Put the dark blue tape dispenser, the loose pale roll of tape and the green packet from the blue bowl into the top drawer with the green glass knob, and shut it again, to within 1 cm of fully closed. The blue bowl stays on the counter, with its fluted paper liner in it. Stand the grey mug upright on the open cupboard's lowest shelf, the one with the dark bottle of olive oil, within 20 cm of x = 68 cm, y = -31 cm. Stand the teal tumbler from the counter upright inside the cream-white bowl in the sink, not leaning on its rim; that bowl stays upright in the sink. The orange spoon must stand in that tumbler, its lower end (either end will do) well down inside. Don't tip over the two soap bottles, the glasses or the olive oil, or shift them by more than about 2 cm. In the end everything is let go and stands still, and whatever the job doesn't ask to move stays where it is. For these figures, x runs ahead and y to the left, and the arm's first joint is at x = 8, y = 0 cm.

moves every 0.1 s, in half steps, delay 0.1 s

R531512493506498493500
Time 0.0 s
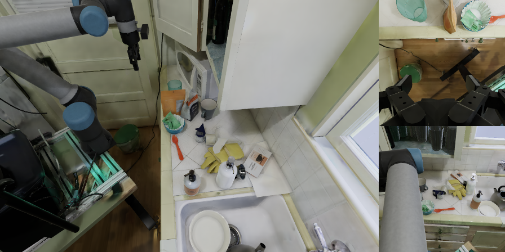C549 R434614443501600501509501400085

R565524484514494488500
R606540475521490479491
R623548474523488478491
R631552473526486475481
R630550470528486475488
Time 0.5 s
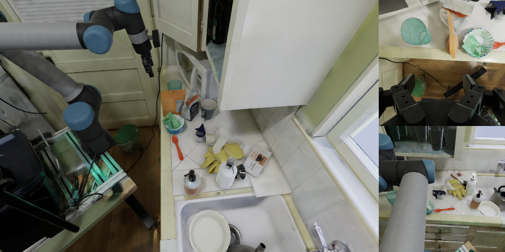C549 R453621439514598515516513402075

R628552470531486474479
R630554470533486472488
R628558472534486471479
R626560471535486469488
R621566474537486467485
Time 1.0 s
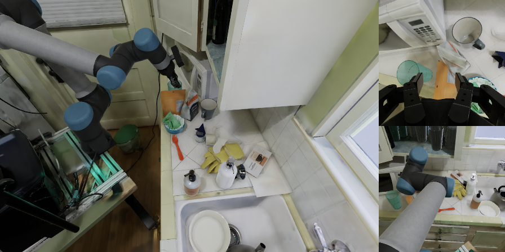C549 R484632433533585542533531411047

R618568475537484467494
R617572479536482471495
R618574481535482475500
R620580490520476477500
R621582499504470474500
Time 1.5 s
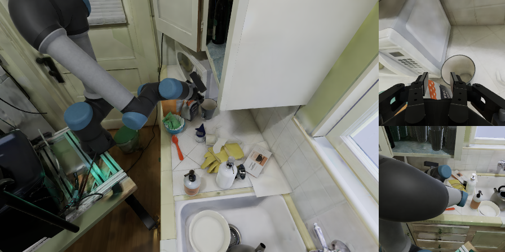C549 R512647428543560568553544427036

R596580506479462465500
R570576511465458456500
R531546509473472471500
R513522506489488488500
R498504501
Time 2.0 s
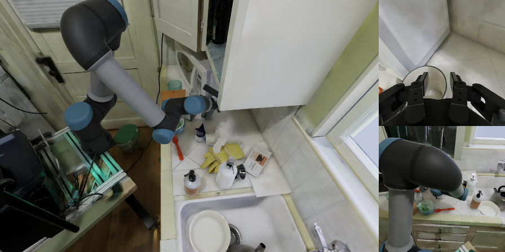C549 R530661429540559570578517440036

hold
R498504501
R496504501
R498504501
hold
hold
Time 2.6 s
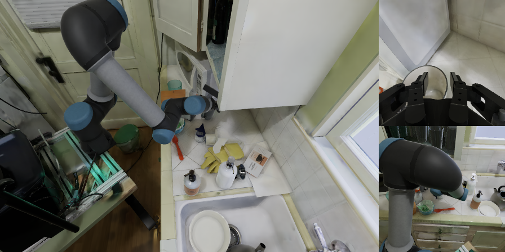C549 R530661429540559570578517440036

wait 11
R511516512
R522532525
R525544528
R519544520
R510546507
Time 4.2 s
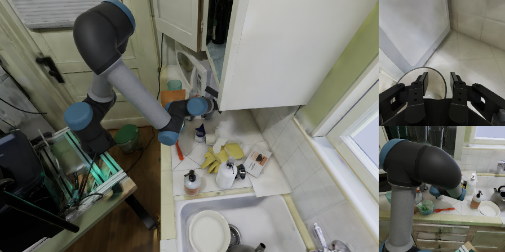C549 R533667433540559570578518440036

R506546502
R502528499500500500464
R502512501500500500464
R500500500498500499467
R501500498498500499483
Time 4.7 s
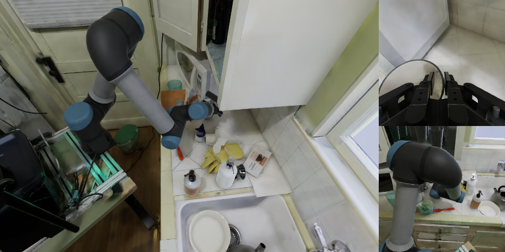C549 R534674434540559570578518441015

R501500498500500500487
R501500498500500500487
R501500498500502500487
hold
R502478492
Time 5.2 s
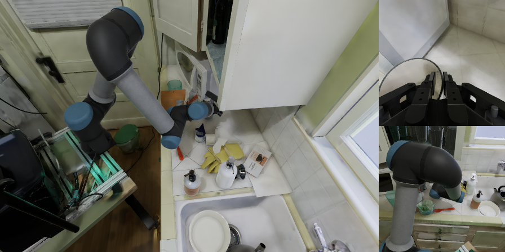C549 R534674434540559570578517440013

R504454487
R507436483
R508434481
R506456487
R504476493
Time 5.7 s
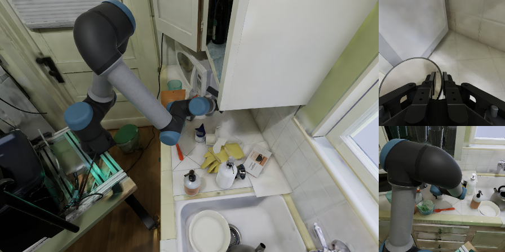C549 R534665431540560570578518440012

R502492499
R502492499
R502494499
R502496499
hold
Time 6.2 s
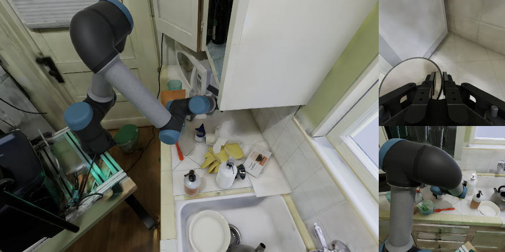C549 R535663431540559570578518440012

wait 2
R488490471500512500490
R474482442500526500490
R456464403500544500490
R449452386500550500490
R443420393500548500490
R443396414500542500490
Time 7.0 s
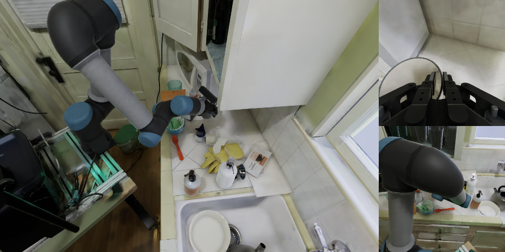C549 R527655414558559557559517421012

R441376453499530502490
R442372476499522502490
R443370510499512502490
R442372526500510500490
R447372551500510500490
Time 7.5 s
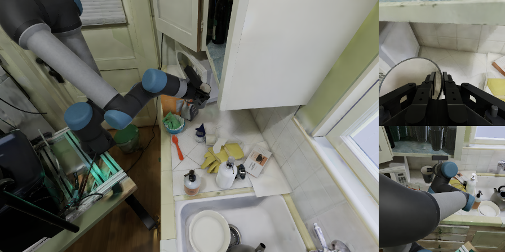C549 R514626406568559544542517411012

R453368565500510500490
R472370577502512501490
R488372580502514501490
R505380581502520501490
R512382579500522500490
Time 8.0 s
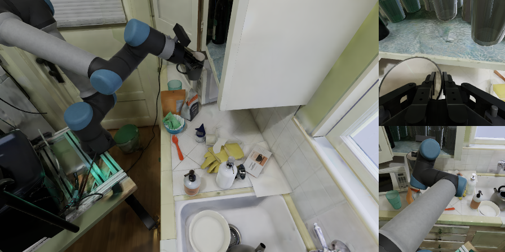C549 R507596421572559537533518407011

R520394571499524502490
R527400564499522502490
R560456543499512502490
R589504525499502502490
R603532512
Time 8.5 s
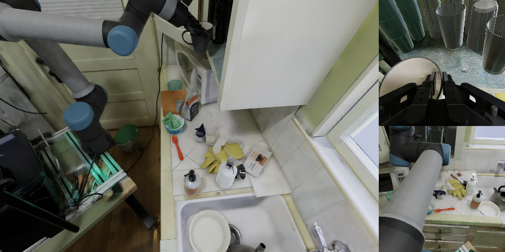C549 R515575435577559526519518403011

R592518515
R576512517
R566512516
R549520511
R538526507
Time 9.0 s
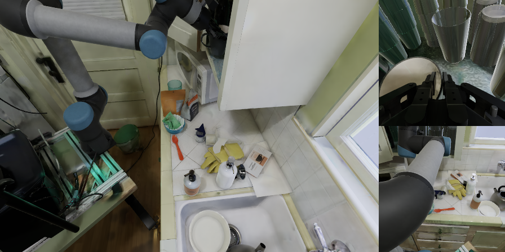C549 R533578437576559526519518404011

R520522504
R510512503
R501504502500498500521
R501504502500498500521
R501504502500500500521
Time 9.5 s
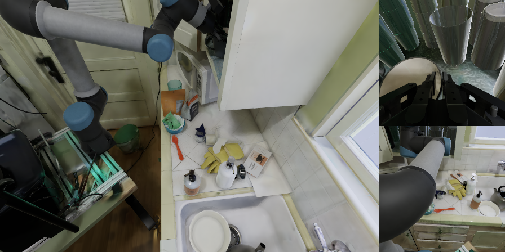C549 R537581438576559527520518404017

R502504501499500502510
hold
hold
hold
hold
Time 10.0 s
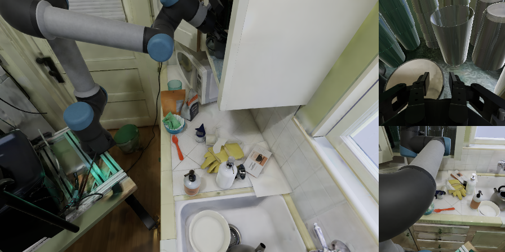C549 R537581438576559527520518404032

R485464495
R471426493
R443440487
R426484484
R409502483505500497500
R408490487509498497500
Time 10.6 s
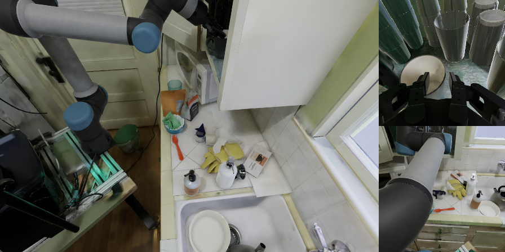C549 R526574436576560527520518404032

R393508466485502500500
R381536443458508506500
R390562421428514518500
R408572416417518527500
R420580417409518537500
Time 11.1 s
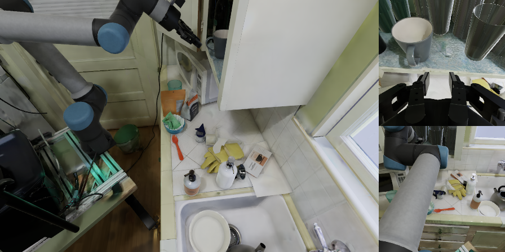C549 R503581425572569505514492401032

R418580419410518542500
R419584421409520544500
R419586421408520543500
R423594422404518540500
R423598422403516538500
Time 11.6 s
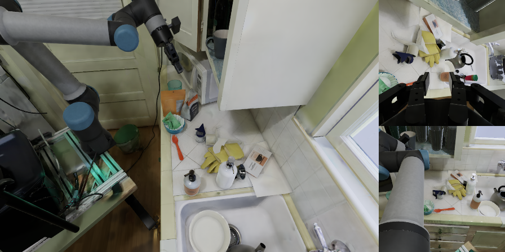C549 R485601405544568441513431429032

R423606422404508534500
R424608427409502533500
R425616431414490535500
R425618438418484536500
R428624449430472539500
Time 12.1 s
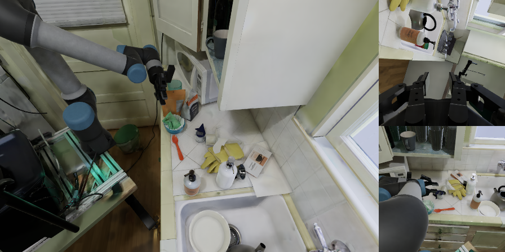C549 R467626388530518406535407493032

R438616463442470539500
R459580477466476529500
R464590487478470533500
R458614494479464542500
R449648501482456553500
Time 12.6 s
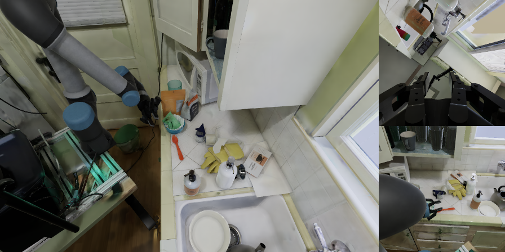C549 R455650381549496413556425536032

R453646511490458553500
R458646521505466554500
R459646525511472553500
R462642530516482551500
R461642532517488547500
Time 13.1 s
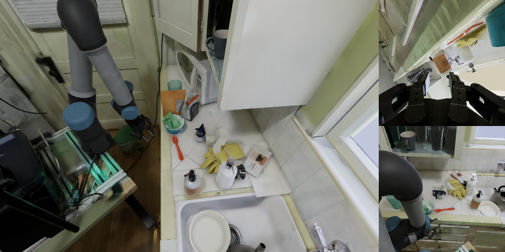C549 R445683385570520431569452555032

R466638538516498543500
R469636539515502540500
R488630538512506531500
R502630534508508523500
R523590501503506511500
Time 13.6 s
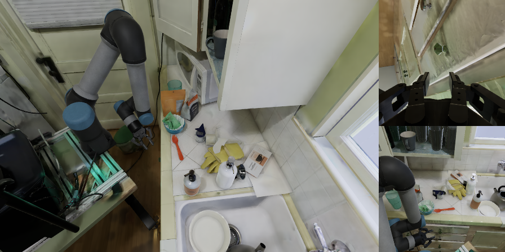C549 R439715393559549436580469551032

R535552469
R527514464
R513506485
hold
hold
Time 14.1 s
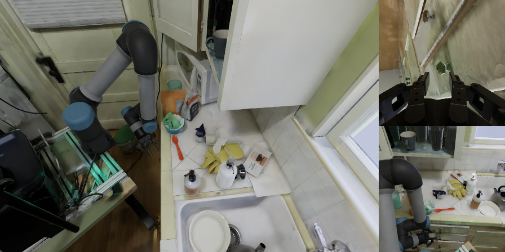C549 R444725390556551435582472549032

R508526502506498502500
R517554505511496505500
R523570501514496508500
R523566494512496508500
R520550475503500503500
R518536460493502496500
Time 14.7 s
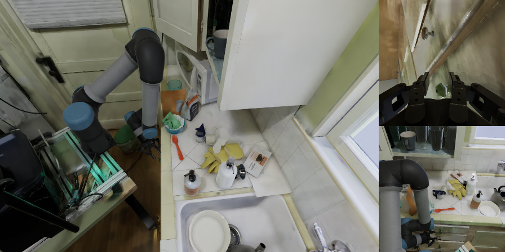C549 R448736390556558441582471549032

R511514464489504495500
R507502477489502495500
R500492492492502498500
R500490494492502498500
R498492499
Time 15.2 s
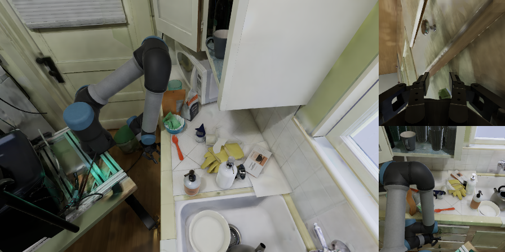C549 R450739384556552436582471549032

R502496501
hold
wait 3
R501498498
hold
R501496498
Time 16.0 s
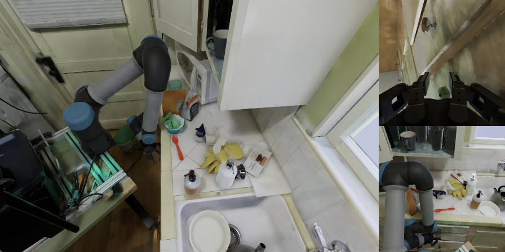C549 R450738384556551435582472549032

hold
R501496498
hold
R499498498
R499498498
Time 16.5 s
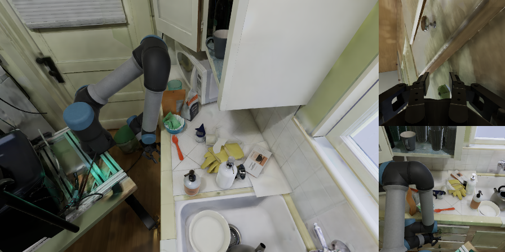C549 R450737384556551435582472549032

R499496496
R501496496
R500500500
hold
hold
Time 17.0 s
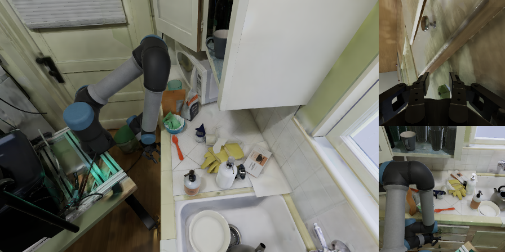C549 R450737384557552436582472550032

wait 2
R494500498
R490500497
R480500496
R472500496
R456498493
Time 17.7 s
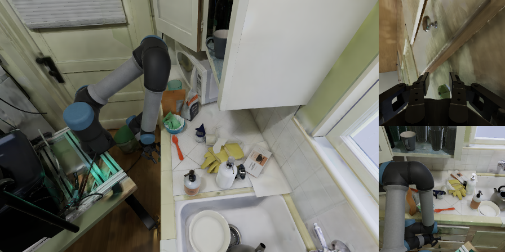C549 R448737383557551436582471549032

R446498492
R436498489
R436498489
R435498489
R435498489
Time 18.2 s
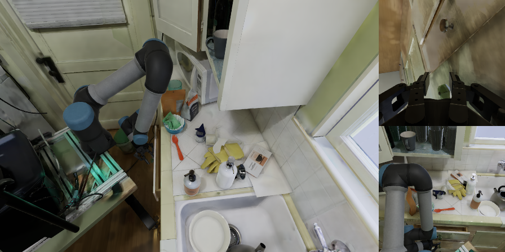C549 R437737382557551436582471549032

R435498489
R435498489
R435496489
R433496486
R437498487
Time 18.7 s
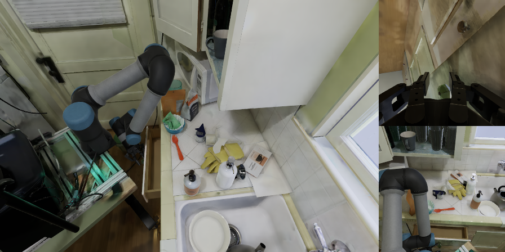C549 R424737381557551436582471549032

R438498490
R461498492
R481498494
R495498496
R493498496
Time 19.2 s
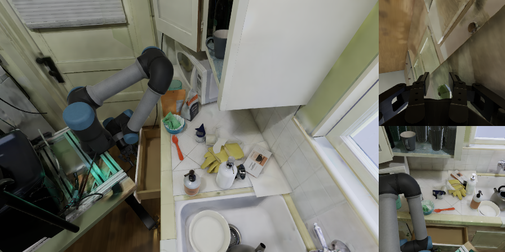C549 R415737380557551436582471549032

R495498496
R497498497
R495498496
R495498496
R497498497
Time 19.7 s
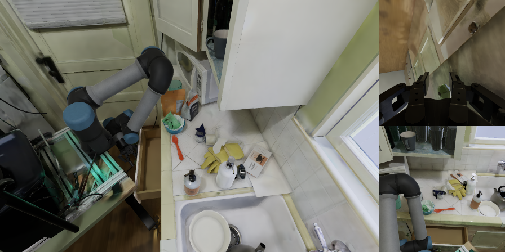C549 R415737379557551436582471549032

R498504501501498502500
R498510506505498506500
R498506508505498506500
R495500509
R488484517505498504500
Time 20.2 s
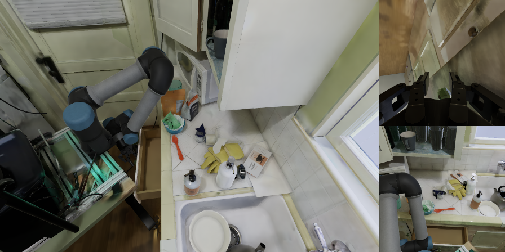C549 R415738380556554437582472549032

R482472526509496505500
R477454522504498501500
R474444515495500496500
R476442510490502493500
R478446510492502493500
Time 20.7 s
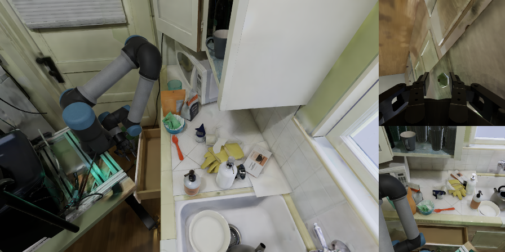C549 R410729384556555438582472550032

R488470507495502496500
R495488503
hold
hold
hold
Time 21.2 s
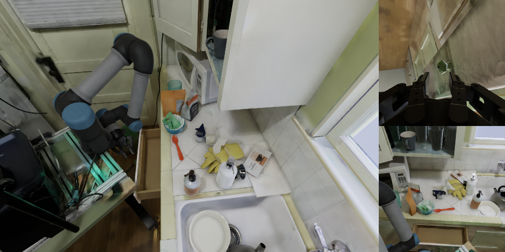C549 R408724385557552436582472550032

hold
R495464490506514502500
R490426478511528503500
R523390465504522499500
R558384461494506492500
R598386461469490478500
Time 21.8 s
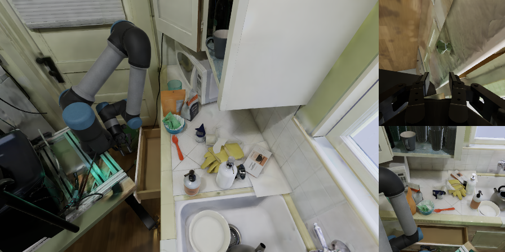C549 R410711381549554431587471539032

R599404469460486473500
R573436478463488478500
R570428483466504467494
R572428490469512457494
R565430492473516458495
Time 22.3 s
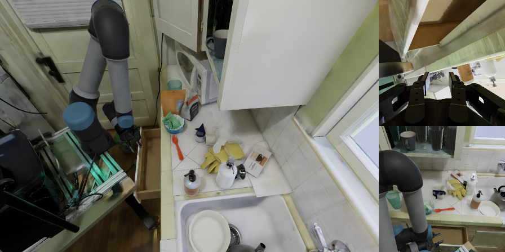C549 R430691375561522424578464552029

R551438497495530448500
R548436502508538438500
R536450505512534445500
R524468505529534446495
R515480507536534444495
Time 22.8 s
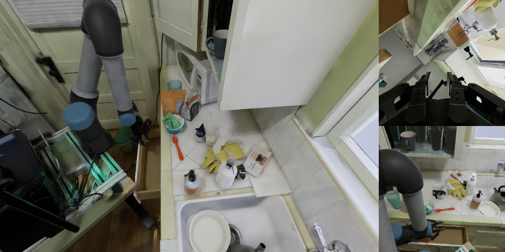C549 R441677375544498410568435535026

R514484508539528447495
R513492512547528447500
R516496517564536434500
R515498526573544424500
R513496527570542427500
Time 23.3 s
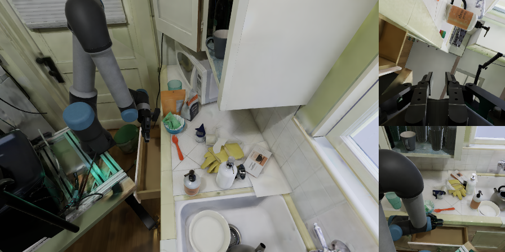C549 R444675378521520404531406487021

R512492531568542428495
R511490533567544430495
R509484538566546432500
R509482540566548434500
R509478545564550432500
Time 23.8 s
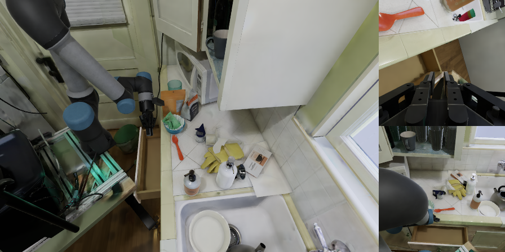C549 R446673386512561422467428439016

R509478547562550433500
R509476553562552433500
R510478555562552433500
R517478562565556430500
R523478563566560426500
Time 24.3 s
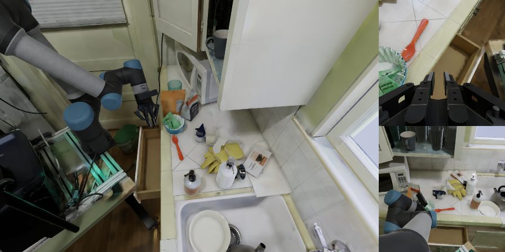C549 R449668398526584453418493443016

R525478564565560430500
R523482561561558435500
R521482563560558445500
R520482565563560450500
R517480562563554465500
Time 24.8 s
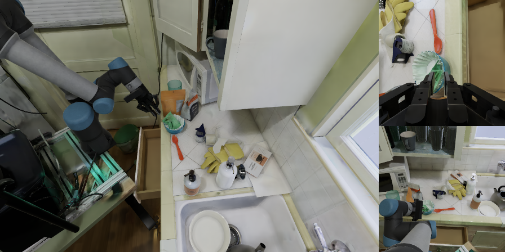C549 R454663412554580476417556498016

R516480557562548475500
R509486534539528489500
R504494514516512496500
hold
hold
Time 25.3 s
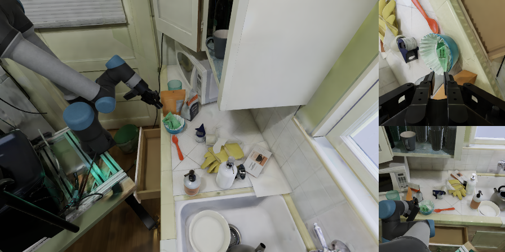C549 R457660421561578487430561538016

hold
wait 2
R504526499
R509554497
R517566493
R524558490
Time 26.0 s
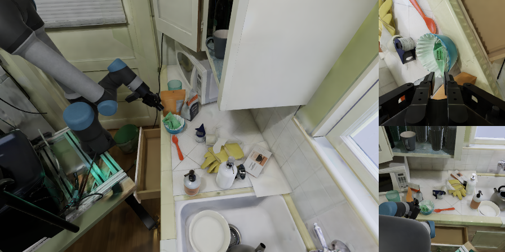C549 R458666421561578487430561538016

R528548490
R530548490
R519530493500500500484
R507516498500500500484
R498502499500500500486
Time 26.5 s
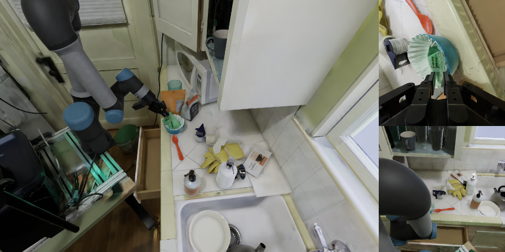C549 R464675419561578487430561538008

hold
hold
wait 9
R502480499
R505458497
R506432500
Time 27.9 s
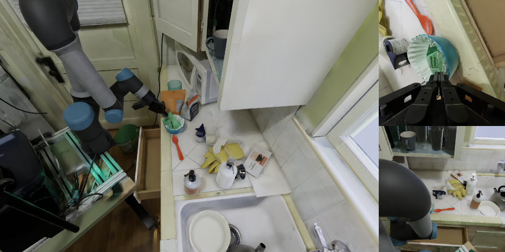C549 R464674419561578487430561537001

R504422499
R504420501
R504424501
R505452504
R506474502
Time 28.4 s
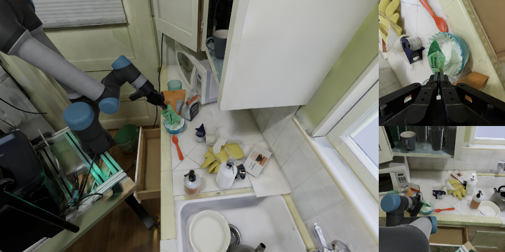C549 R464659419560579486430560537001

R504492501
R504492501
R503492503
R503494503
R502494501
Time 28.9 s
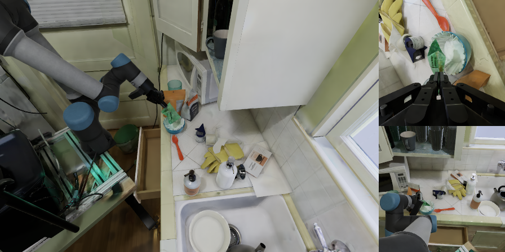C549 R464657419561578487430561538001

hold
hold
hold
hold
R467488490496508501499
R434474478491516502499
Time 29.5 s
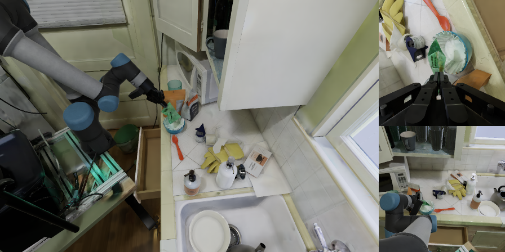C549 R464657418561578486430561538001

R394462470489526503499
R377464471489530503499
R373538478495538524499
R379612484501546546499
R431656500509546553499
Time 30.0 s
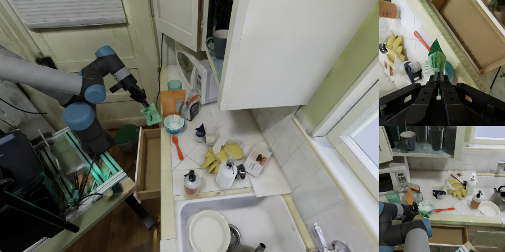C549 R440656413548582468435557549001

R477648514512538543499
R525628520508524521499
R537614517504514507499
R525602508
R502600499501498498499
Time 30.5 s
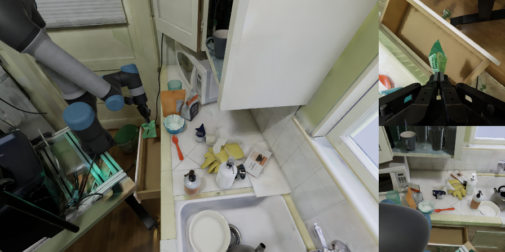C549 R438687416520592466437539567001

R491596495
R494598498
R498586499
R498574499
R500558500
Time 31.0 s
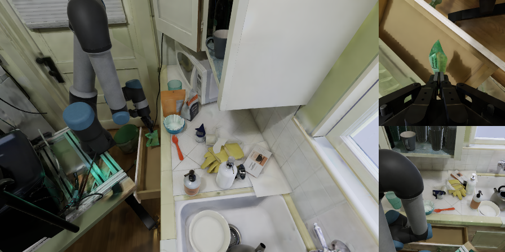C549 R438708416521592466437540566001

R498554499
R499530498
R499512498
R500500500499500502517
R498502499499500502517
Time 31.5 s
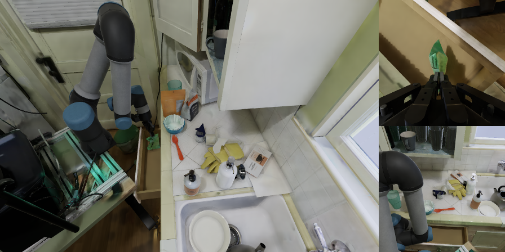C549 R438716416521592466436539566002

R498500499500500500515
hold
hold
hold
hold
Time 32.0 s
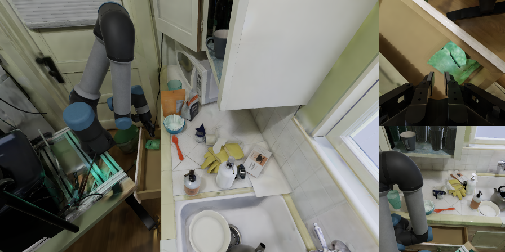C549 R438716416521592466436539566018

hold
hold
R498472501
R496442501498498501500
R489408497501502498500
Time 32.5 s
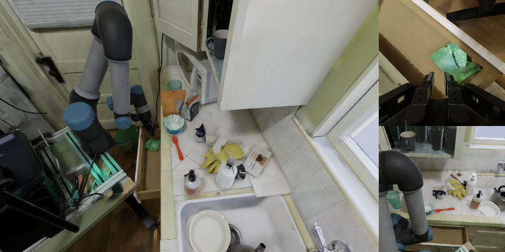C549 R438714416521592466436539566018

R485394489503508497500
R505386476512524493517
R531384467521538494517
R563384465524538497531
R583384469522530503518
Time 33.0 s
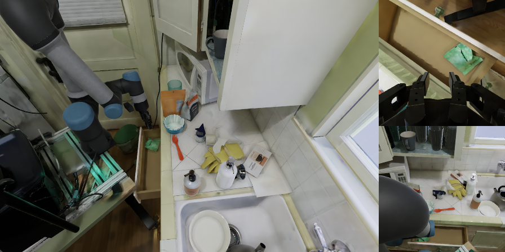C549 R439689411518594470449535578035

R607392470521522506530
R620398469521522506517
R633428467521526506522
R640454465521530506509
R641490463521532506507
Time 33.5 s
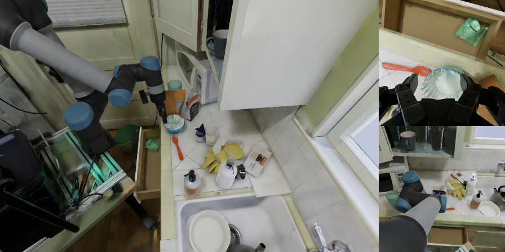C549 R465668404508598484465518592071

R639504463519532506500
R636508464515528507500
R636502464512524508500
R616498468513520506500
R598498473513520504500
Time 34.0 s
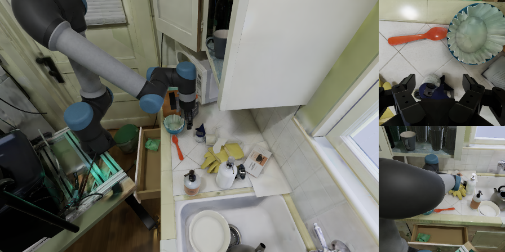C549 R496667396501600496486504599074

R553500485508512502500
R523500492
hold
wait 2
R502524501500496500500
R502546499500490500500
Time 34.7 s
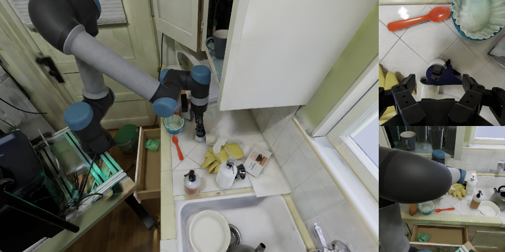C549 R506667394499600500492500600074

R502560501500490500500
R500556500500492500500
R500552500
R498550499
R498548499
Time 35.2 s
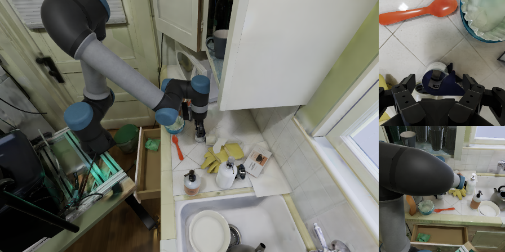C549 R507679393500600500487500599074

R498548501
R498532499500500500460
R498514499500500500460
R498502499500500500460
R498502501500500500460
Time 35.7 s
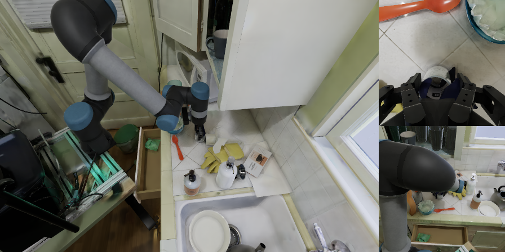C549 R506686393500600500487500599056

R498502501500500500460
R498502501500500500460
R500476500
R500452500500500500460
R502430501500500500460
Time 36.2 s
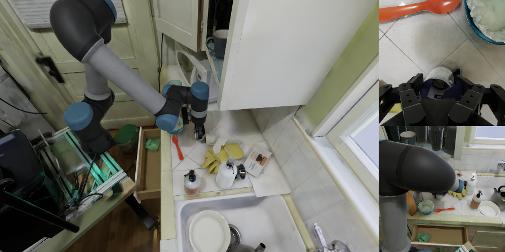C549 R506684393500600500487500599052

R502426501500500500460
R502426501501500498460
R502428501
R504454499
R504476499
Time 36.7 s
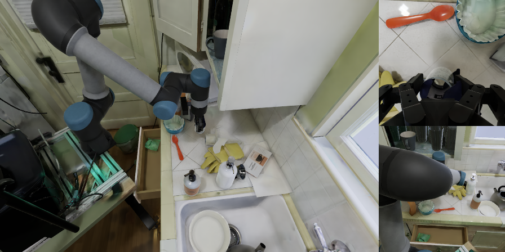C549 R506669394499600500487500599052

R504494499
R502496499
R502496499
R502496499
R502496501
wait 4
R468504480499502502490
R437508460499504504490
R397512433496506505490
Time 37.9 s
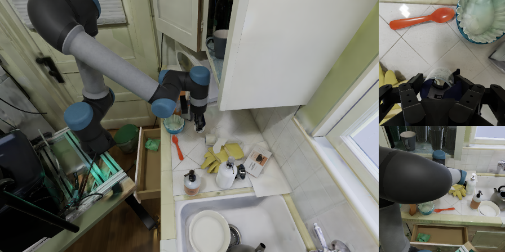C549 R503668392499600500487500599052

R381512422494506505490
R370516419495508503490
R373516424496508501490
R368514433495506503490
R362510437494504505490
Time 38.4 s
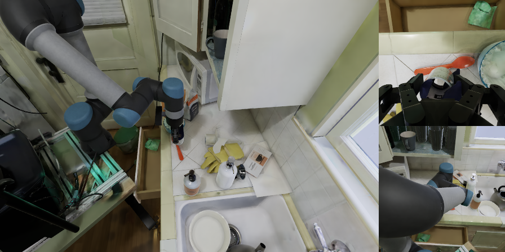C549 R476671375497600497493503600052

R351516438495498511490
R343522438493496515490
R365564434491512508490
R394600430490530499490
R453630442491540487490
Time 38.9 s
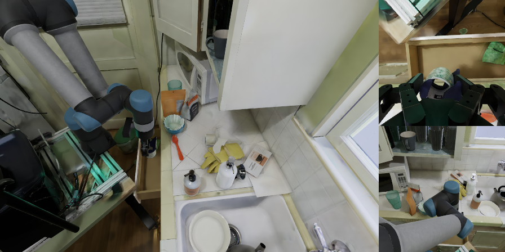C549 R444678360491599492497508600052

R494630457495536482490
R513624485499518489490
R504616501502502501490
R497608510501494504490
R496606505
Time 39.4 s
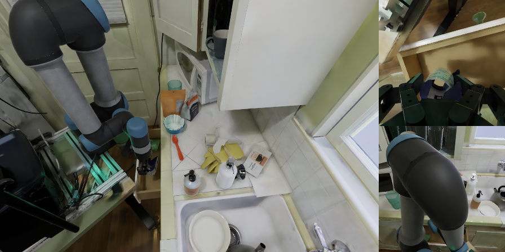C549 R442706353497599489514511598052

R497594503
R498584501
R498566501
R498556501
R498532501
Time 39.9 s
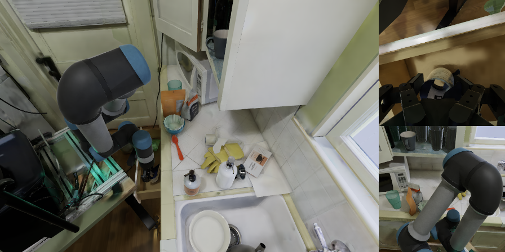C549 R442725353497599489514511598052

R498514501
R498502501502500501520
R498502501502500501520
R498502501500500500520
R499500502499500502513
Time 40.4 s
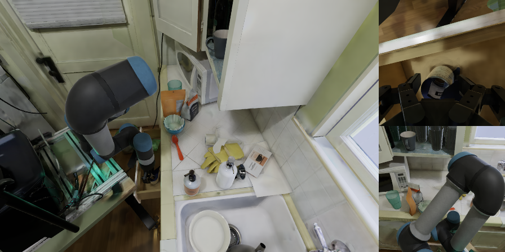C549 R442728353497599490514511598065

hold
hold
hold
hold
hold
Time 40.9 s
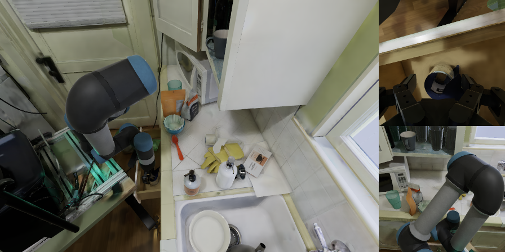C549 R442728353496599490514511598072

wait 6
R497472503
R494444507501502498500
R494408513
R493394517499498498500
R502376521494486500500
R506372527489478501500
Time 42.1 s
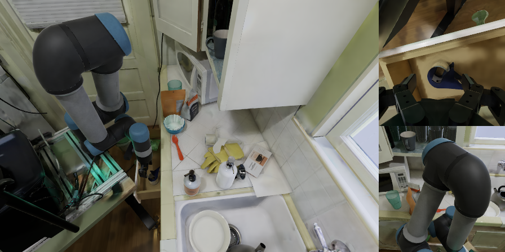C549 R441711356496599490513511599072

R529370536484474499500
R542374542482474497500
R583390550486482490500
R611402554490490484500
R635434558497500482500
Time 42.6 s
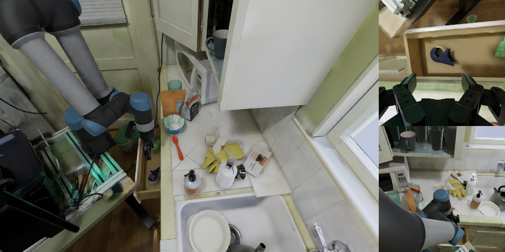C549 R451684366502598479496521598072

R636458554500504485500
R634482553502506488500
R632488554500506487500
R626492559495502488500
R626492559493500489500
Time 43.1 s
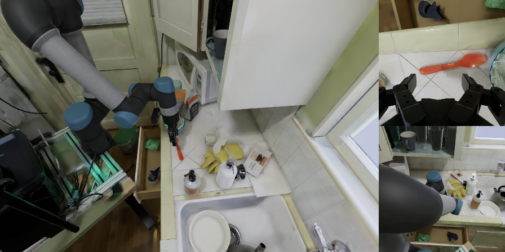C549 R482676378512597477502523597072

R627490557486496490500
R628490553481496488500
R608492543481496486500
R592496534486500485500
R549500517493500489500
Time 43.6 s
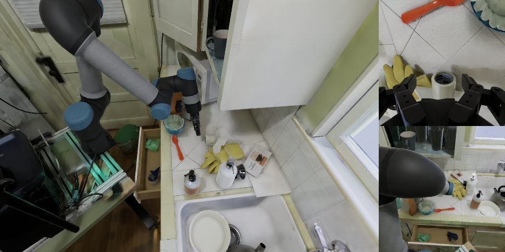C549 R509674390522592467502534594072

R523502507
hold
hold
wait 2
R518514495506500502500
R534528491510500501500
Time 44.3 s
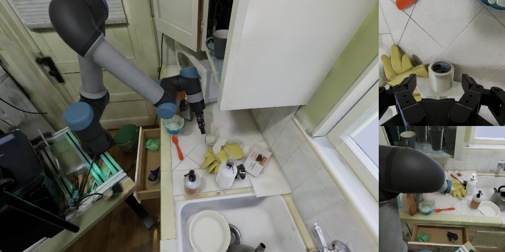C549 R514674392525590465503536593072

R538538486510500501500
R527540485
R517542484
R515542484
R513542485
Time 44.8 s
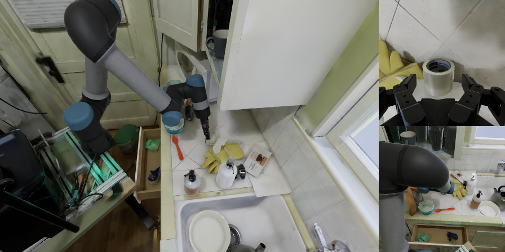C549 R520682389524592469503531595072

R512542483
R505526489500500500460
R504510493500500500460
R501500498500500500460
R501500498500500500460
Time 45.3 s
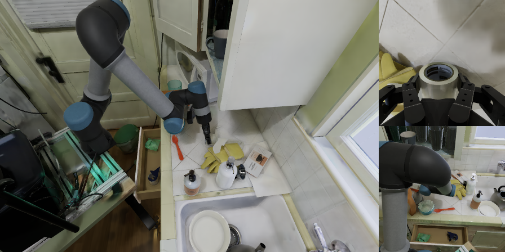C549 R522688387525592469503531595054

R501500498500500500460
R501500498500500500460
R489484503
R479466508
R471454512
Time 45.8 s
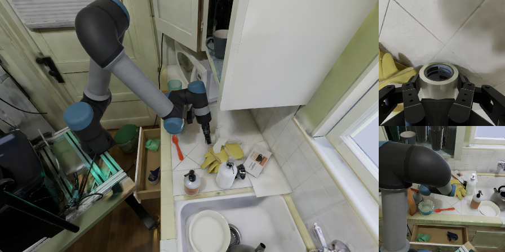C549 R521687387524592469503531595054

R473454515
R483470509
R492486506
hold
hold
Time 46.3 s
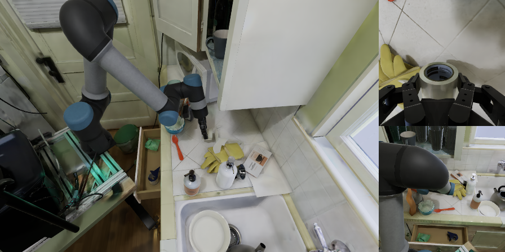C549 R517680389524592469503531595054

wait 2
R464492493503504503490
R433488486505506506490
R393480474507510506490
R378480467506512508490
R364482465508514509490
R366486468510514509490
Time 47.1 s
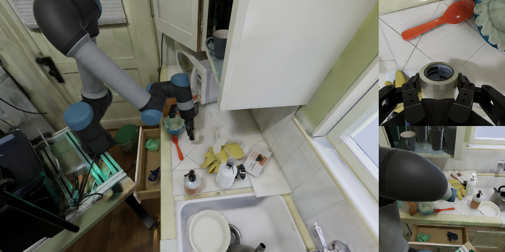C549 R497677385518594471508528596054

R365490476508514507490
R366490480507512506490
R367492491503510505490
R368492496501510504490
R357526505503512509490
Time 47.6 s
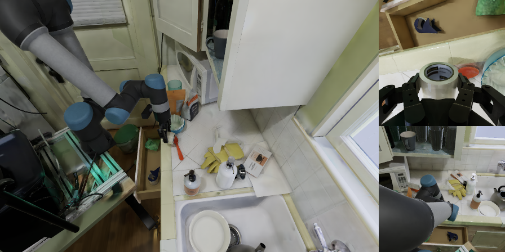C549 R466675380510596475515524596054

R343558507506516516490
R370600515518520522490
R408618520527524523490
R466622515523516513490
R496612505513508506490
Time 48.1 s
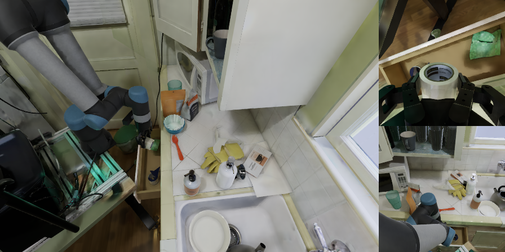C549 R438693383494599486526515595054

R511600497
R504594499500500500490
R500592500
R500594500
R501584498
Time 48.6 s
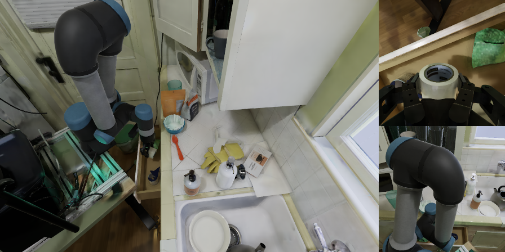C549 R439716383493599488527513595054

R502570499
R502556499
R502550499
R501530498
R501514498
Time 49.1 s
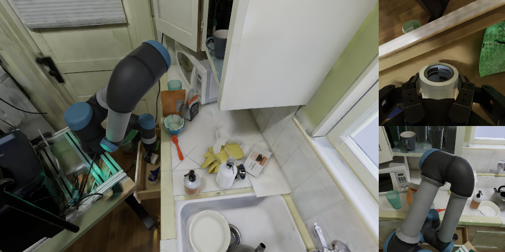C549 R439730383493599488527513595054

R500502500500500500520
R500502500500500500520
R500500500500500500520
R500500500500500500512
hold
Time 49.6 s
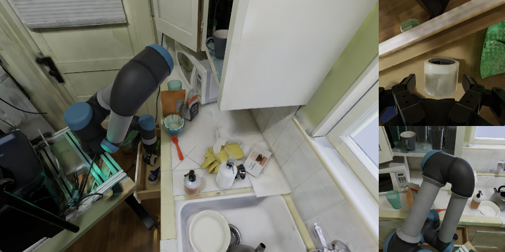C549 R439731383493599488527513595074

hold
hold
R499468502501504498500
R499434504501510496500
R496414513499482504500
R494420521496452513500
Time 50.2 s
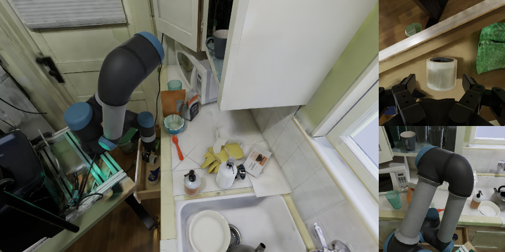C549 R439724384493599489529513595074

R489434528492416525488
R487446528493404529488
R481456528493396531478
R477458527495398532489
R470460529495398532479
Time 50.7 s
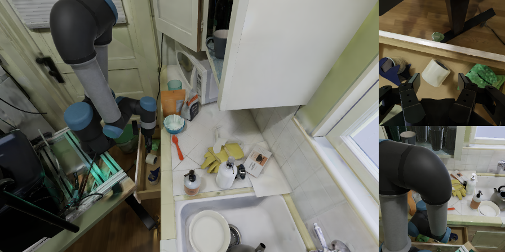C549 R435710390485596476461516591055

R467464528496398534489
R457470531496396534478
R451474531497398537487
R442482535495398538476
R435486535495400538486
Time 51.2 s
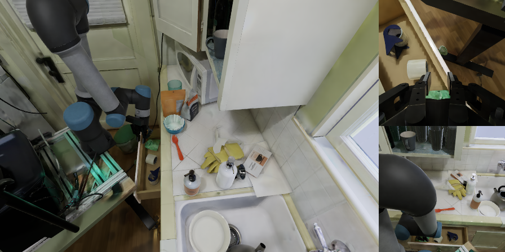C549 R426703396484590460405498531026

R431492534491402537475
R432494532489404536486
R437500527481404536489
R443504522477402535500
R456510516470404531500
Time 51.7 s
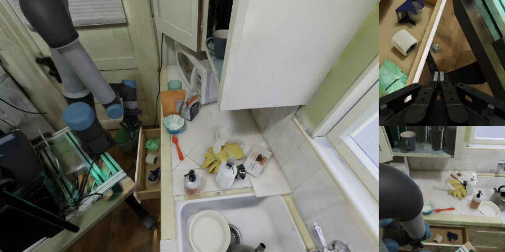C549 R411702404497582443415468458001

R467512513469404526500
R479520513462404522499
R487524515459402519499
R493534517454402513499
R499540518453402509499
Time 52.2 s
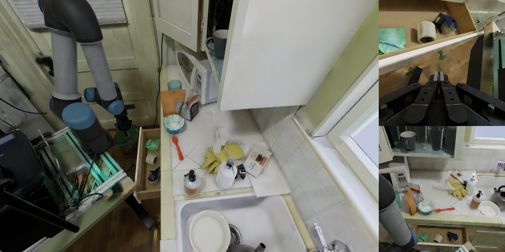C549 R405706407533566432473438427001

R517554507461422505499
R534564498468442501499
R547552489485476500499
R547536489496494501499
R539514495
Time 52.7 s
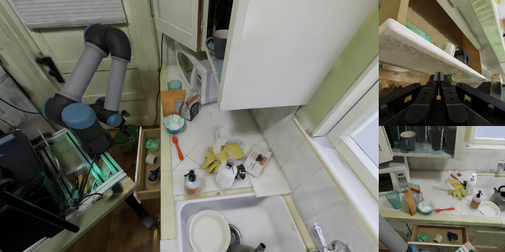C549 R411718408562551441508421439001

R530506499
R524500503
R524500503
R530500505
R534500504
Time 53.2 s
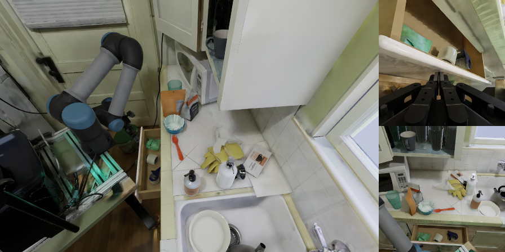C549 R418719408561552440507421439001

R549500504
R556500507
R563500506
R560500508
R563500506
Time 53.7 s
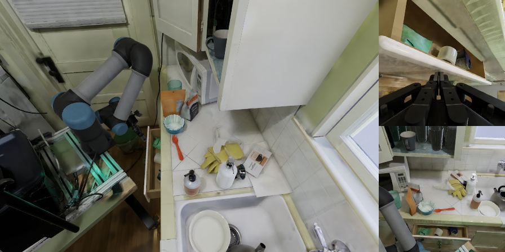C549 R429719409561552440507421439001

R563500506
R563500506
R561500506
R555500506
R546500506
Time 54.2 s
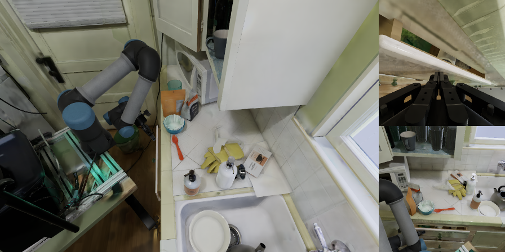C549 R443719411561552440507421439001

R534498506
R528498504
R518498503
R510498503
R503498503
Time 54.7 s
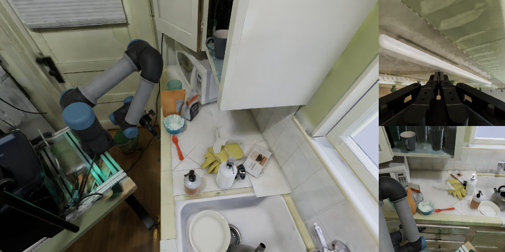C549 R449719411561552440508421439001

hold
hold
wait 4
R466480500504502499499
R430458502507506498499
R427428463527538500514
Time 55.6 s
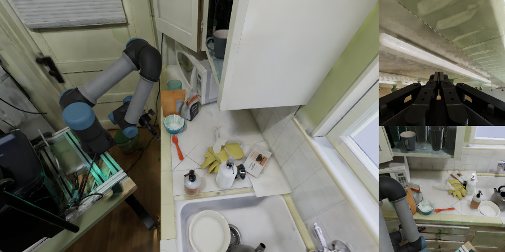C549 R446717412561553440507422438001

R451412427546570501507
R479394404552584501516
R489388413540576500500
R517386417536568498520
R535386419539568497512
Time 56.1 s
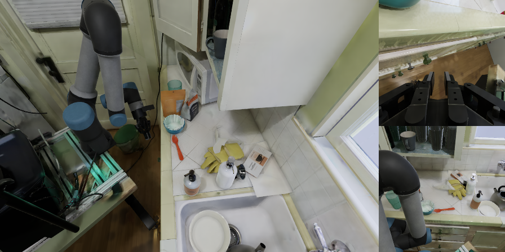C549 R438695396528572437470444423019

R569408423554570493516
R587428426563574492507
R615468430575576495506
R627490434577574500500
R632512444576566510500
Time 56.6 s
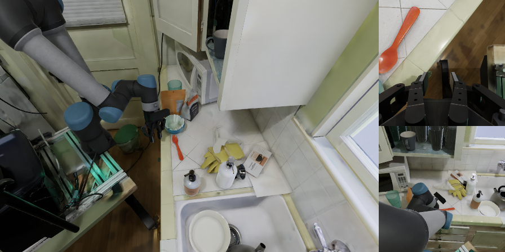C549 R457679379502595469426481436036

R627516455572558518500
R608514466561546514500
R590510471550542507500
R549506483527524502500
R519506493512510502500
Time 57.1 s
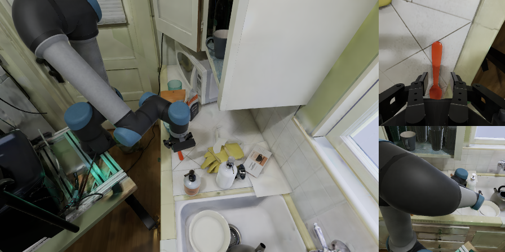C549 R483680370492598520406499466036

R498504501
R498504501
R498504501
R498504501
R498504499
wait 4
R500524494
R502548488
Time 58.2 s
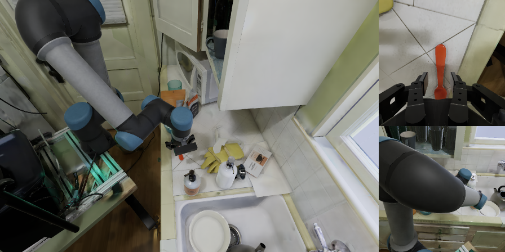C549 R484681369492597523405500468036

R500556487
R500546494
R499530498
R501524498
R500512500
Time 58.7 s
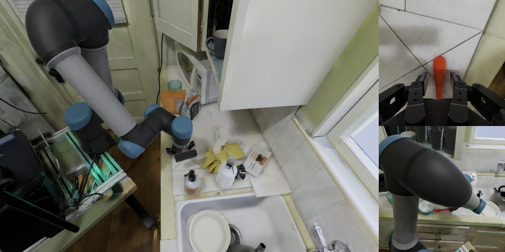C549 R484691368492597523405500468036

R500506500
hold
hold
R500500500500500500464
R498500499500500500464
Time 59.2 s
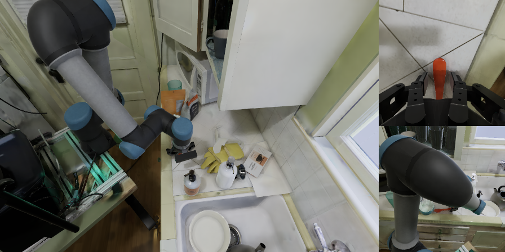C549 R484692368492597523405500468035

R500500500500500500467
R500500500
R500500500
R496486501
R498490499500500500514
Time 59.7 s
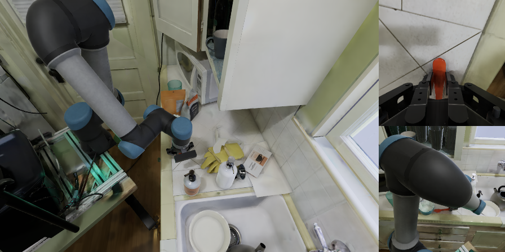C549 R483692368492597523405500468019

R498492501
hold
R502498501500500500492
R502498499500500500487
R502498499500500500489
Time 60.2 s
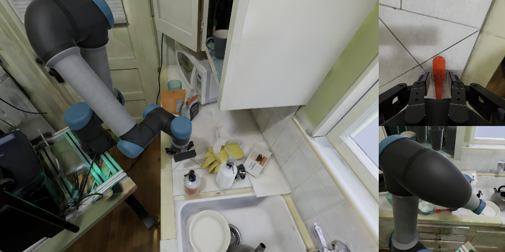C549 R483691368492597523405499468025

hold
hold
R502482492500500500481
R505466485500500500481
R507444485498500499483
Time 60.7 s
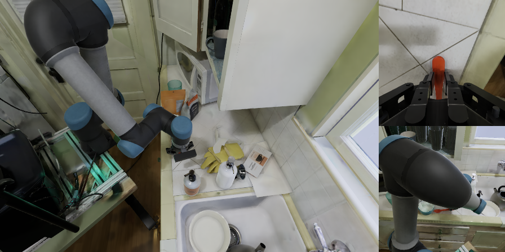C549 R483689367491597523405499468009

R505436489
R504454493
R501480496
hold
hold
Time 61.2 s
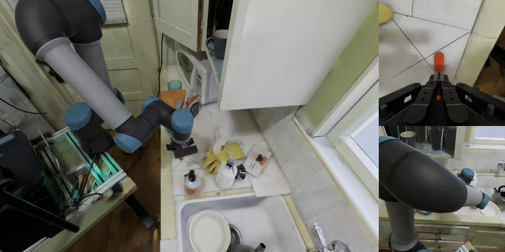C549 R484680365492597523405499468001

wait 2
R499508504501500498514
R497520510501500498514
R496530513502500499525
R496534513502500501513
R497538510502500501512
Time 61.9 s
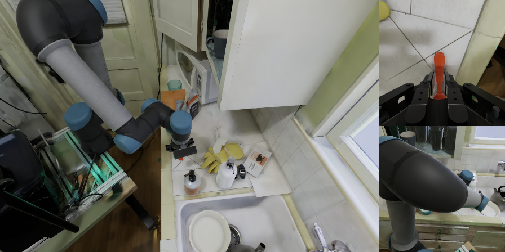C549 R483683367493597523405500468022

R498542506
R499536504
R497526503
R497514503
R497508503
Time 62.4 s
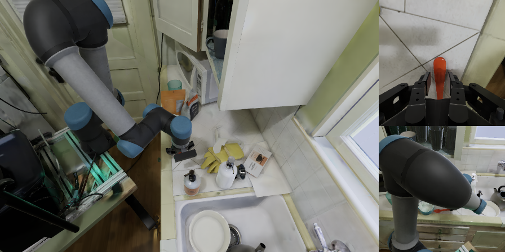C549 R483690367493597523405501468028

R499504504
R499504504
R499504504
R499502502
R499502502
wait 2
R499502502
R498502501
R498504499
hold
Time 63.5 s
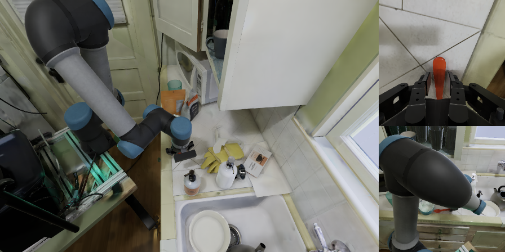C549 R483691368492597524405500468028

hold
hold
R501502498
hold
hold
R500502500
hold
hold
R500502500
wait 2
R500502500
hold
R500502500
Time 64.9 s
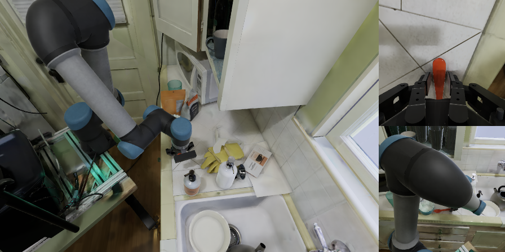C549 R483692368492597524405500468028

R500502500
hold
R500502500
R500500500
hold
R500498500
R500496500
R500494500
R500494500
R501496498
R502496499
R502496499
R502496499
R502496499
R502496499
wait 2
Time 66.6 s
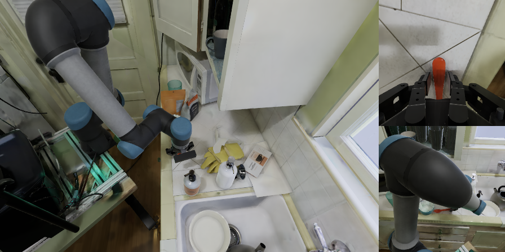C549 R483691368492597524405500468028

hold
hold
R502500501
R500502500
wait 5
R499504502
hold
hold
R500500500500500500472
R500500500500500500472
R500500500500500500474
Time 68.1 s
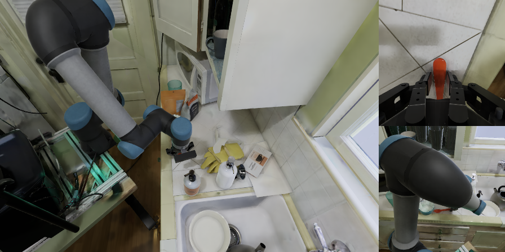C549 R483692368493597524405500468022

R500498500500500500481
R500500500500500500481
R500498500500500500481
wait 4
R502482492
R505466485
R505444483
R506436487
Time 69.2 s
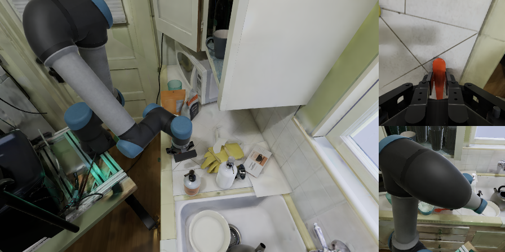C549 R484688366492597524405500468019

R504454493
R504480495
hold
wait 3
R496466501492482500490
R492432506485464500490
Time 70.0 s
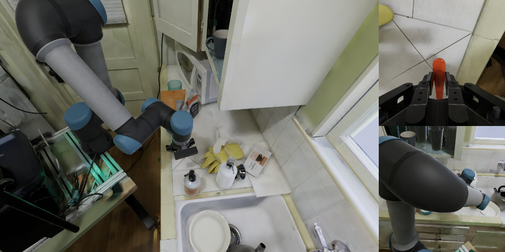C549 R484680365492597523405500467019

R492396533482460490490
R493386558482470482490
R497382585482480476490
R500388596484482476490
R504394604485482479490
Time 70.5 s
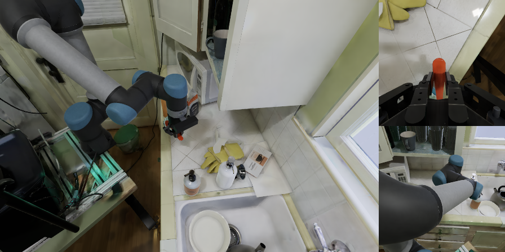C549 R483657376499600508416504446019

R506396604485480481490
R506398604482478484490
R503400607482476484490
R497406612482474482490
R494408617483472480490
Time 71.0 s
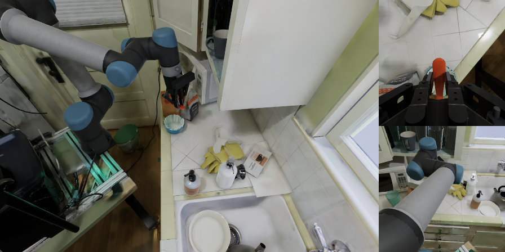C549 R484633399514599496427507432019

R488420628485472474490
R487428634484472470490
R486450642484474462490
R488468645483474459490
R491494646480476454490
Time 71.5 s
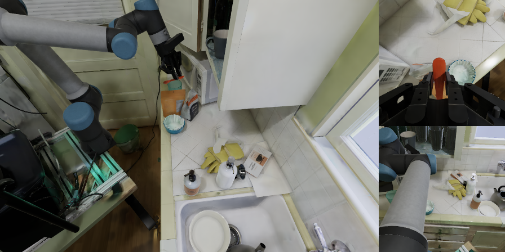C549 R482617429539592488446512416019

R495510643477476451490
R494520638468480448490
R491522635461482449490
R488536615459488456490
R486548594462490466490
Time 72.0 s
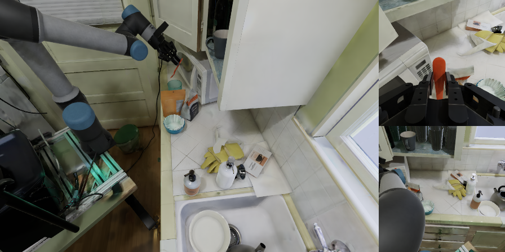C549 R481618461573565478466508406018

R491578545479496485490
R494600513494498498490
R495604494
R496594501
R495588503
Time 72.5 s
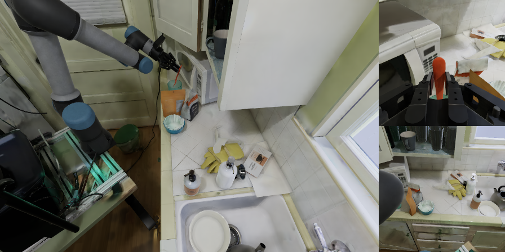C549 R480636469580555474468500405018

R493588502
R493580502
R493572502
R496562501
R496556501
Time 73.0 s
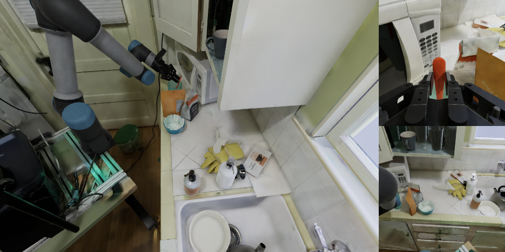C549 R479653469580555474468500405018

R498534501
R496518501
R496506501
R496506501
R498504499
R498504499
R498504501
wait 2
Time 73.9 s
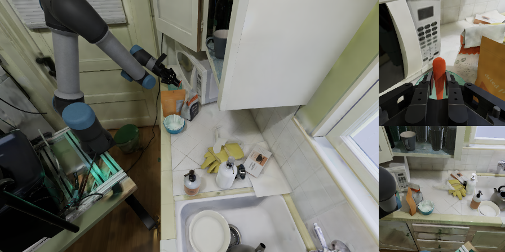C549 R479659469579555474469500405018

hold
hold
R501500498500500500518
R501500498500500500518
R500500500500500500518
R500500500500500500509
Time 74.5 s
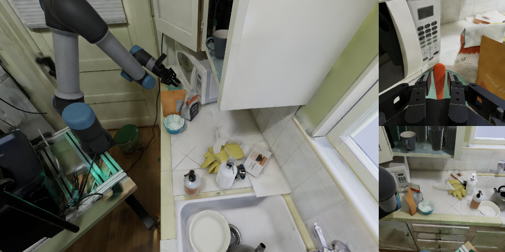C549 R479659469579555474469500405032

hold
hold
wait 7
R484480506
R465462512
R454454507508504515500
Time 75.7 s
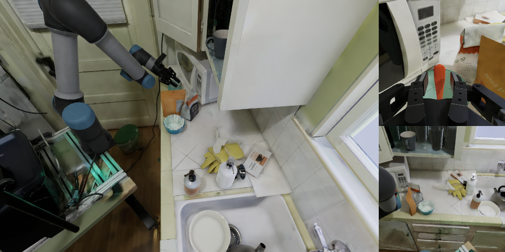C549 R477657469579555474469500405036

R457460496514506531500
R468474474526516554500
R477486464532522566500
R484498462532524560500
R488502469526520545500
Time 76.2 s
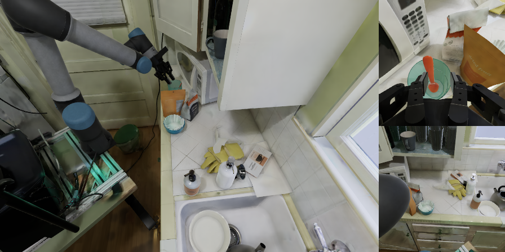C549 R469652466552582478459502409036

R494502484515510521500
R500498494506504508500
R502496501
R500496500
hold
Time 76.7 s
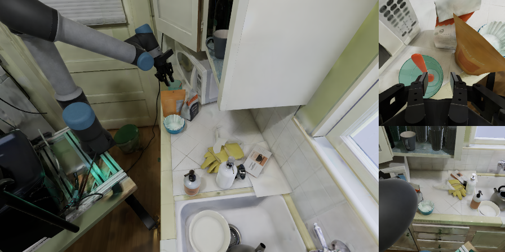C549 R468653463538591482453503412036

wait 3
R506516495
R512536489
R512548489
R507548492
R504546495
R504546495
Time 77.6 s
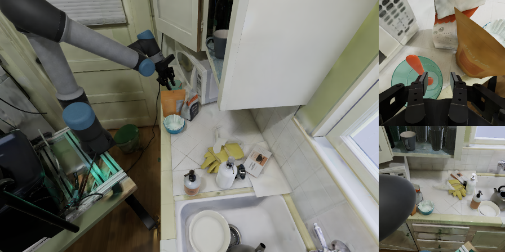C549 R470660461539590482453503412036

R503532497500500500464
R501516496500502500464
R499506498499502502466
R499506498499500502482
R499506498499500502493
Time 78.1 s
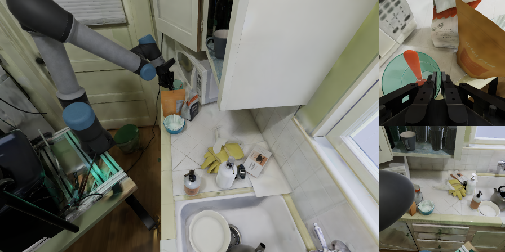C549 R471664461539590482452503412007

R499506498500500500493
R493482496499500502493
R487460496
R482442497
R484440499
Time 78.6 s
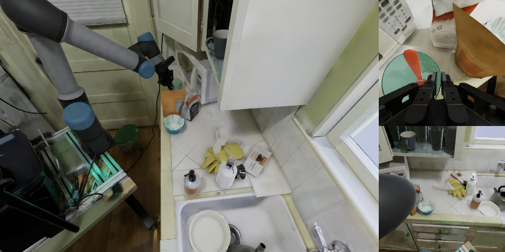C549 R469660460538591482453503412007

R490460499
R496482501
hold
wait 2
R504466493500498500493
R507434485500494500493
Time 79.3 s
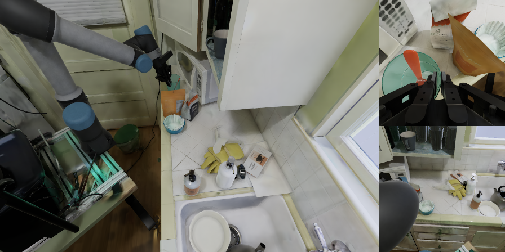C549 R468653460538591482453503412007

R514392481500488500493
R517374484500484500493
R522362475501482498493
R522362467502482499493
R526374443502484499493
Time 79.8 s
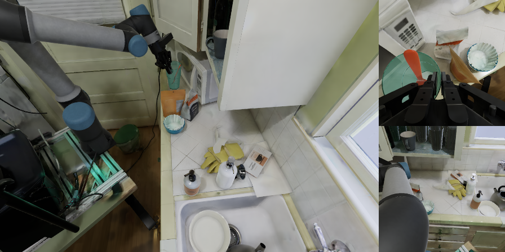C549 R471628456540591487462503407007

R528382427502488499493
R532410401501492498493
R535426390
R535450377499500502493
R534460374499504502493
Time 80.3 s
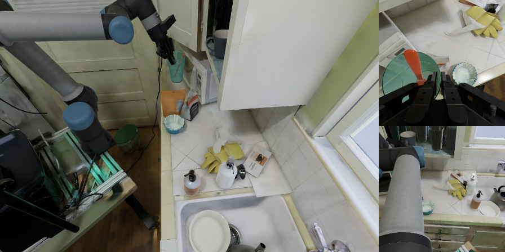C549 R478606436542590491470504405007

R533474370499506502493
R534482368500508500493
R532490366500510500493
R530494365500510500493
R530498365500512500493
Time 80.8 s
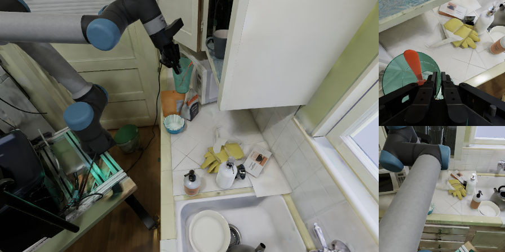C549 R486600406540591488464503407007

R530500367500512500493
R530500365500512500493
R530500365500512500493
R531500363500512500493
R530502365500512500493
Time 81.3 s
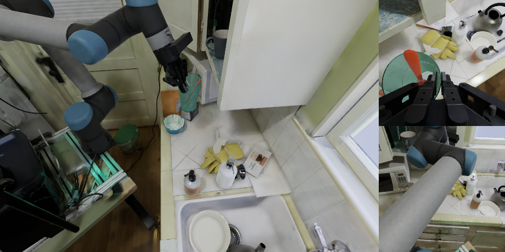C549 R492600375539591484456503410007

R533502364500510500493
R535504364500508500493
R537506365501506498493
R536510367501506498493
R538514367
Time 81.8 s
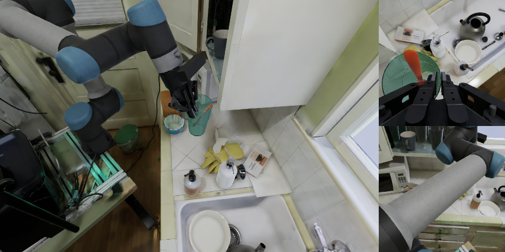C549 R500601345538591481450503414007

R538520367
R537530369500498500493
R536536373500496500493
R535548377500492500493
R533556378500492500493
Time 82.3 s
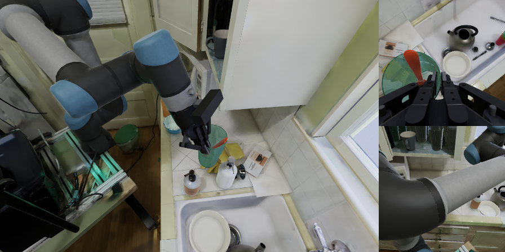C549 R508607315538591482450504413007

R525572384500490500493
R519582389500488500493
R507598400500484500493
R502604404500484500493
R489616419500486500493
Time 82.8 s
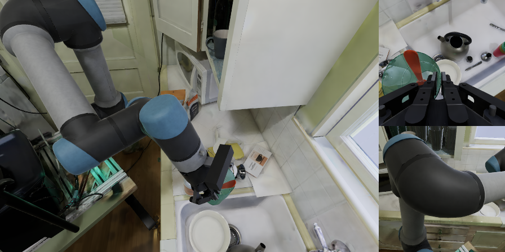C549 R513624290540591485459503409007

R484622428500486500493
R481632446500488500493
R482634455502490501493
R495630475
R508622488
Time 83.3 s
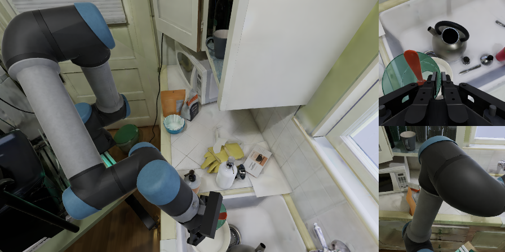C549 R510652277541590489468503405007

R516612501
R517608505
R515604507
R515604507
R507602504
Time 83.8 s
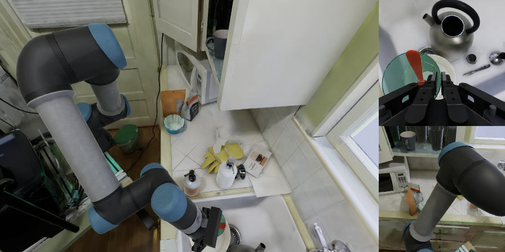C549 R514676276541590489468503405007

R503598503
R497596503
R497596503
R497584503
R499572502
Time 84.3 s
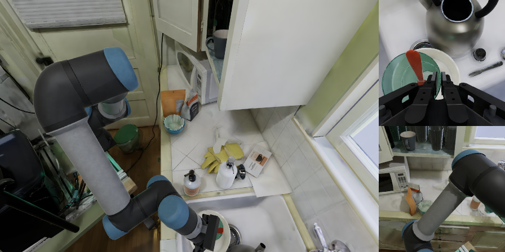C549 R515697276541591489468503405007

R499554502
R499546502
R499526502
R500514500
R500504500
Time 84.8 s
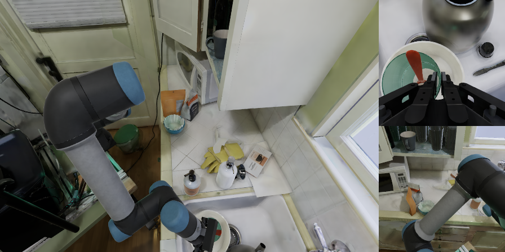C549 R514707276541591490468504405007

R500504500
R500504500
R500504500
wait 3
R500500500500500500523
R500500500500500500523
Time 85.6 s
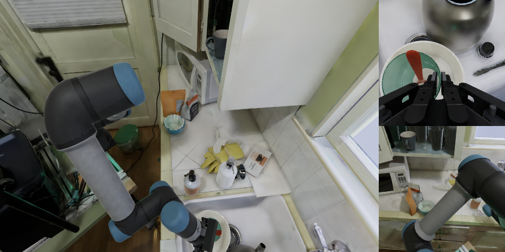C549 R515708276541591490468504405007

R500500500500500500523
R500500500500500500511
hold
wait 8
R496478501
R493454502
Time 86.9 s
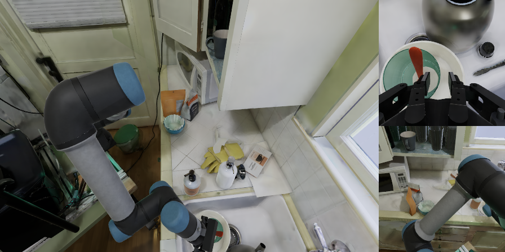C549 R514707276541591490468504405030

R491436503
R489436503
R480422504500500500507
R469406505500500500507
R462392507498500499513
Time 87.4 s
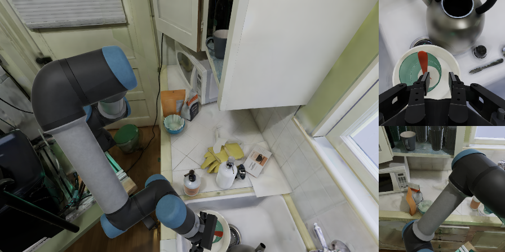C549 R512693277541591490468504405034

R460390509498500499508
R464400510500500500512
R466412509500500500505
R480448504500500500505
R489478501
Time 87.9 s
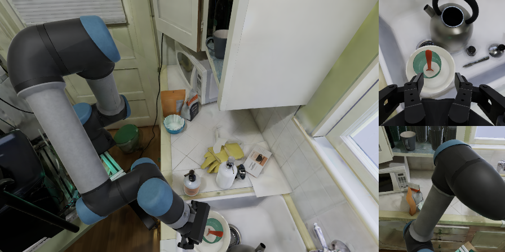C549 R504672279541591489468503405050

hold
hold
hold
hold
hold
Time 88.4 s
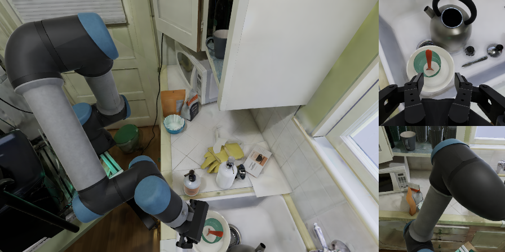C549 R504670279541591489468503405050

hold
hold
hold
hold
hold
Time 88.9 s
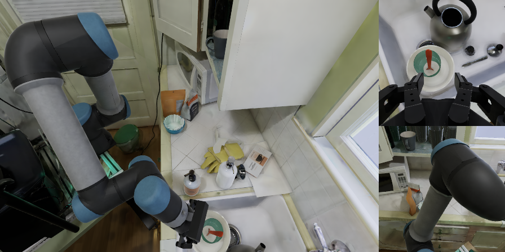C549 R504670279541591489468503405050

hold
hold
hold
hold
hold
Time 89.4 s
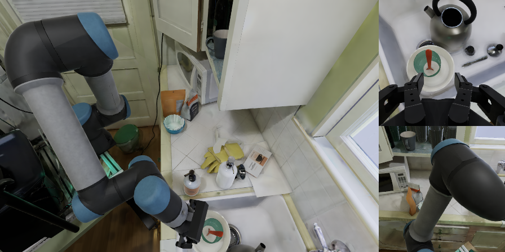C549 R504670279541591489468503405050

done
